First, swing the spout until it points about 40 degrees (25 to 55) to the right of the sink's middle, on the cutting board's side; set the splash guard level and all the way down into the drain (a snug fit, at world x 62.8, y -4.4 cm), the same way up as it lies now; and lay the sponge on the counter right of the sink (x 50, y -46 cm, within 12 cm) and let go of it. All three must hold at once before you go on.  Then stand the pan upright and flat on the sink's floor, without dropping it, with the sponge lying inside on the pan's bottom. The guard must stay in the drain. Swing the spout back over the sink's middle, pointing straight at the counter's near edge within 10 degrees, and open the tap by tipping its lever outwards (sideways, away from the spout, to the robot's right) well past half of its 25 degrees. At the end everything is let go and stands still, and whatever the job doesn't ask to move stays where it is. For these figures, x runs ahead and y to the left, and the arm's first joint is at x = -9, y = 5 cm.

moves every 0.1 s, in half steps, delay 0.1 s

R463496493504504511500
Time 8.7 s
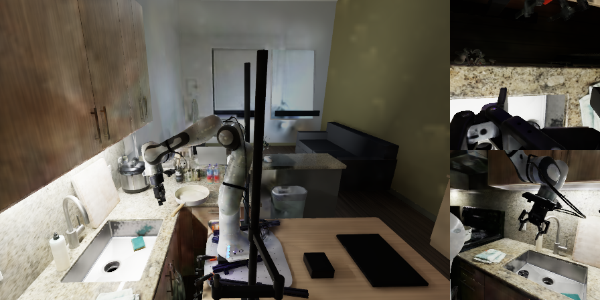C516 R414658527525593472506470405088e507554517

R427490486508508520500
R387484476510512529500
R363478466512516535500
R347476462513518537500
R341478462515518538500
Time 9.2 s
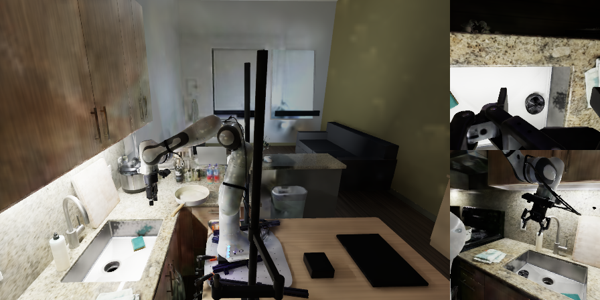C516 R401657526511596476507475403088e506554517

R339480465513518537500
R337482464513520537500
R336482466513520537500
R335482468513520537500
R334482470513518537500
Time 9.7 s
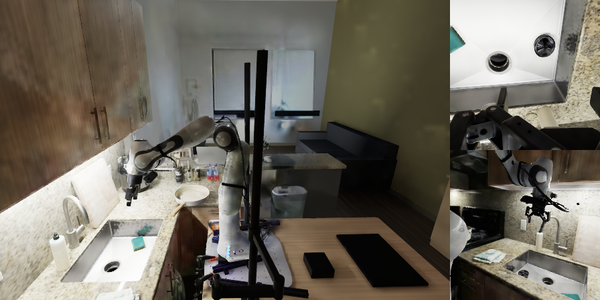C516 R373652519482597486502486401088e500554515

R333482471515518538500
R333482473515518538500
R331484472515518538500
R329484471515518538500
R329486471515518538500
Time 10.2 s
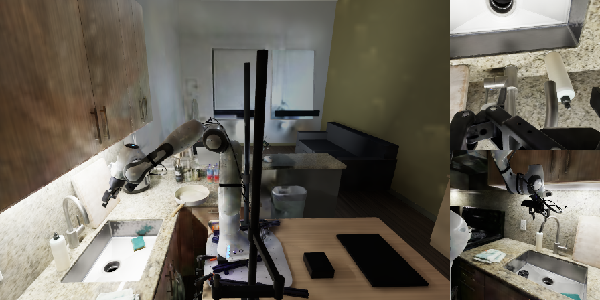C516 R343647513454589499493495400088e485557512

R342510478512516530500
R353534486508512524500
R376556499504508515500
R393568510503506508500
R412564512502504505500
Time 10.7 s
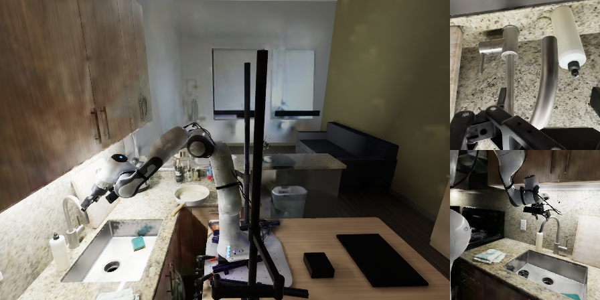C516 R320651509441580507487499401088e467563510

R423554511
R442532505
R458514504
R473500523
R486492542
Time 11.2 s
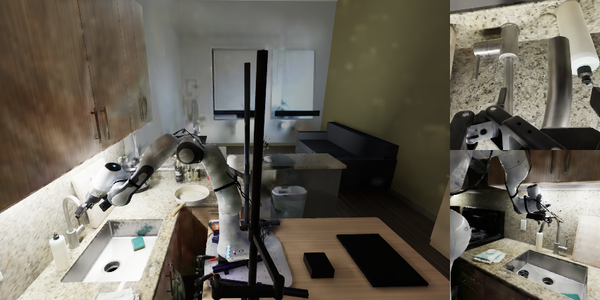C516 R312660510440580508486500401088e457569509

R494490557
R501490561501498503500
R510490561501492503500
R517492560500490500500
R525492577500488500500
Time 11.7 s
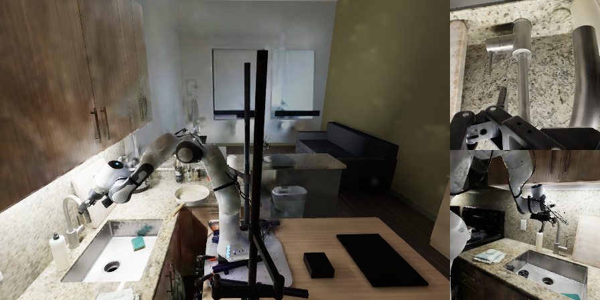C516 R311660519439579509485500401088e456570512

R530492593502486501500
R524490605502484501500
R519490610502482501500
R507490608502482501500
R497492606502482501500
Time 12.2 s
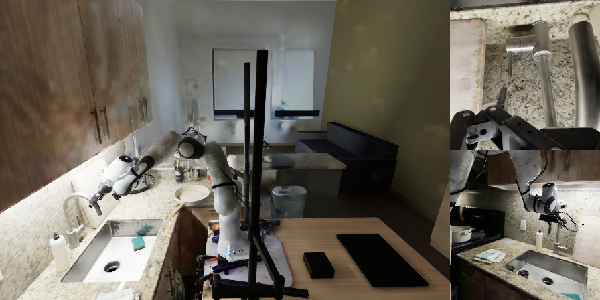C516 R314660537439579504493499400088e458569522

R483496598502482501500
R468498596500482500500
R450500593500482500500
R438500594497480501500
R431500586497482501500
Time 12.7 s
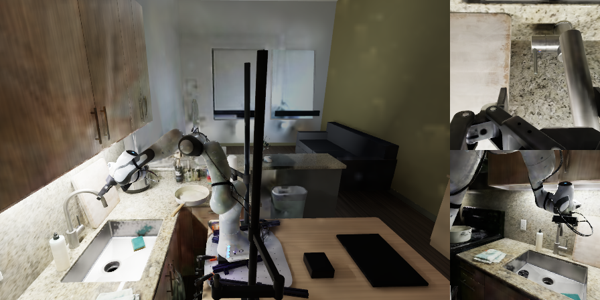C516 R314659553439579500501501400088e459570532

R428500578496484503500
R440500553496488503500
R456500530496490503500
R470498512496492503500
R479496503496494503500
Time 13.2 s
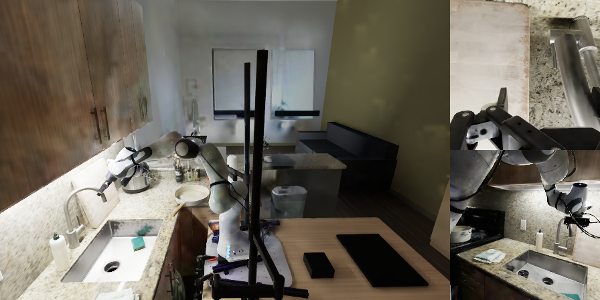C516 R306659566440580496508501400088e453578540

R484494501
R486494502
R487494503
R492496503
R495496502
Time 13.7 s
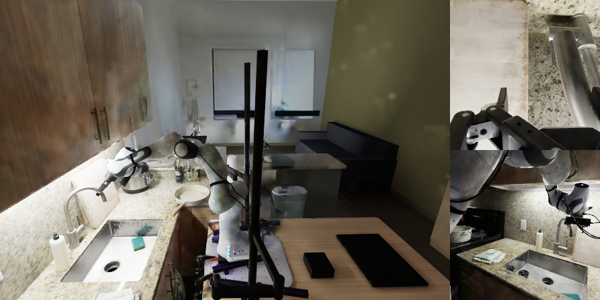C516 R304659566439579493511500401088e452580541

R497496501
hold
hold
hold
hold
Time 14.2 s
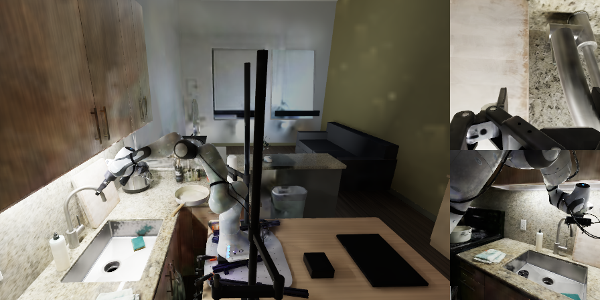C516 R303659567439579493511499401088e452580542

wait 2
R523480503
R545460504
R577430507
R609408509
R633434479506502487500
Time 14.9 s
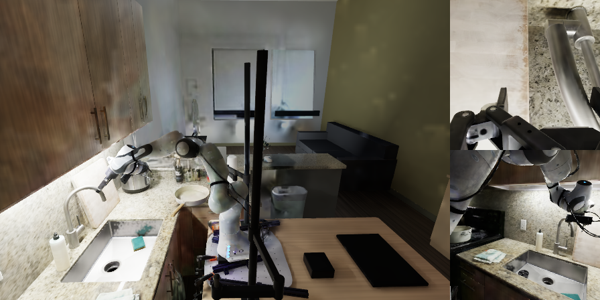C516 R306653568437577491511498401088e455577541

R648474444506502478500
R641530404506502470500
R631570384505506467500
R617592384505508467500
R608602390506510465500
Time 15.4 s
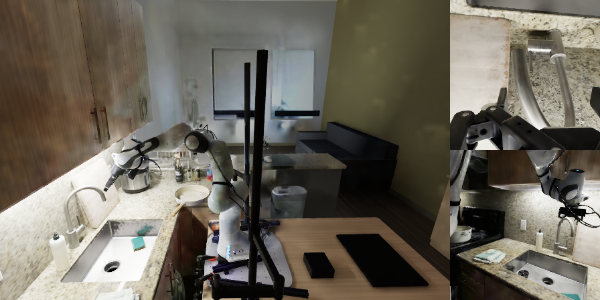C516 R323650556446584491512498401088e467566532

R596604400508510466500
R585602404510512467500
R571604406510512467500
R559606407509512469500
R543610408506510470500
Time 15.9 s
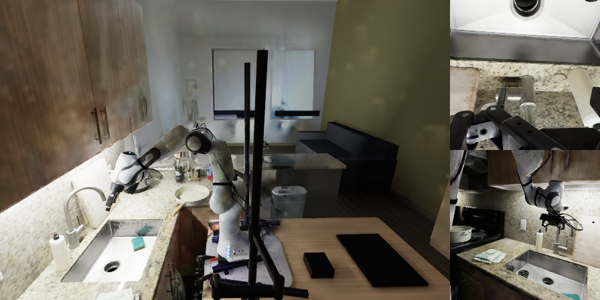C516 R336669533463593494510497401088e467564525

R531616410506510470500
R519622411506510470500
R510624411506510470500
R503624412506510470500
R500626413508510470500
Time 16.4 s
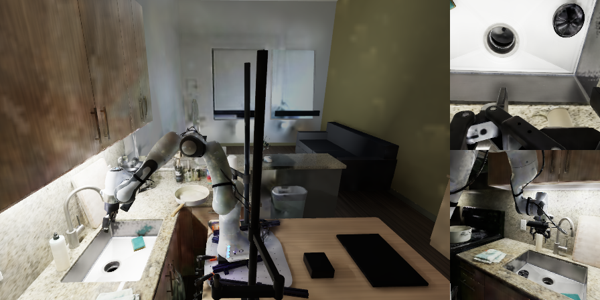C516 R341689513481598496507497400088e458570522

R497632425509508473500
R495640433509508478500
R493650452509508482500
R492656467508508484500
R492660485508506488500
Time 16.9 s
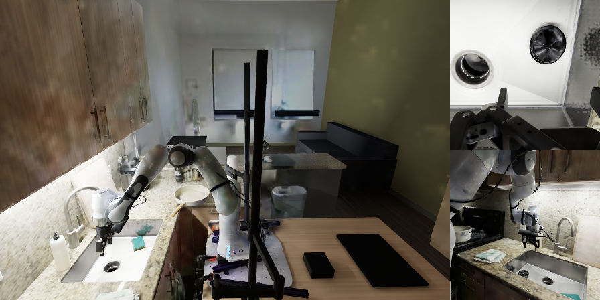C516 R343712496496600496505496400088e443582518

R490660497509506495500
R486640506509504500500
R487620509508504502500
R488576507507504504500
R488540507507504504500
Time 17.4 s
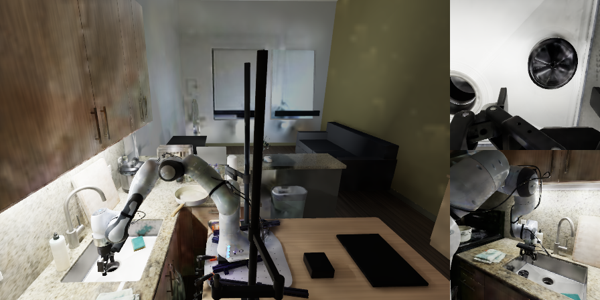C516 R343738494502600497504497400088e432598516

R488514507507504504500
R489502508509504504500
R494500508510504503500
R500504509508502502500
R502504505506502501500
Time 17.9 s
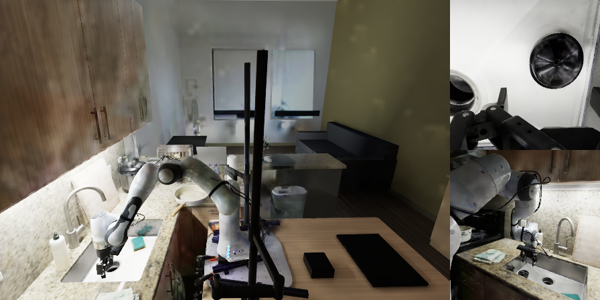C516 R341741494501600498503498400088e430601516

R502504505
R502502505
R503502504
hold
hold
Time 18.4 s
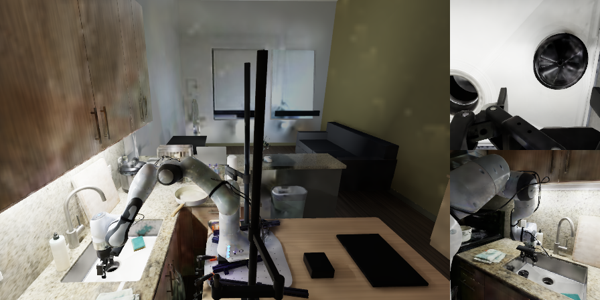C516 R341741495500600500502500400088e430601515

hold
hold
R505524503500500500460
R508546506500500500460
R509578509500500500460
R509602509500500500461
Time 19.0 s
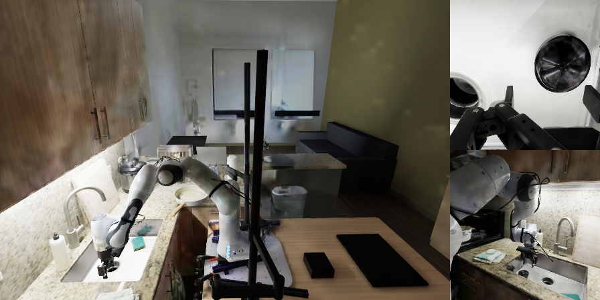C516 R342744496501600500502500400071e429603515

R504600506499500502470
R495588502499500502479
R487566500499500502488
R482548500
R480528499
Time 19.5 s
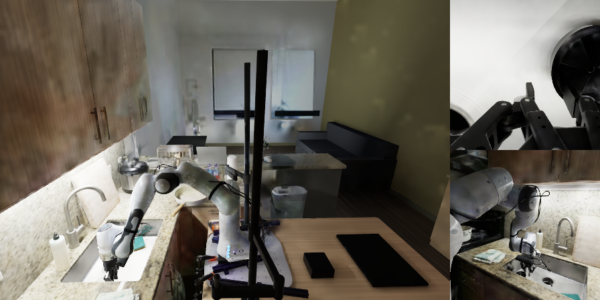C516 R345760497501600500502500400036e426612515

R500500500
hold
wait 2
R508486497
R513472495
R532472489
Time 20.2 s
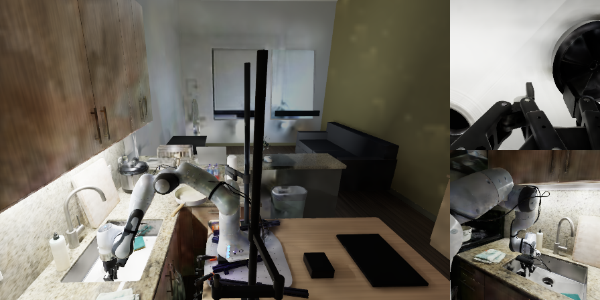C516 R345760497500600500502500400036e426613515

R550472485
R548486488
R541496494
R527506500
R515510505
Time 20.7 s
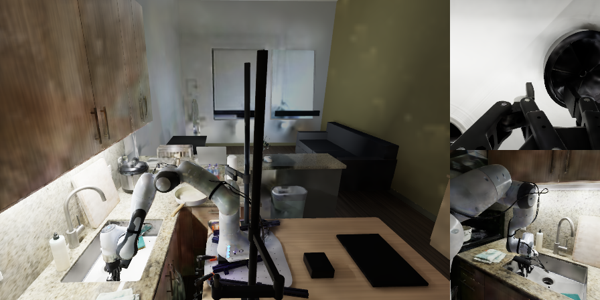C516 R351760494500600499502499400036e427609513

R506512505
R503516504
R501514503
R499510502
R497506501
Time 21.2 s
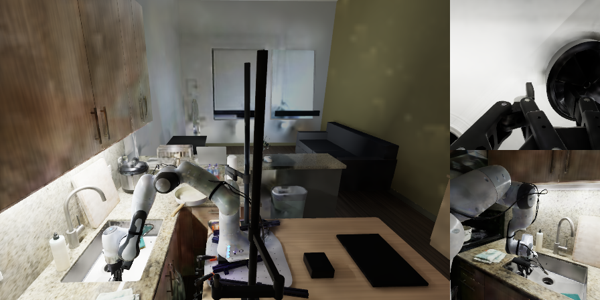C516 R353762494500600499502499400036e427610513

R496504500
R496504500502500501464
R496504500502500501464
R496504503502500501467
R496506512502500501476
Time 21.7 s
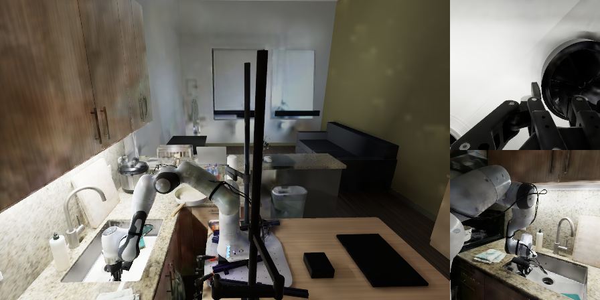C516 R352762493500600499502499400020e427610512

R497506514501502498485
R499506511501500498492
R499506506500500500493
R499506506500500500493
R499506506500500500493
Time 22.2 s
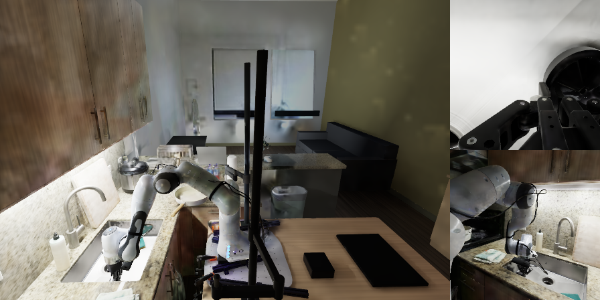C516 R352762494500600500502500400008e427610512

R499506506
R499506506
R499506506
R499506506
R499506506
R499506506
R499506506
R499506506
R499506506
R499506506
R499506506
R499506506
R497482510
R495458515
R473456549
R455454583
R440460609
R434468619
R431478618497496496493
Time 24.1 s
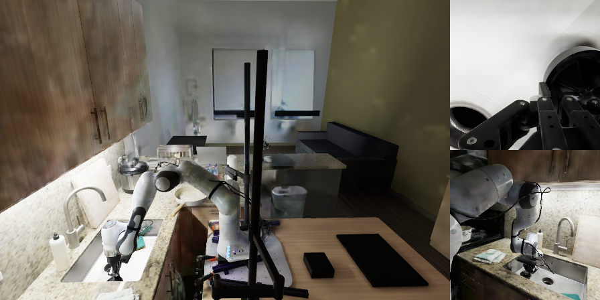C516 R347759504498600501500501400008e427610516

R428490610496496496493
R425496601494496495493
R422500595491494496493
R421500588490494497493
R421498584489496499493
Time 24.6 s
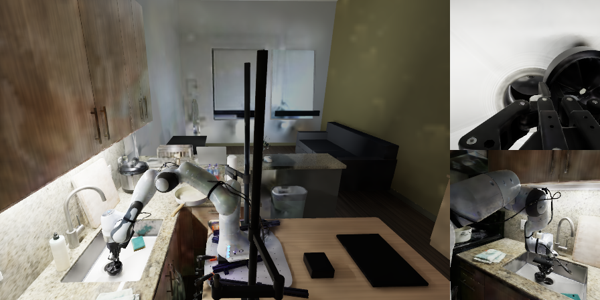C516 R334756532500600505500505400008e426617527

R433508559489496499493
R447516536489496499493
R461528507489496499493
R472534489489496499493
R478524480489496499493
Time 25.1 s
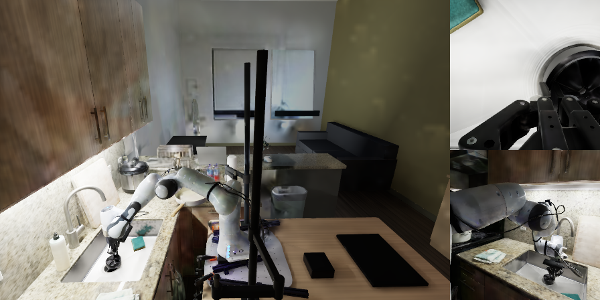C516 R326759546500600505500505400008e425629532

R484508479489494499493
R486494480489494499493
R487486480489496499493
R489486481490496497493
R492486480492496498493
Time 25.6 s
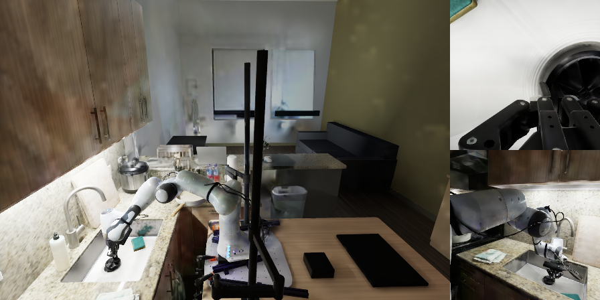C516 R324764546500600504500504400008e425635532

R492486485494496499493
R496490489
R500496496
hold
hold
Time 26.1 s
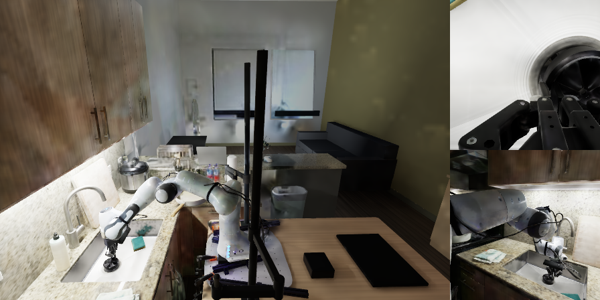C516 R323762543500600500502500400008e425635531

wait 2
R497502501
R495506502
R492510503
R490516502
R490520502
R491520500
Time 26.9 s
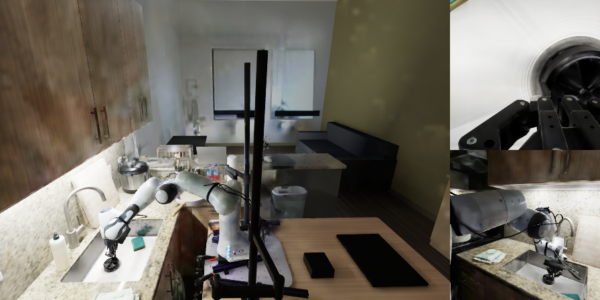C516 R323763544501600500502500400008e425636531

R492520498
R492520498
R495520497
R496522498
R496518498
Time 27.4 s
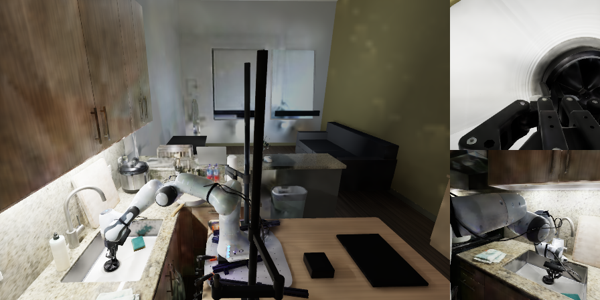C516 R323766544501600500502500400008e425640531

R496512500
R494506499
R494504499
R494504499
R494504499
R496504500
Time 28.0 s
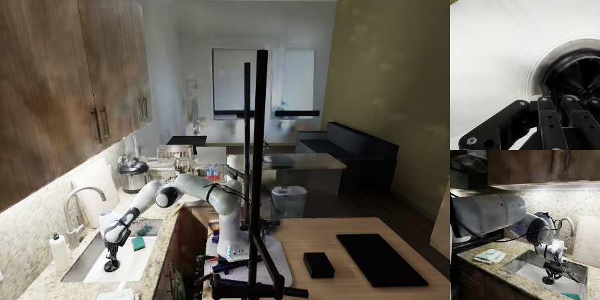C516 R323768544501600500502500400008e425641531

R496504500
hold
hold
hold
hold
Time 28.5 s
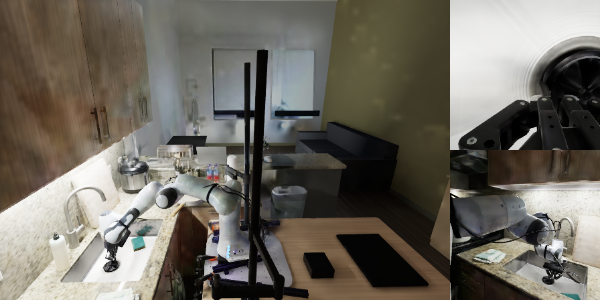C516 R323768543500600500502500400008e425642531

hold
hold
R502498501500500500514
R502498501500500500508
R502498501500500500507
hold
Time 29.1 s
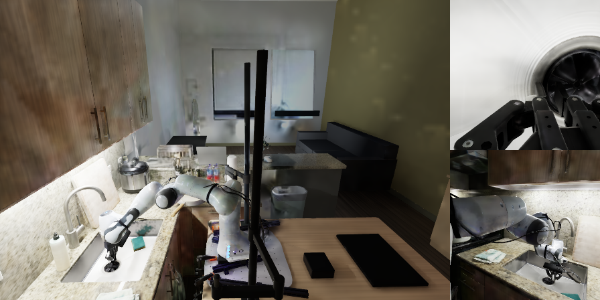C516 R322768543500600500502500400016e425642531

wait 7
R502488483
R503476466
R505488445
R508504430
R509524446
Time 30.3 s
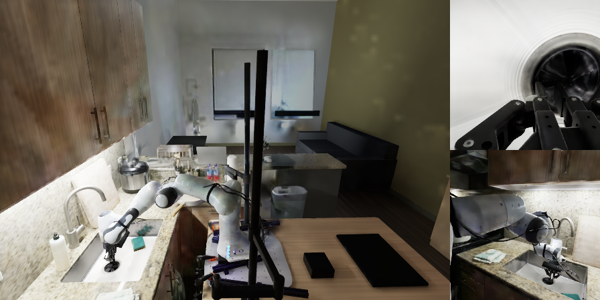C516 R322767539500600500504500400015e424641529

R509540469
R506542492500506500500
R501544503500506500500
R497534505501506503500
R492524503501506503500
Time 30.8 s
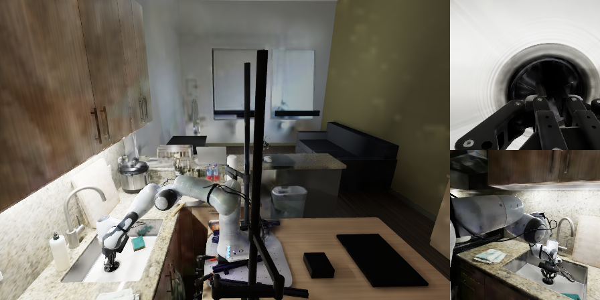C516 R324772534501600500505500400015e424642527

R488516501501506503500
R488512501501506503500
R491512500
R492512498
R494512499
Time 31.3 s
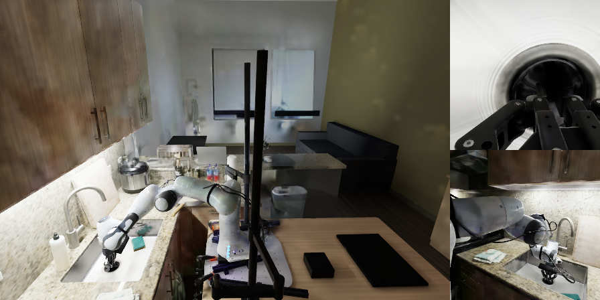C516 R324772534501600500504500400015e424644527

R495512497
R496512498
R496512498
R499512497
R499512497
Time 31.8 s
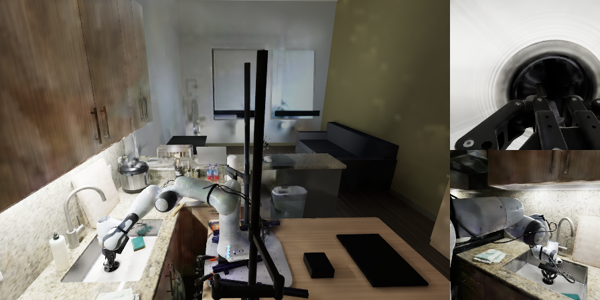C516 R323773534500600500503500400015e424644527

R499482497
R499454497
R513420520500516500540
R528390543501530498540
R554390576499550497540
R578402599498564495540
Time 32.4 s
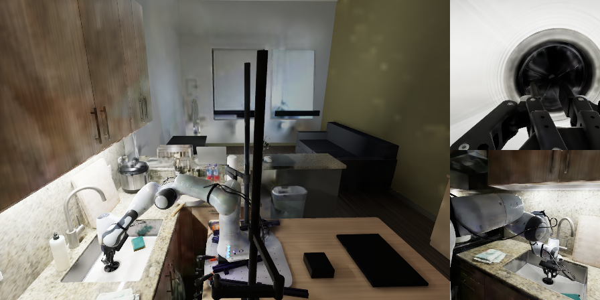C516 R321765537498600501494500400031e424639528

R598430613498572495540
R606454615498576495540
R608474611497576496536
R605486608497578496527
R602490606497578496519
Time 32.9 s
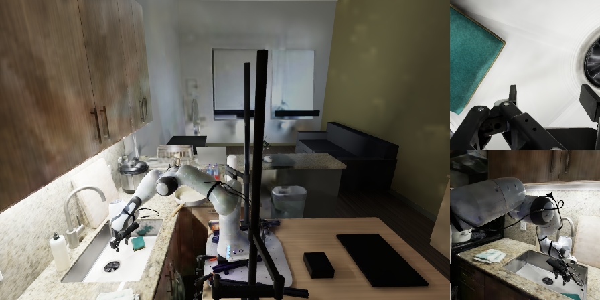C516 R331757558499600501455500411069e426624534

R598490604497576496510
R585488589496568498500
R576486576496560498500
R556484541496540498500
R539482512496522498500
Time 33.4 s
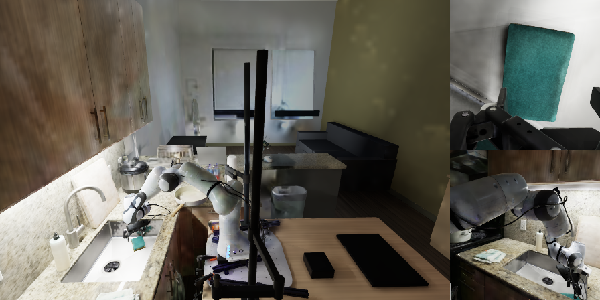C516 R345759582499600501418500442088e429620541

R527482491496510498500
R521482484498506499500
R520484483
R521484484
R522486486
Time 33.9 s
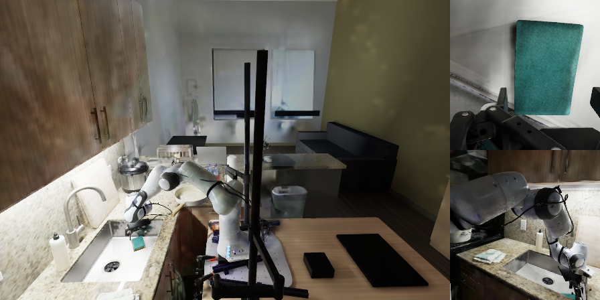C516 R346758584499600501415499448088e430619542

R521492488
R518500491
R512506495
R504508497
R498506499
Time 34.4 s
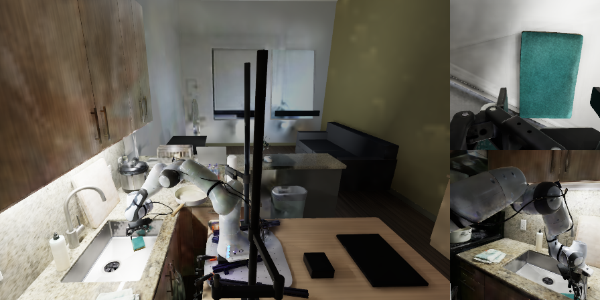C516 R349756582500600500414500448088e431615541

R495504502
R494504504
R496504504
R496504504
R496504504
R494504504
R495504502
R495504502
R496504503
R497504501
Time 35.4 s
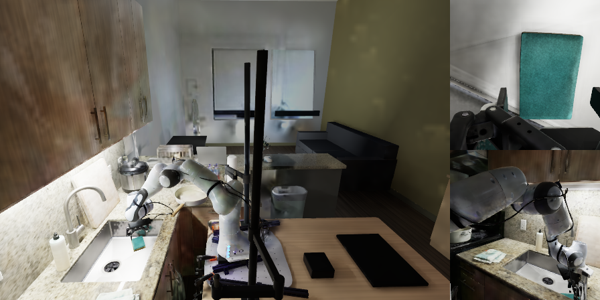C516 R349756582499600500414500449088e431615541

R499504502
hold
hold
hold
hold
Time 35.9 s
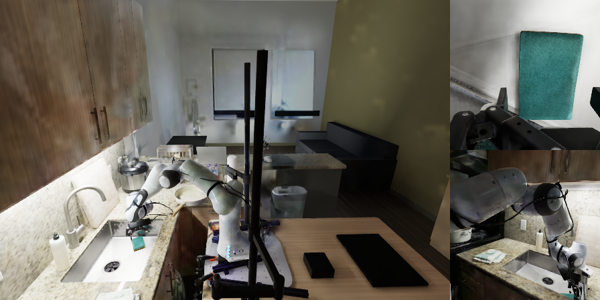C516 R349756582499600500414500448088e430616542

hold
R497514496499502497500
R494530495499506497500
R494536495
R494538495
R496534496
R496530496
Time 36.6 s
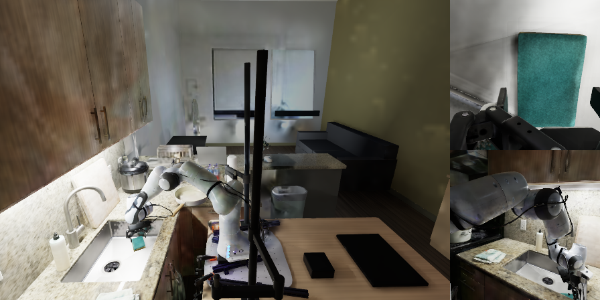C516 R349760582500600500414500450088e430619542

R496528496
R496526496
R496526496
R496526496
R496520496
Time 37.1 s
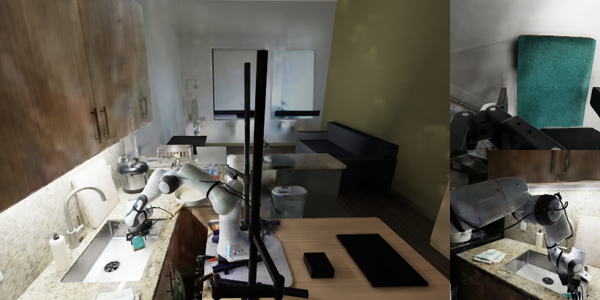C516 R349766582501600500414500450088e429624542

R495512497
R493504496
R493500496
R495500497
R496500496
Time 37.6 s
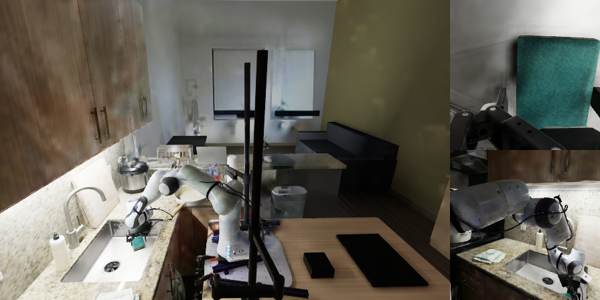C516 R348768582501600500414500450088e429626542

R498500495500502500460
R498500495500500500460
R499500497502500501460
R502500501502500501460
R503500504502500501460
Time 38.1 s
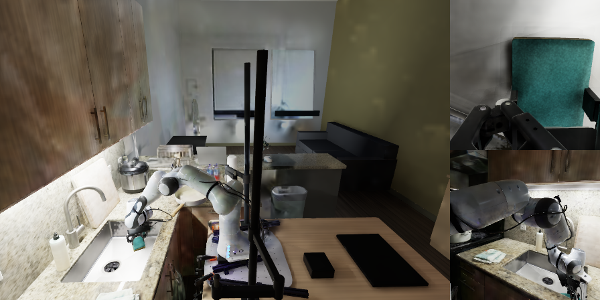C516 R348768581500600499413500451066e428626542

R504502502502500501460
R503502504502500501460
R503502504
R505502503
R505502503
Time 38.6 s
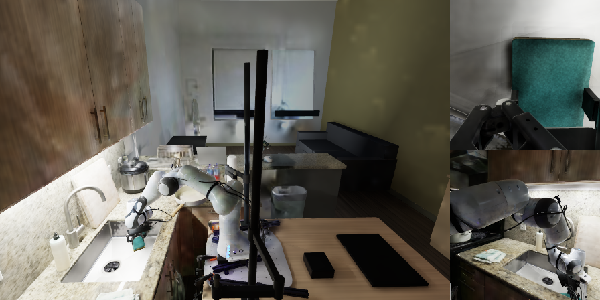C516 R347768581500600500413500451066e428626542

R505502503
R506502501
R506502501
R506502501
R506502501
R506502501
R506502501
R506502501
R506502501
R509470495
R512438490
R516392481
R518348473
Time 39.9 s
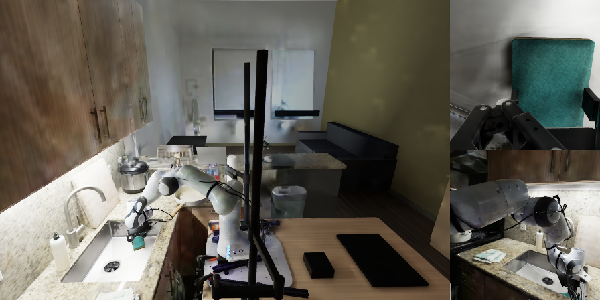C516 R347767581499600501413499451066e428626541

R521318466497498496490
R530306461496498494490
R539304461495492493490
R544308466495488493490
R546318485496482494490
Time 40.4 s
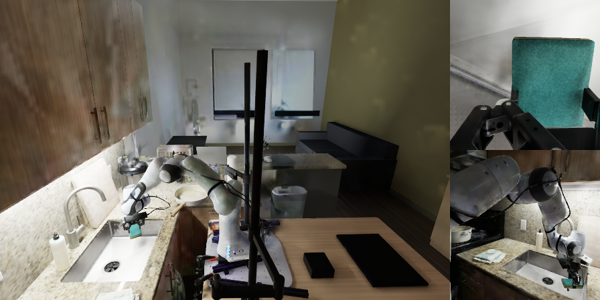C516 R345738578497600502414498450066e433603537

R547324505496474494490
R551362554499470493490
R553398595499468493490
R554442631499468493490
R548472651499468493490
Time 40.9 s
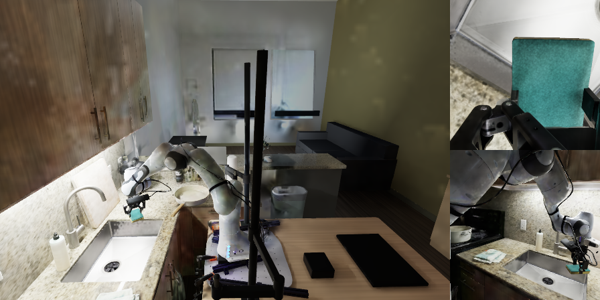C516 R349712586497600501420498440066e442588536

R538488657499470493490
R525494657498470495490
R516500657498470495490
R511500659498470495490
R504526636497472496490
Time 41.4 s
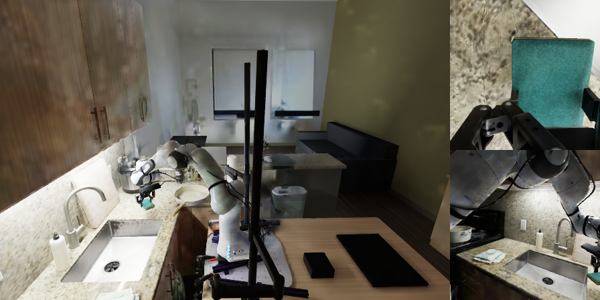C516 R358709615499600501428500430066e445593548

R500552614497476496490
R494568571497482496490
R487572536496486498490
R485558513496490498490
R484540505497490501490
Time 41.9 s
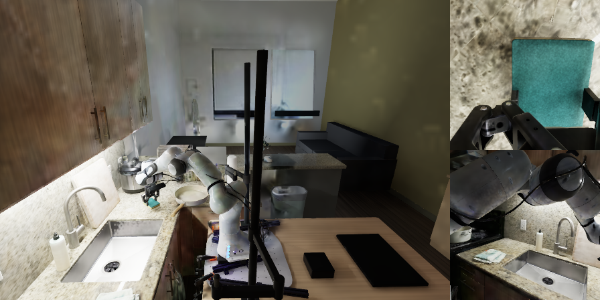C516 R360720631501600501434501425066e443606557

R485526508499492502490
R486520511499492502490
R488510510499492502490
R488502510499494502490
R491496509498494504490
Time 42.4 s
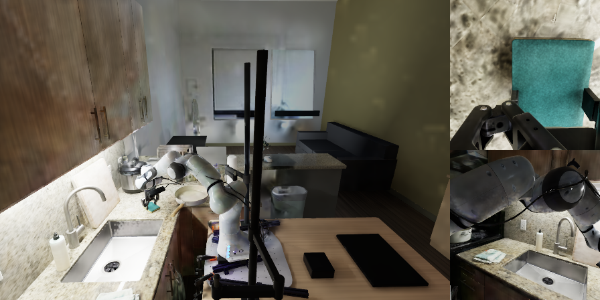C516 R360727631501600500435501424066e441611558

R491492509498494504490
R491492509498494504522
R492492507498494504522
R494492508499494502522
R497496505499496502515
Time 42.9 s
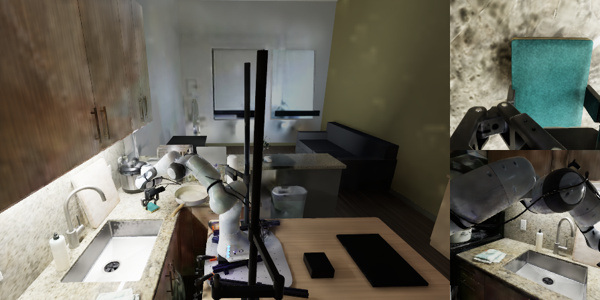C516 R358726632500600500436500423077e441612559

R501498503498498499507
hold
R504502497
R504502497
R504500497
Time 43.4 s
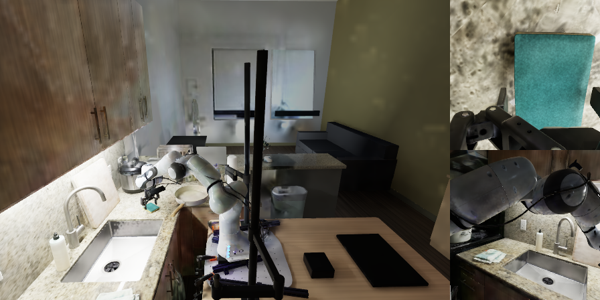C516 R358726632499600500437499422088e442612560

hold
hold
hold
hold
hold
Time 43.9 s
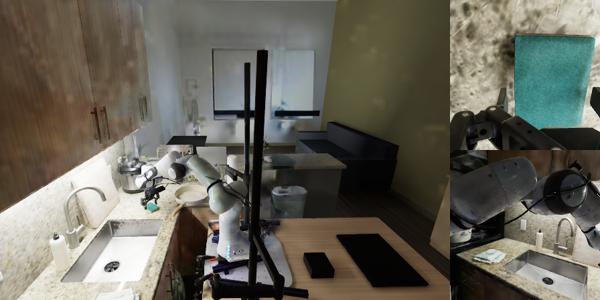C516 R358726632500600499437500422088e442612560

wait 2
R500468500
R500438500
R507392499503498499500
R514356498
R556352494505488498500
R597364490509478495500
R642408483510466494500
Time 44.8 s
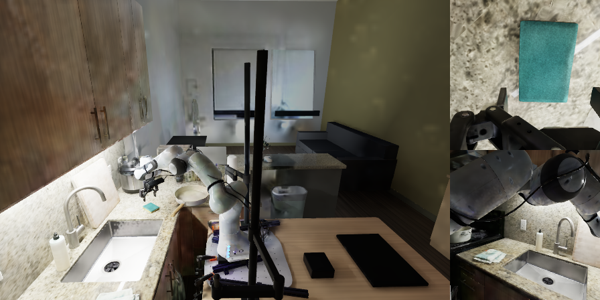C516 R358708635499600502440501420088e445603558

R672444478512458493500
R685470473513454495500
R694484468515452496500
R694484464515450496500
R692480463517450497500
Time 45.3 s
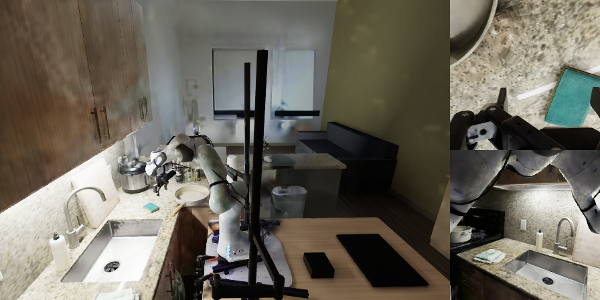C516 R381699637503599510459511409088e455584552

R689480461516448499500
R687482460516448499500
R684490461516448499500
R680496461516450499500
R655500462515456501500
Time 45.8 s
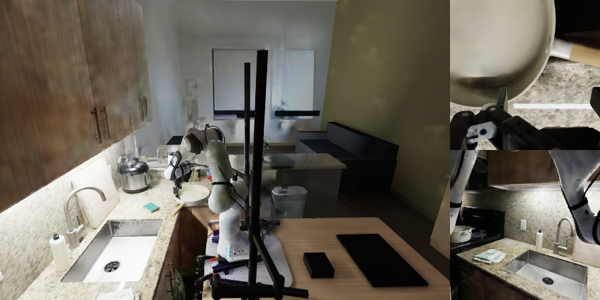C516 R416698637502597523492523403088e472568545

R629500463513462502500
R582496465509474504500
R545492468504484504500
R520490474503492504500
R508490479503494504500
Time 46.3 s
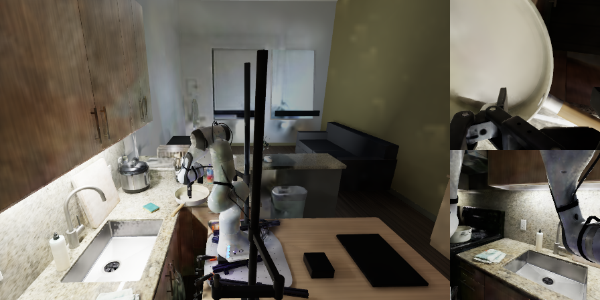C516 R434699634499596528510528404088e481563542

R506492483503496504500
R506494483503496504500
R508494484
R506494487
R505494494
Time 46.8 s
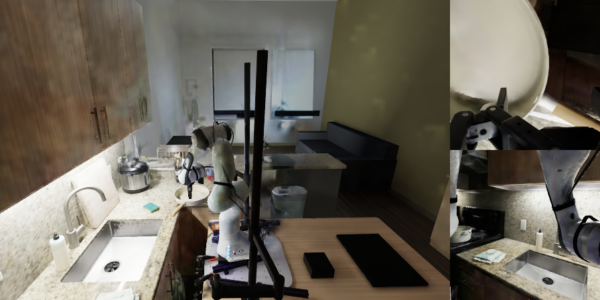C516 R435699633497596529511529405088e482562541

R503496499
hold
R498502504
R498504504
R498504504
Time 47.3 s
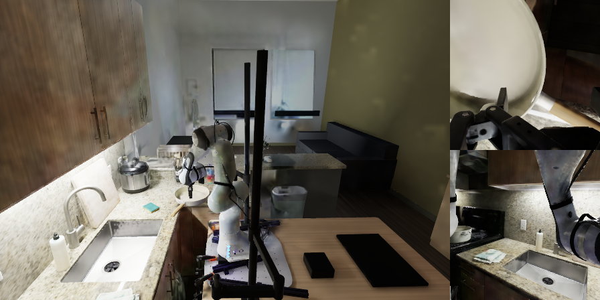C516 R435698632497596529512529405088e483562539

R498504504
R498504504
R498504504
R498504504
R498504504
R498504504
R498504504
R498502504
R497500505
R497500505
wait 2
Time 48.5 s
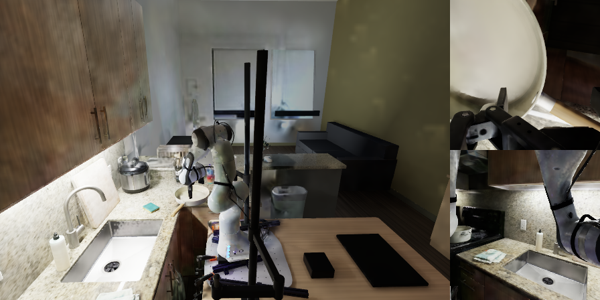C516 R435698632497596529512529405088e482562540

hold
hold
hold
R502526501499502502460
R505552503499504502460
R505578509499504502463
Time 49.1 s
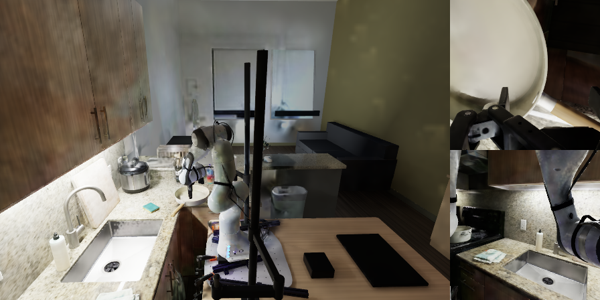C516 R435699632497596529512529405081e481563541

R506596514499506502473
R503600521499506502482
R500596527499506502491
R495580529
R492566525
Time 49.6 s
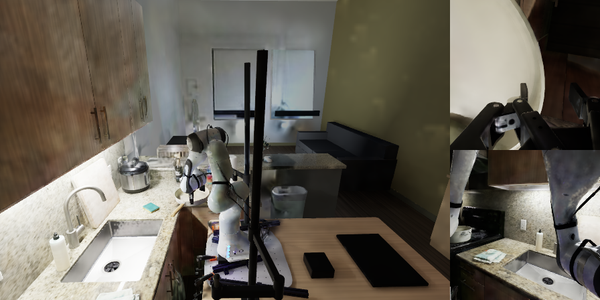C516 R437713634498596529512529405048e474569549

R489542517
R490522511
R491506505498504504500
R492498503498504504500
R494496499498504504460
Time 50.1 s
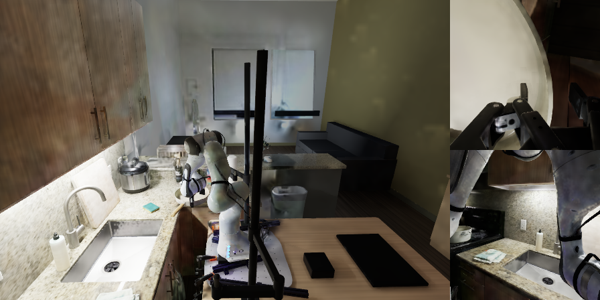C516 R436722637498595530512530405048e469575555

R495498497498504504460
R497500496498504504460
R499498497499502502464
R501498498499502502473
R501498498500500500482
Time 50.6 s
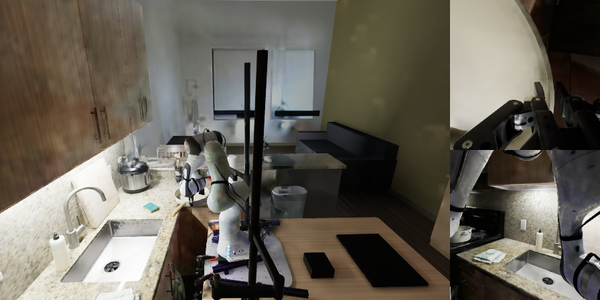C516 R435722637497596529509529405014e470575555

R501498498500500500491
R501496498500498500494
R500494500500500500495
R500494500500500500495
R500494500
R500494500
R500494500
R500494500
R500494500
R500494500
R500494500
R500494500
R500494500
R500494500
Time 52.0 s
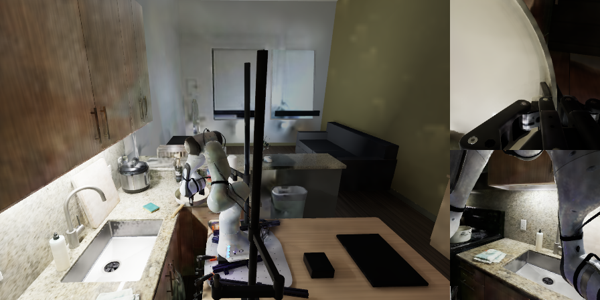C516 R436722637497596529509529405006e470575555

R500494500
R499494502
R499474502
R499454502
R492424494
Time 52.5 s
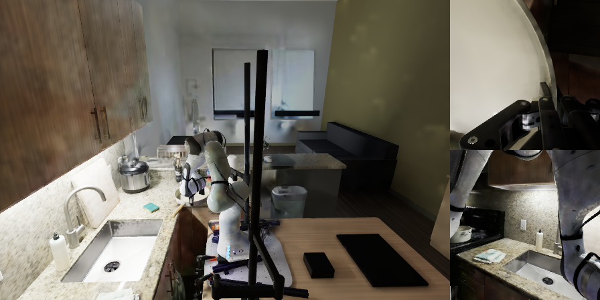C516 R436722637498596528509528404006e470575555

R482396491
R463382471504498504495
R451378451507500504495
R428406420507504504495
R412438394507508504495
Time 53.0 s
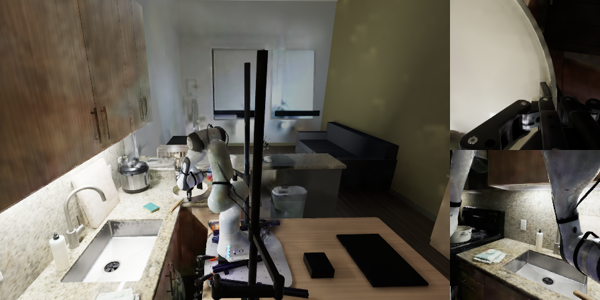C516 R433710633499596527510526404006e475568547

R400466377504510504495
R396482375504510504495
R398486381504512504495
R398484390507512504495
R398480394507514504495
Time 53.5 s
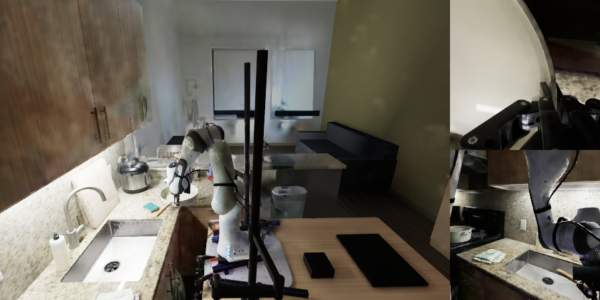C516 R415705608499597526508526404006e474563534

R397478398507514504495
R394478399507514504495
R390478401507512504495
R384480400508512502495
R382482400508512502495
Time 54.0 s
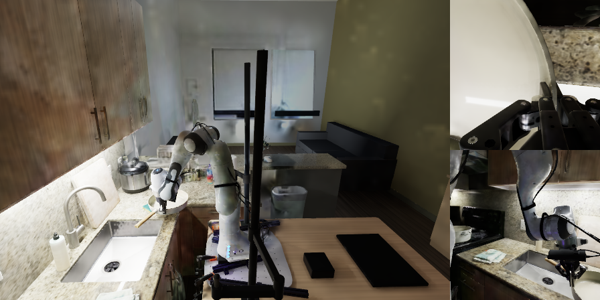C516 R396705581501597526502525403006e470563525

R379488398508512502495
R376494399508514502495
R374500398508514502495
R372504397508514502495
R371506394507512499495
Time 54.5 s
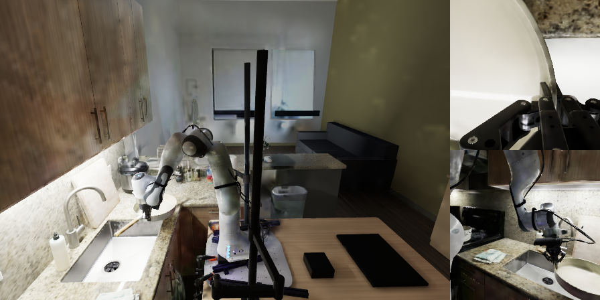C516 R378703557501596526497526404006e465564518

R371508394507510499495
R370508393507510499495
R368510393507508499495
R371512394507508499495
R373516395509508500495
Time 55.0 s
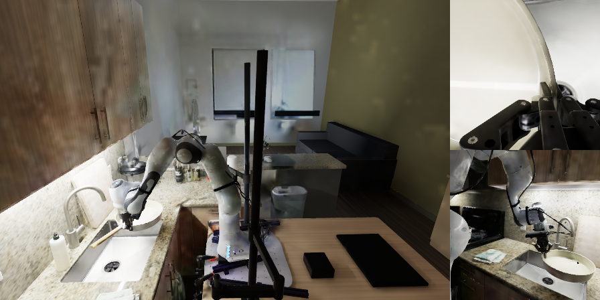C516 R361703535502597526495526404006e456570512

R392534420509508500495
R410554442509508500495
R437572474509506500495
R456582498509508500495
R470562512509508500495
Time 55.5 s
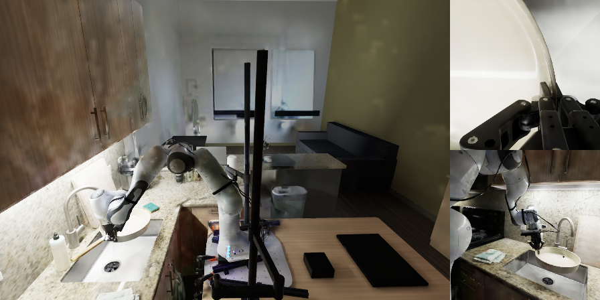C516 R346709517502597526495526404006e445580505

R471538513508506502495
R471516513507506504495
R471504513507506504495
R476500513507506504495
R478502514507506504495
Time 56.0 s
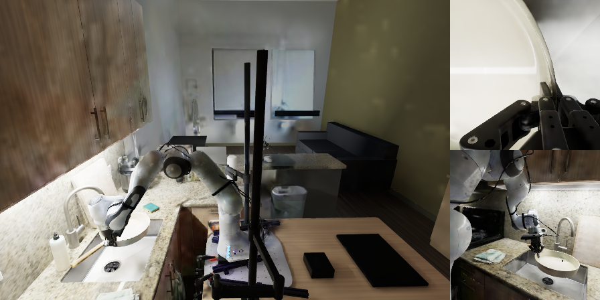C516 R345715517503596526494527404006e441584505

R484506514508504502495
R491508513506502501495
R496506509507500499495
R500502504
hold
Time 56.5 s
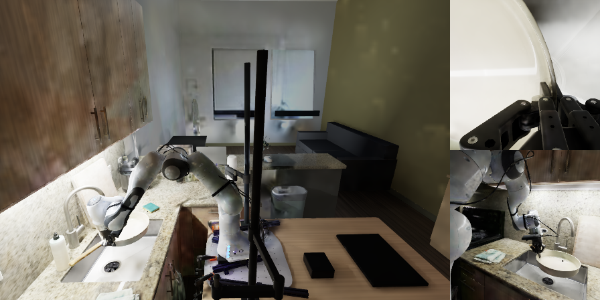C516 R342716518503596528491528404006e440586504

R503494499
R503494499
R504496502
R504496502
R504498502
R504498500
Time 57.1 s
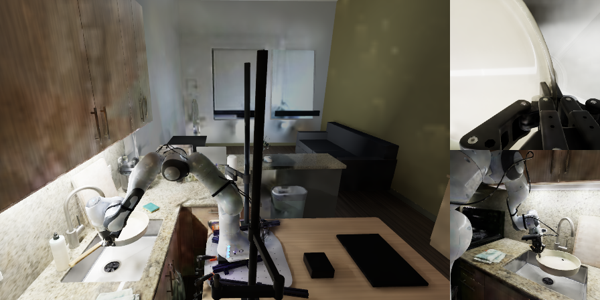C516 R342716518503595530492530405006e440587504

R504498500
R504498500
R504526500
R504556500
R503590499
R499616497
R494632499
R489636499
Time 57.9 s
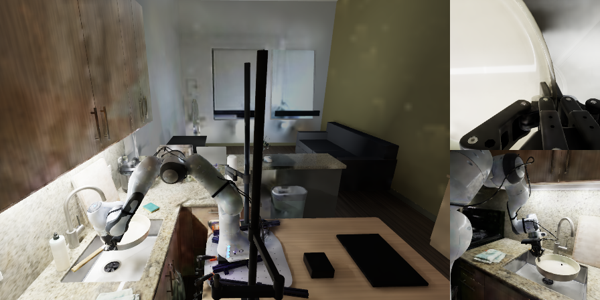C516 R344723518504595530493530405006e437590503

R482634500
R479630501
R477626502
R477624502
R479606501
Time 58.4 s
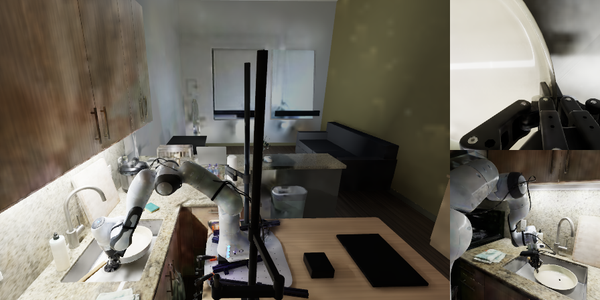C516 R345747518505595530493530405006e430604502

R481588502
R483568503
R483554503
R486548502
R487546503
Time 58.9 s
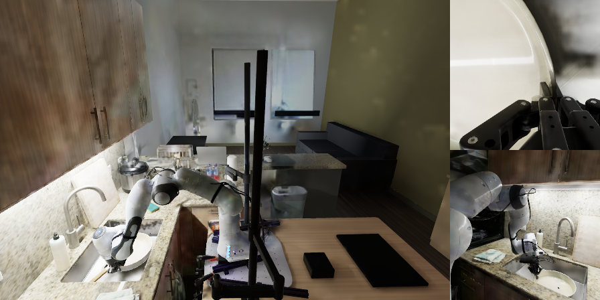C516 R344760518504595530494530405006e426615502

R492540503
R494532504
R494524504
R494520504
R495516502
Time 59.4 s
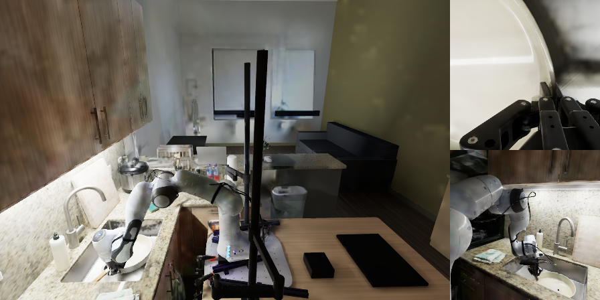C516 R343763518504595530494530405006e425618502

R496516503
R499516502
R502516501
R503516499
R503516499
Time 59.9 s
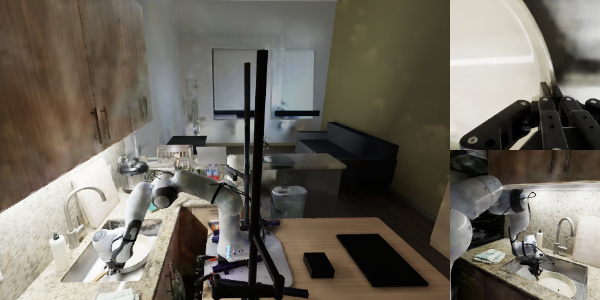C516 R342763519503595530493531405006e425619502

R504514497
R505514498497500501535
R505514498498500499535
R506514496498500499533
R511512492496500498524
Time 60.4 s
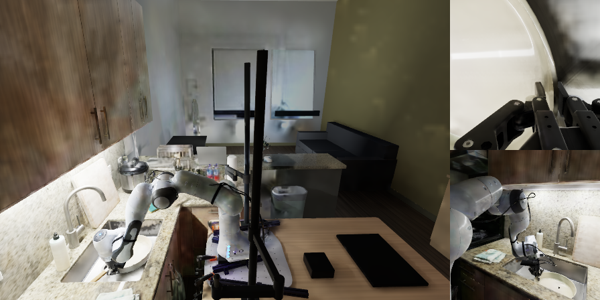C516 R341764520502595531492531405021e425620501

R507506490496500498515
R507500490496500498507
R504498491
R504496493
R504496496
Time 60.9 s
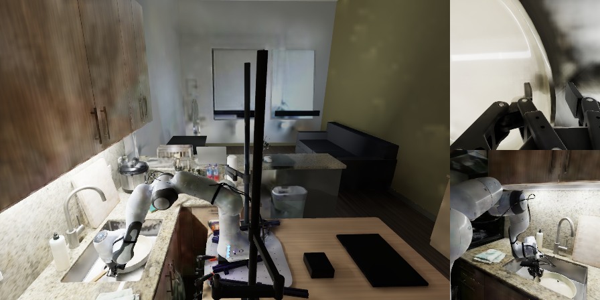C516 R342765519502595530492530405041e425621501

R504496497
R504496502
R504496502
R504494502
R503468495
R501440485
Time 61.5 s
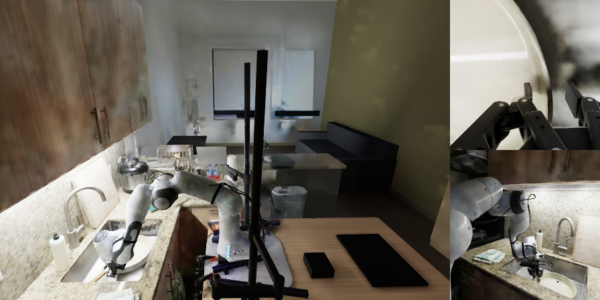C516 R342765518502596529491529405041e425620502

R505410480499500497540
R512386481500502496540
R524370510497508496540
R533362536494514499536
R542362565491520500527
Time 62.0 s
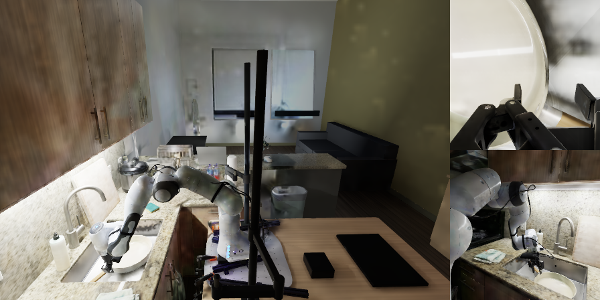C516 R339750516501596527489527404065e428610502

R547364586489524499519
R552374602489526499510
R554386607487526500500
R557406615487526500500
R557424620486526502500
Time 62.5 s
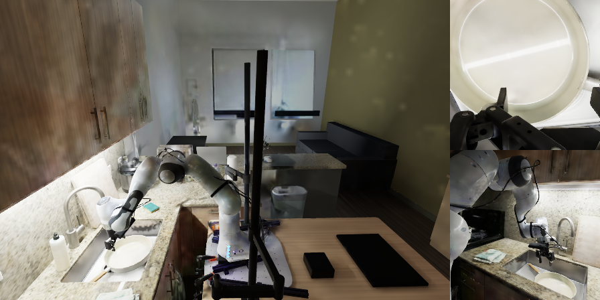C516 R342728532502598521474521406088e435593510

R556444626486524502500
R554456629486524502500
R552464630486524502500
R547466630487524503500
R544466629487524503500
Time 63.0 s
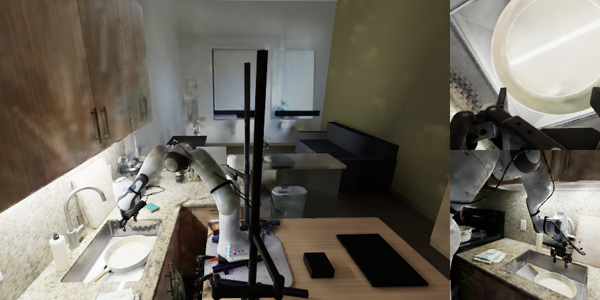C516 R350715561502599511456511411088e442584524

R542466628486524502500
R536470631487522503500
R528474634488520501500
R519486639490516502500
R511498641491514500500
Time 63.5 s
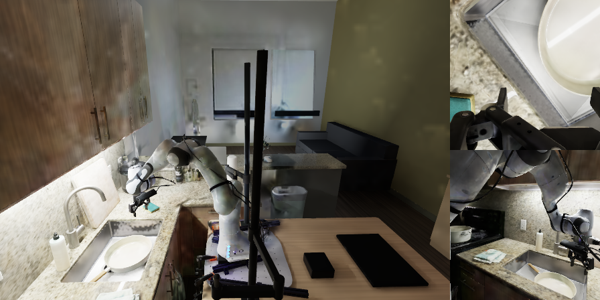C516 R358709588500600504442503418088e446583535

R501518648494510499500
R493534650496506498500
R486550651
R479558650
R477556633
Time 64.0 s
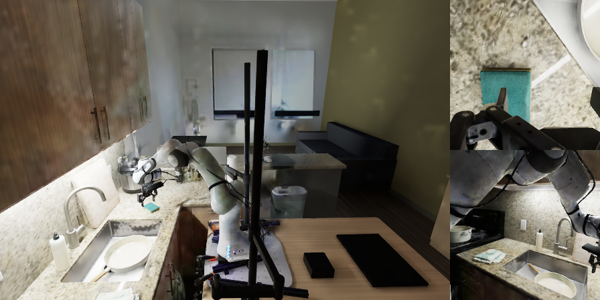C516 R361709615499600500437500422088e446590547

R476552617
R475538577
R476528544
R480518519
R483512507
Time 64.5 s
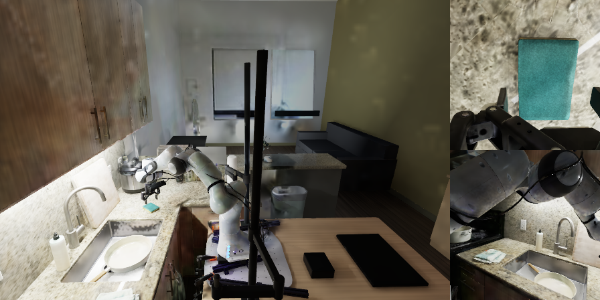C516 R360715631499600500437500422088e443603556

R488508505
R491508505
R494510504
R496510503
R500508504
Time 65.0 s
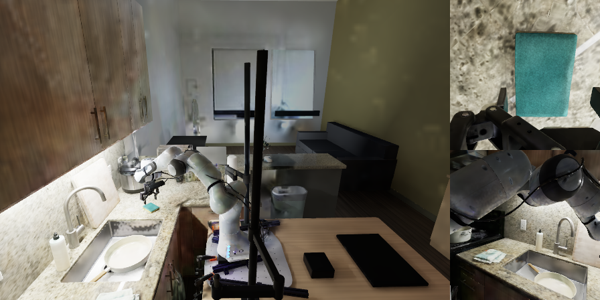C516 R358715632500600500438500422088e442606557

R503502504
R503498504
R504496502
R503496499
R503498499
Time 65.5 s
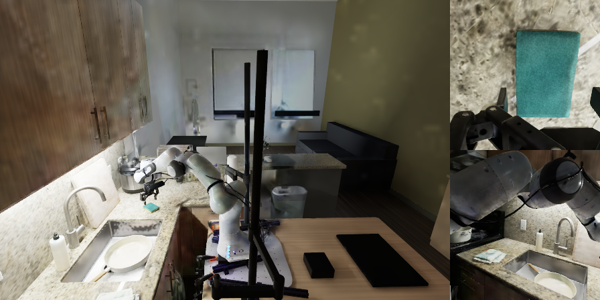C516 R358716632500600500438501422088e442607557

R504498497
R502498496
R502498496
R502498496
R504498497
R504498497
R503498499
R503498499
R504498497
R504498497
R504498497
R502514496499502502500
R503532495
R502538496
R497540501
R491538505
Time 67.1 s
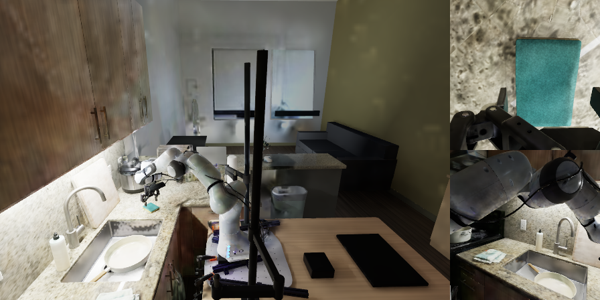C516 R360719631501600499437500422088e442607557

R488540507
R486540506
R485542508
R485542508
R483542507
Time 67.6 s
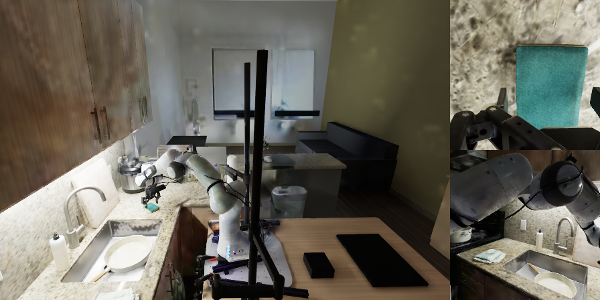C516 R361724631502600499437500423088e441609557

R482534509
R482524509
R479518510
R479514510
R479512510
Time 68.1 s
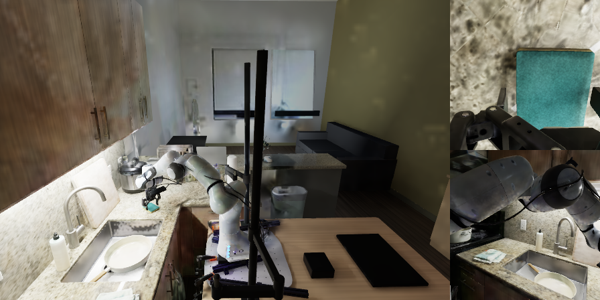C516 R361727630502600499437500423088e441611557

R479512510
R482512509503500504460
R486512506501500503460
R491508505500500500460
R496504504500500500460
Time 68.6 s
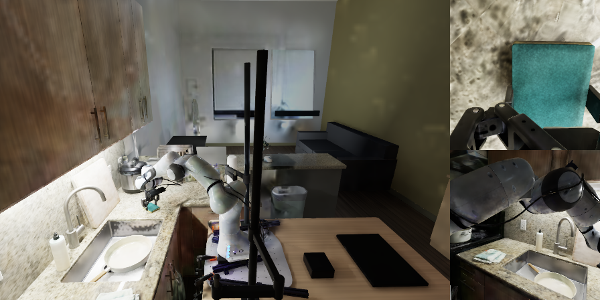C516 R359728631500600500437500422071e440612557

R499500502500500500460
R503502499498502499460
R504500500498502499460
R505500498
R505500498
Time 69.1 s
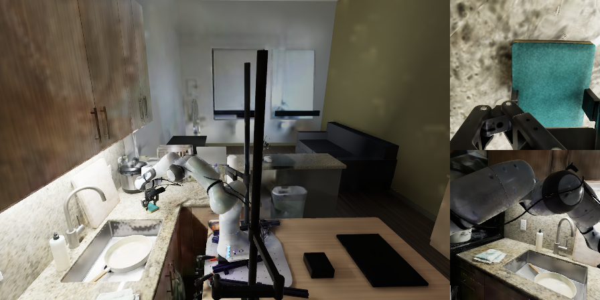C516 R358728632500600500437500422066e440613558

R505500498
R504500497
R504500497
R504500497
R502500496
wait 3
R501470494500492500490
R500440491500482500490
R494418453500466500490
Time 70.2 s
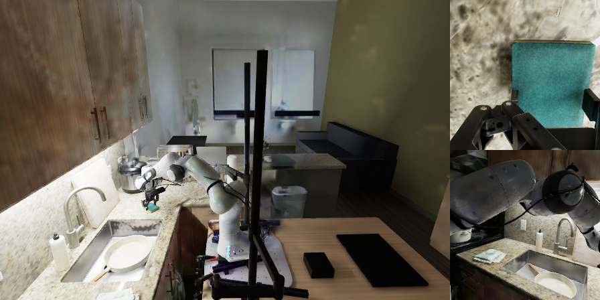C516 R358728632500600500437500422066e440612557

R490404417500452500490
R489420374503446499490
R494444345504446497490
R498466332504446497490
R500480333505448498490
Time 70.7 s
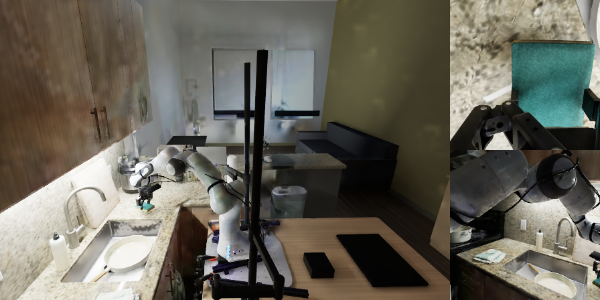C516 R353718618499600498455498411066e441603552

R502484338506448501490
R504484343506448501490
R504480348507448504490
R501478349507448504490
R500484351507448504490
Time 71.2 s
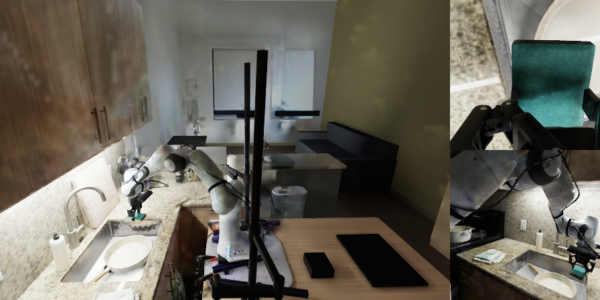C516 R348718586501600497482497402066e440593541

R500492351507448504490
R500522369507452504490
R501550389504458504490
R504582428504468504490
R502608463506476505490
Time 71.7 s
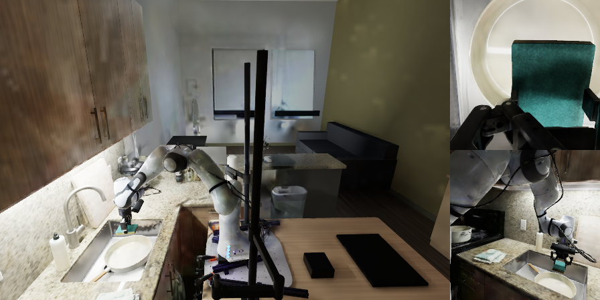C516 R345722555502600497510497401066e439591531

R502626492506482505490
R497636505506486505490
R493636510506488505490
R486632511506490505490
R481610511506490505490
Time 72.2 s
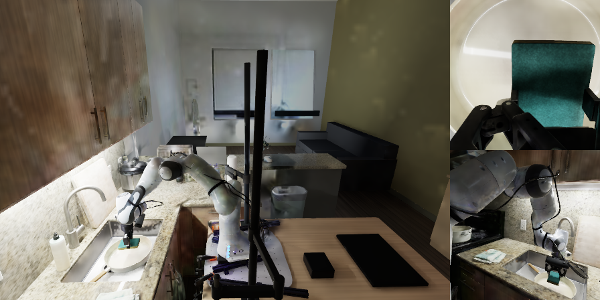C516 R348746551503600497515497401066e432602531

R477590511506490505490
R476562513506490505490
R475544510505490507490
R477532511505488507490
R479528510505488507490
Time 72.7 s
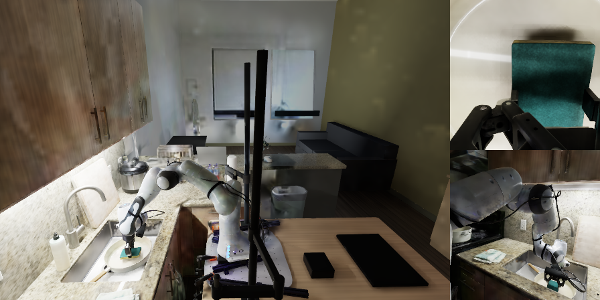C516 R348762551503600497515497401066e428615533

R482518509506490505490
R485510508506490505490
R485502508506490505490
R485498508506490505490
R485496508506490505522
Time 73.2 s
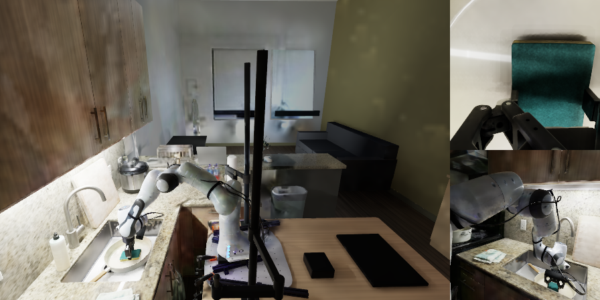C516 R347765551503600497515497401066e427618533

R488496507506490505522
R490498506506492505522
R495498506505494503515
R500500504504496502507
R504500502
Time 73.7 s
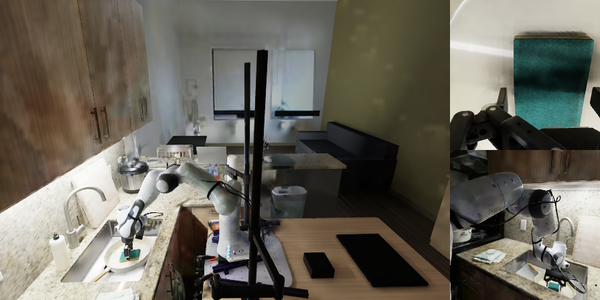C516 R345765552500600500519500402088e427618532

R504500502
R506500501
R506500501
R505500498
R504498497
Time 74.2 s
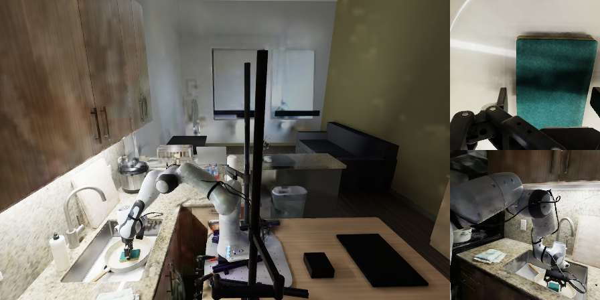C516 R345765552500600501520501402088e427619532

hold
R501496498
R501496498
R501496498
R501496498
R501496498
R501496498
R501496498
R501496498
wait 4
R501466498
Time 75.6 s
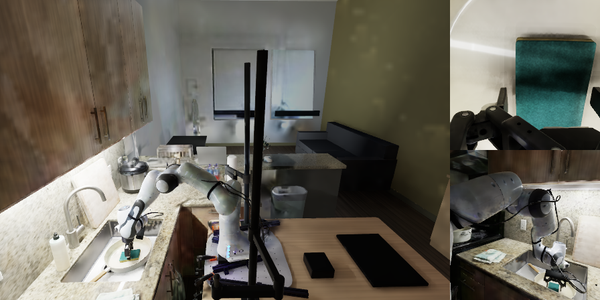C516 R346765552500600501520501402088e427617532

R501434498
R503388499
R508354497
R517332497
R522324495
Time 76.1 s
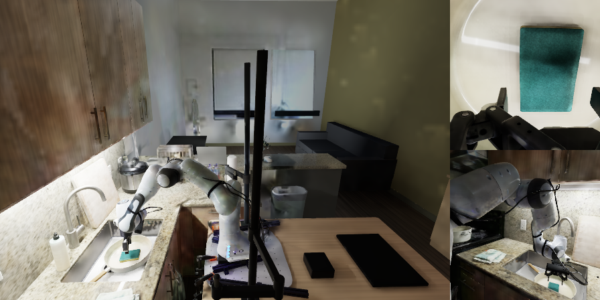C516 R344751553498600501520502402088e430608531

R528326498
R530330499496500498500
R529334505494498504500
R528338511494496508500
R528340516490494515500
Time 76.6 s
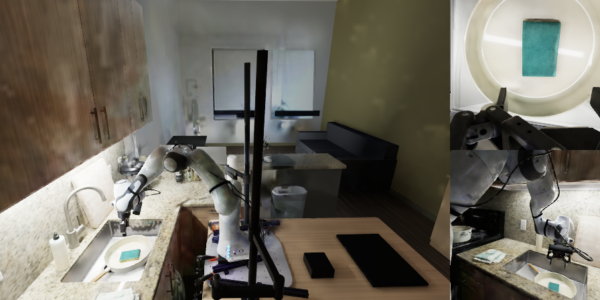C516 R344719553496600501521502402088e441586529

R527340518488492521500
R526340520486490524500
R525340521484490528500
R519340520485488530500
R514340520487488531500
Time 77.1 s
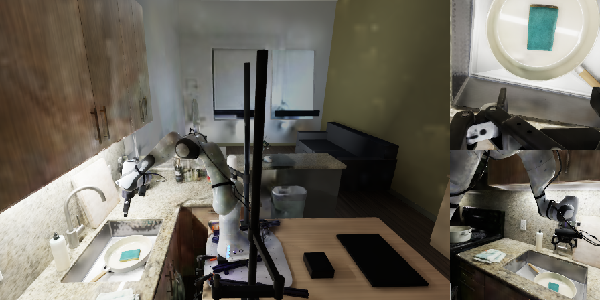C516 R346691558483598496524500403088e457571529

R488346516486486533500
R465350512485484535500
R424372505485484535500
R389392503485484535500
R357416501483484534500
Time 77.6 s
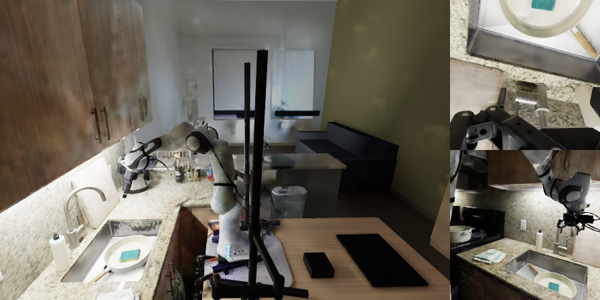C516 R344662563462592488531500405088e471562527

R335434501483484534500
R329474498484486528500
R330506497486488524500
R352546492488492516500
R372570488492494512500
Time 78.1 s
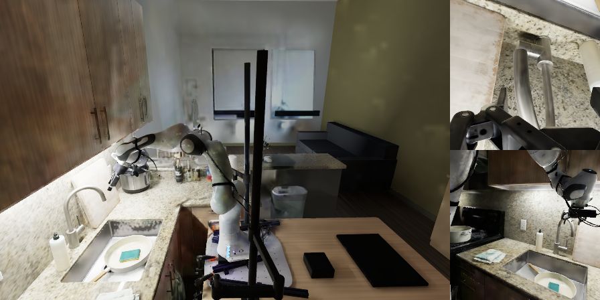C516 R322649561447583480538502408088e463567531

R394572490493498510500
R408566488496498509500
R428540496496498507500
R445516502496498507500
R466502488496500507500
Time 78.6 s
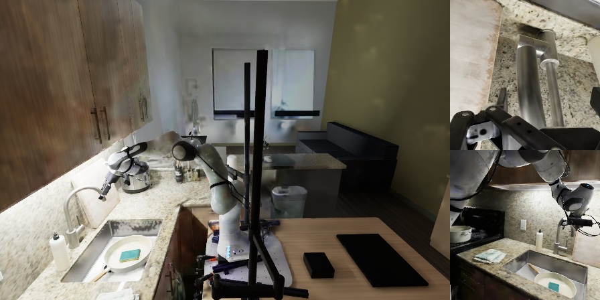C516 R308662557446581476540500408088e451578535

R483496471497500505500
R497494456497502505500
R510494449497506505500
R524492443498512504500
R534490436496518503500
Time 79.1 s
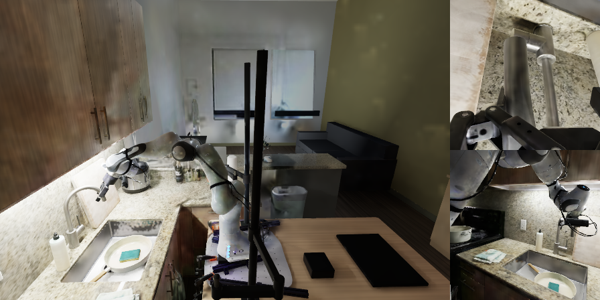C516 R307662552444580477539501408088e451577533

R541490417496524500500
R544492401496530500500
R541494389496532500500
R536496386496534500500
R531496397496534498500
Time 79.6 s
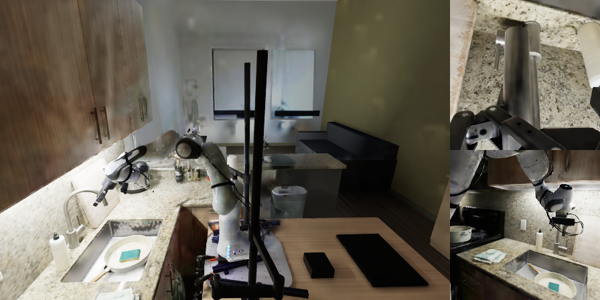C516 R312662540441579484528501404088e456571526

R523496409498532499500
R515496443498522499500
R509498473498514499500
R505498498498510499500
R501498512498508499500
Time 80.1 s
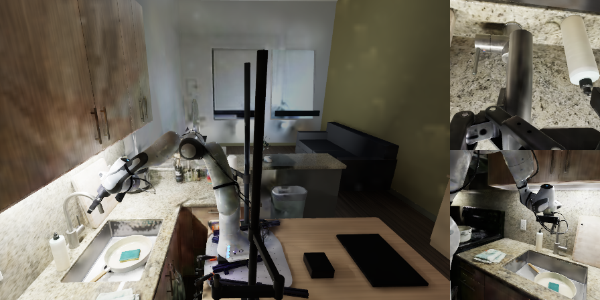C516 R316661522439579492514501401088e459568516

R499498511
R497498505
R495500502
R496500498
R496500498
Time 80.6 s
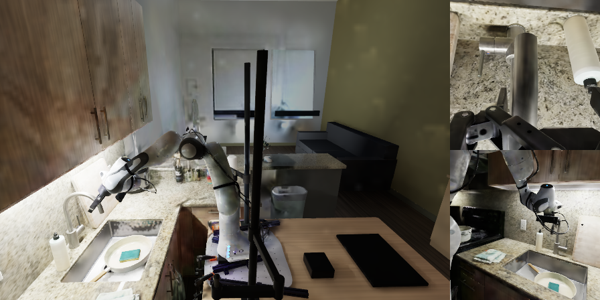C516 R317661524439579494511500401088e460567516

R496500500
R496500503
R496500503
hold
hold
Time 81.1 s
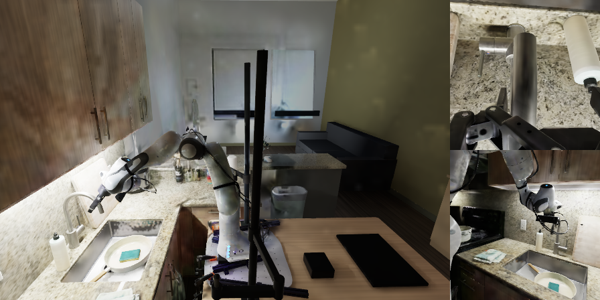C516 R316661524439579494510500401088e460567515

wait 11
R516478503
R535454506
R565430526494498499500
R597414543488498496500
R607452577473496491500
R605494599460494487500
R580542609449496490460
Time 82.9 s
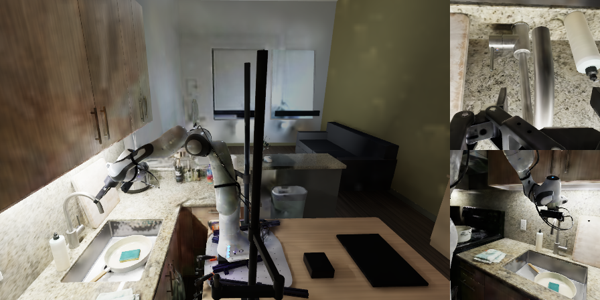C516 R322652531439579491509495401088e467563517

R551574610443498494460
R501596589439506506460
R455608574439514515460
R412614548442522523460
R385616530446526529460
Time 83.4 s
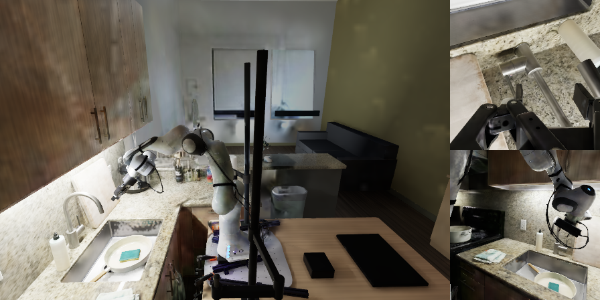C516 R333664553440573466504461408058e466565527

R362604503453530532460
R350590488460532536461
R341570471472534538470
R338558462481538538479
R342548458488538534488
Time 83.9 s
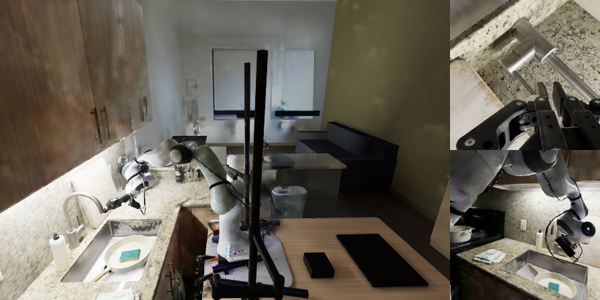C516 R310686553421547462497434425008e446586539

R349544459492536530500
R367538468496526522500
R384534477499520515500
R395528486500514509500
R402522492501510507500
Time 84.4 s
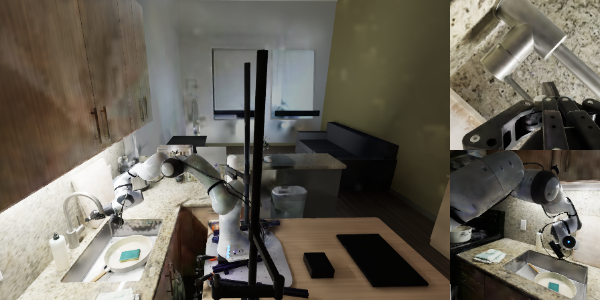C516 R289694545410534472495429430000e434603538

R403518493502508505500
R407520490501506503500
R430516492
R452508494
R471502510
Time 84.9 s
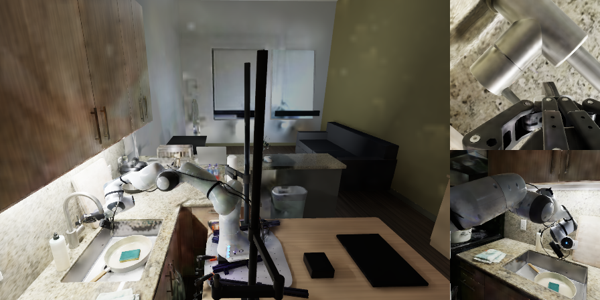C516 R274698543408532475495430429000e427620533

R482496527
R489492537
R492490539
R493488537
R494488539
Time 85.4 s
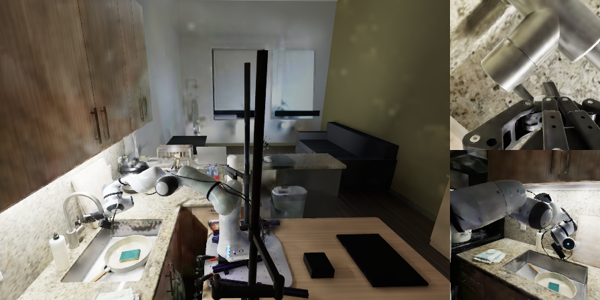C516 R272700546408532476494430429000e426626533

R495488551
R494486562
R494484571
R495482578500506504500
R495478573500506504500
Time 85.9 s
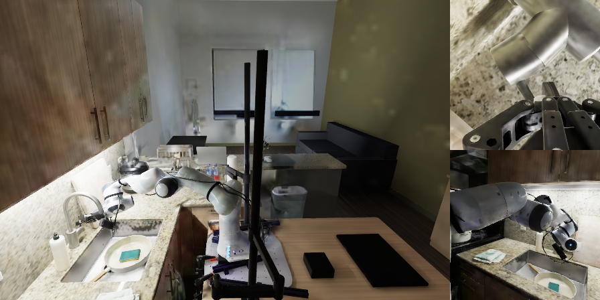C516 R272702548409533474494430429000e425628533

R498480564500506504500
R500486558501506503500
R502490555499506502500
R504492555500506500500
R505494554500506500500
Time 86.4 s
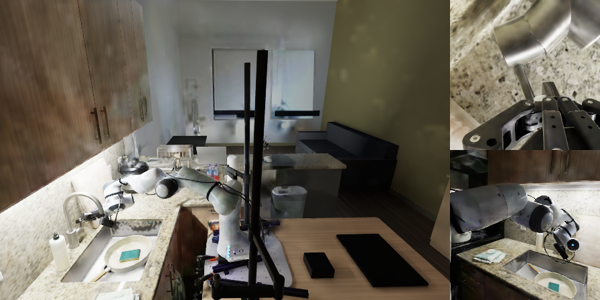C516 R271700550409531474496429430000e426629534

R505494554502508501500
R505494554502508501500
R505494554502508501500
R505494554502508501500
R504494560502508501500
R505494567502508501500
R504494573502508501500
R504494578502508501500
R504496578502508501500
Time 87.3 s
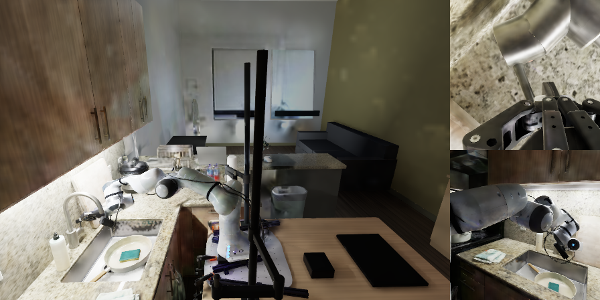C516 R271700550409531473496429430000e425629534

R506496579502508501500
R507498577502510501500
R508498578502510501500
R508498578502510501500
R508498578502510501500
R508498578502510501500
R508498578502510501500
R508498578503510499500
R508498578503510499500
R533490574503510499500
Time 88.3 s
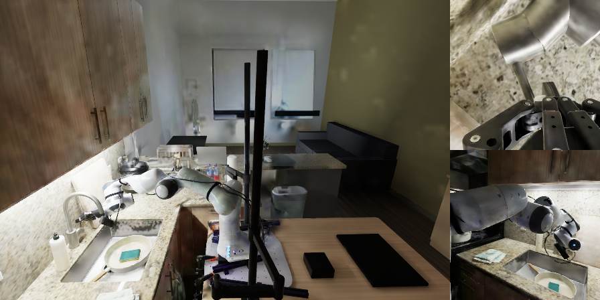C516 R270699550409531472497428430000e426629534

R556482572502512501500
R586472574502512501500
R615464574504510500500
R645454585505510498540
R665444586504506497540
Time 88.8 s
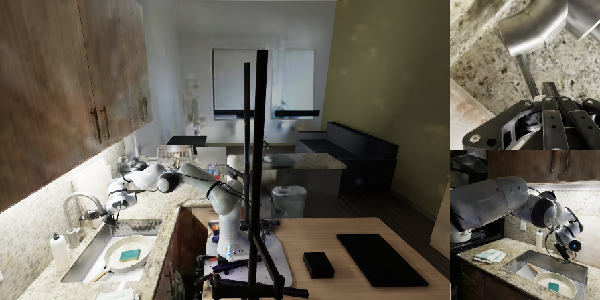C516 R277698555408530475496428430002e428621538

R669426559503502499540
R668416529500498500540
R651418505500496500540
R633424492500496500540
R598442482502496501540
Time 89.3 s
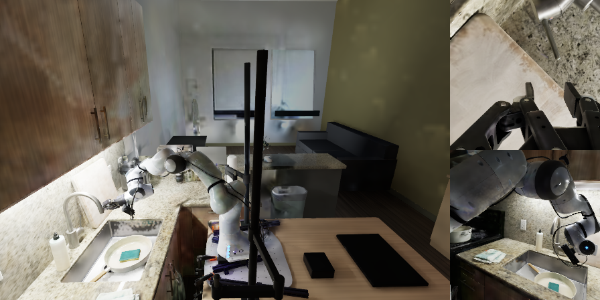C516 R299690572408532478492429430042e439599546

R569458474502496501540
R547472472503496504533
R533478474503496504525
R527480477502498505516
R524478483502498505508
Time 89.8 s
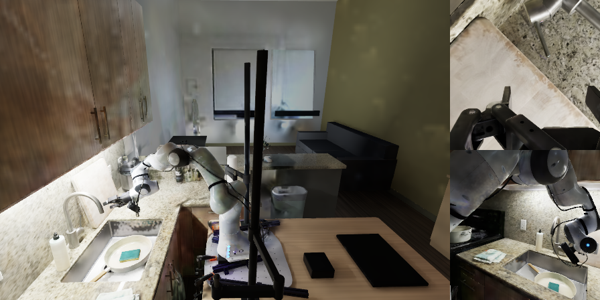C516 R307686571408533477492429430084e445591546

R522480486
R521490490
R517500493
R510506494
R502508496
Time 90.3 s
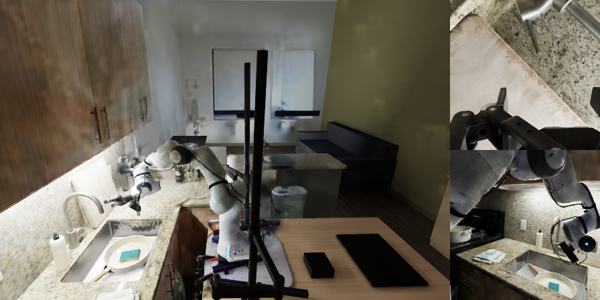C516 R309683570408531477494430429088e447587545

R498508499
R495504502
R494502504
R494502504
R494502504
R494502504
R494502504
R494502504
R494502504
R495504502
R495506502
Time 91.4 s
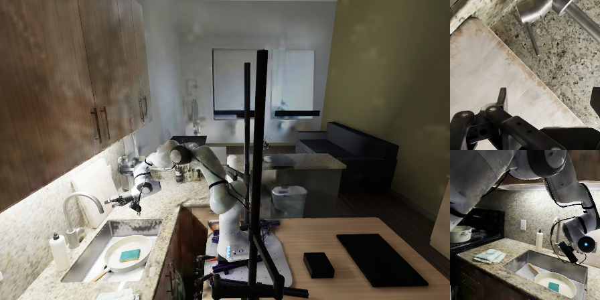C516 R310683569408531477494429429088e447587545

R497506501
R498504499
hold
hold
hold
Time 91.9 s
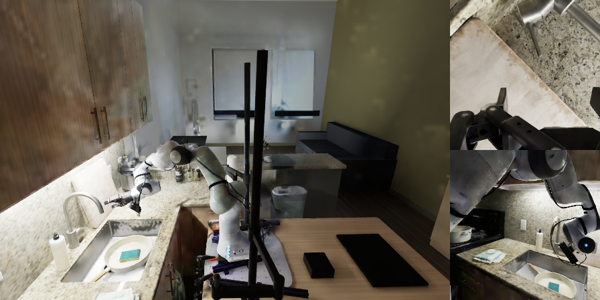C516 R309684570408531477494429430088e447588545

hold
hold
hold
hold
hold
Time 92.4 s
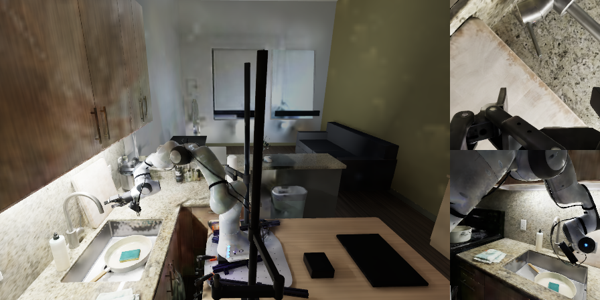C516 R309684570408531477494429430088e447588545

hold
hold
hold
hold
hold
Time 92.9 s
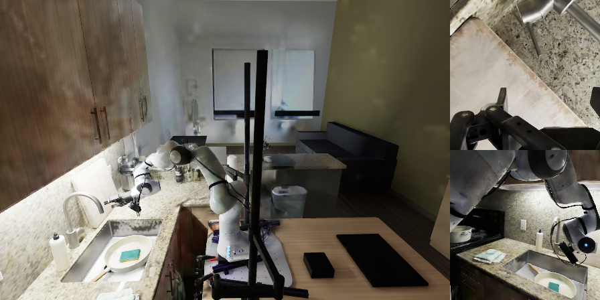C516 R309684570408531477494429430088e447588545

done
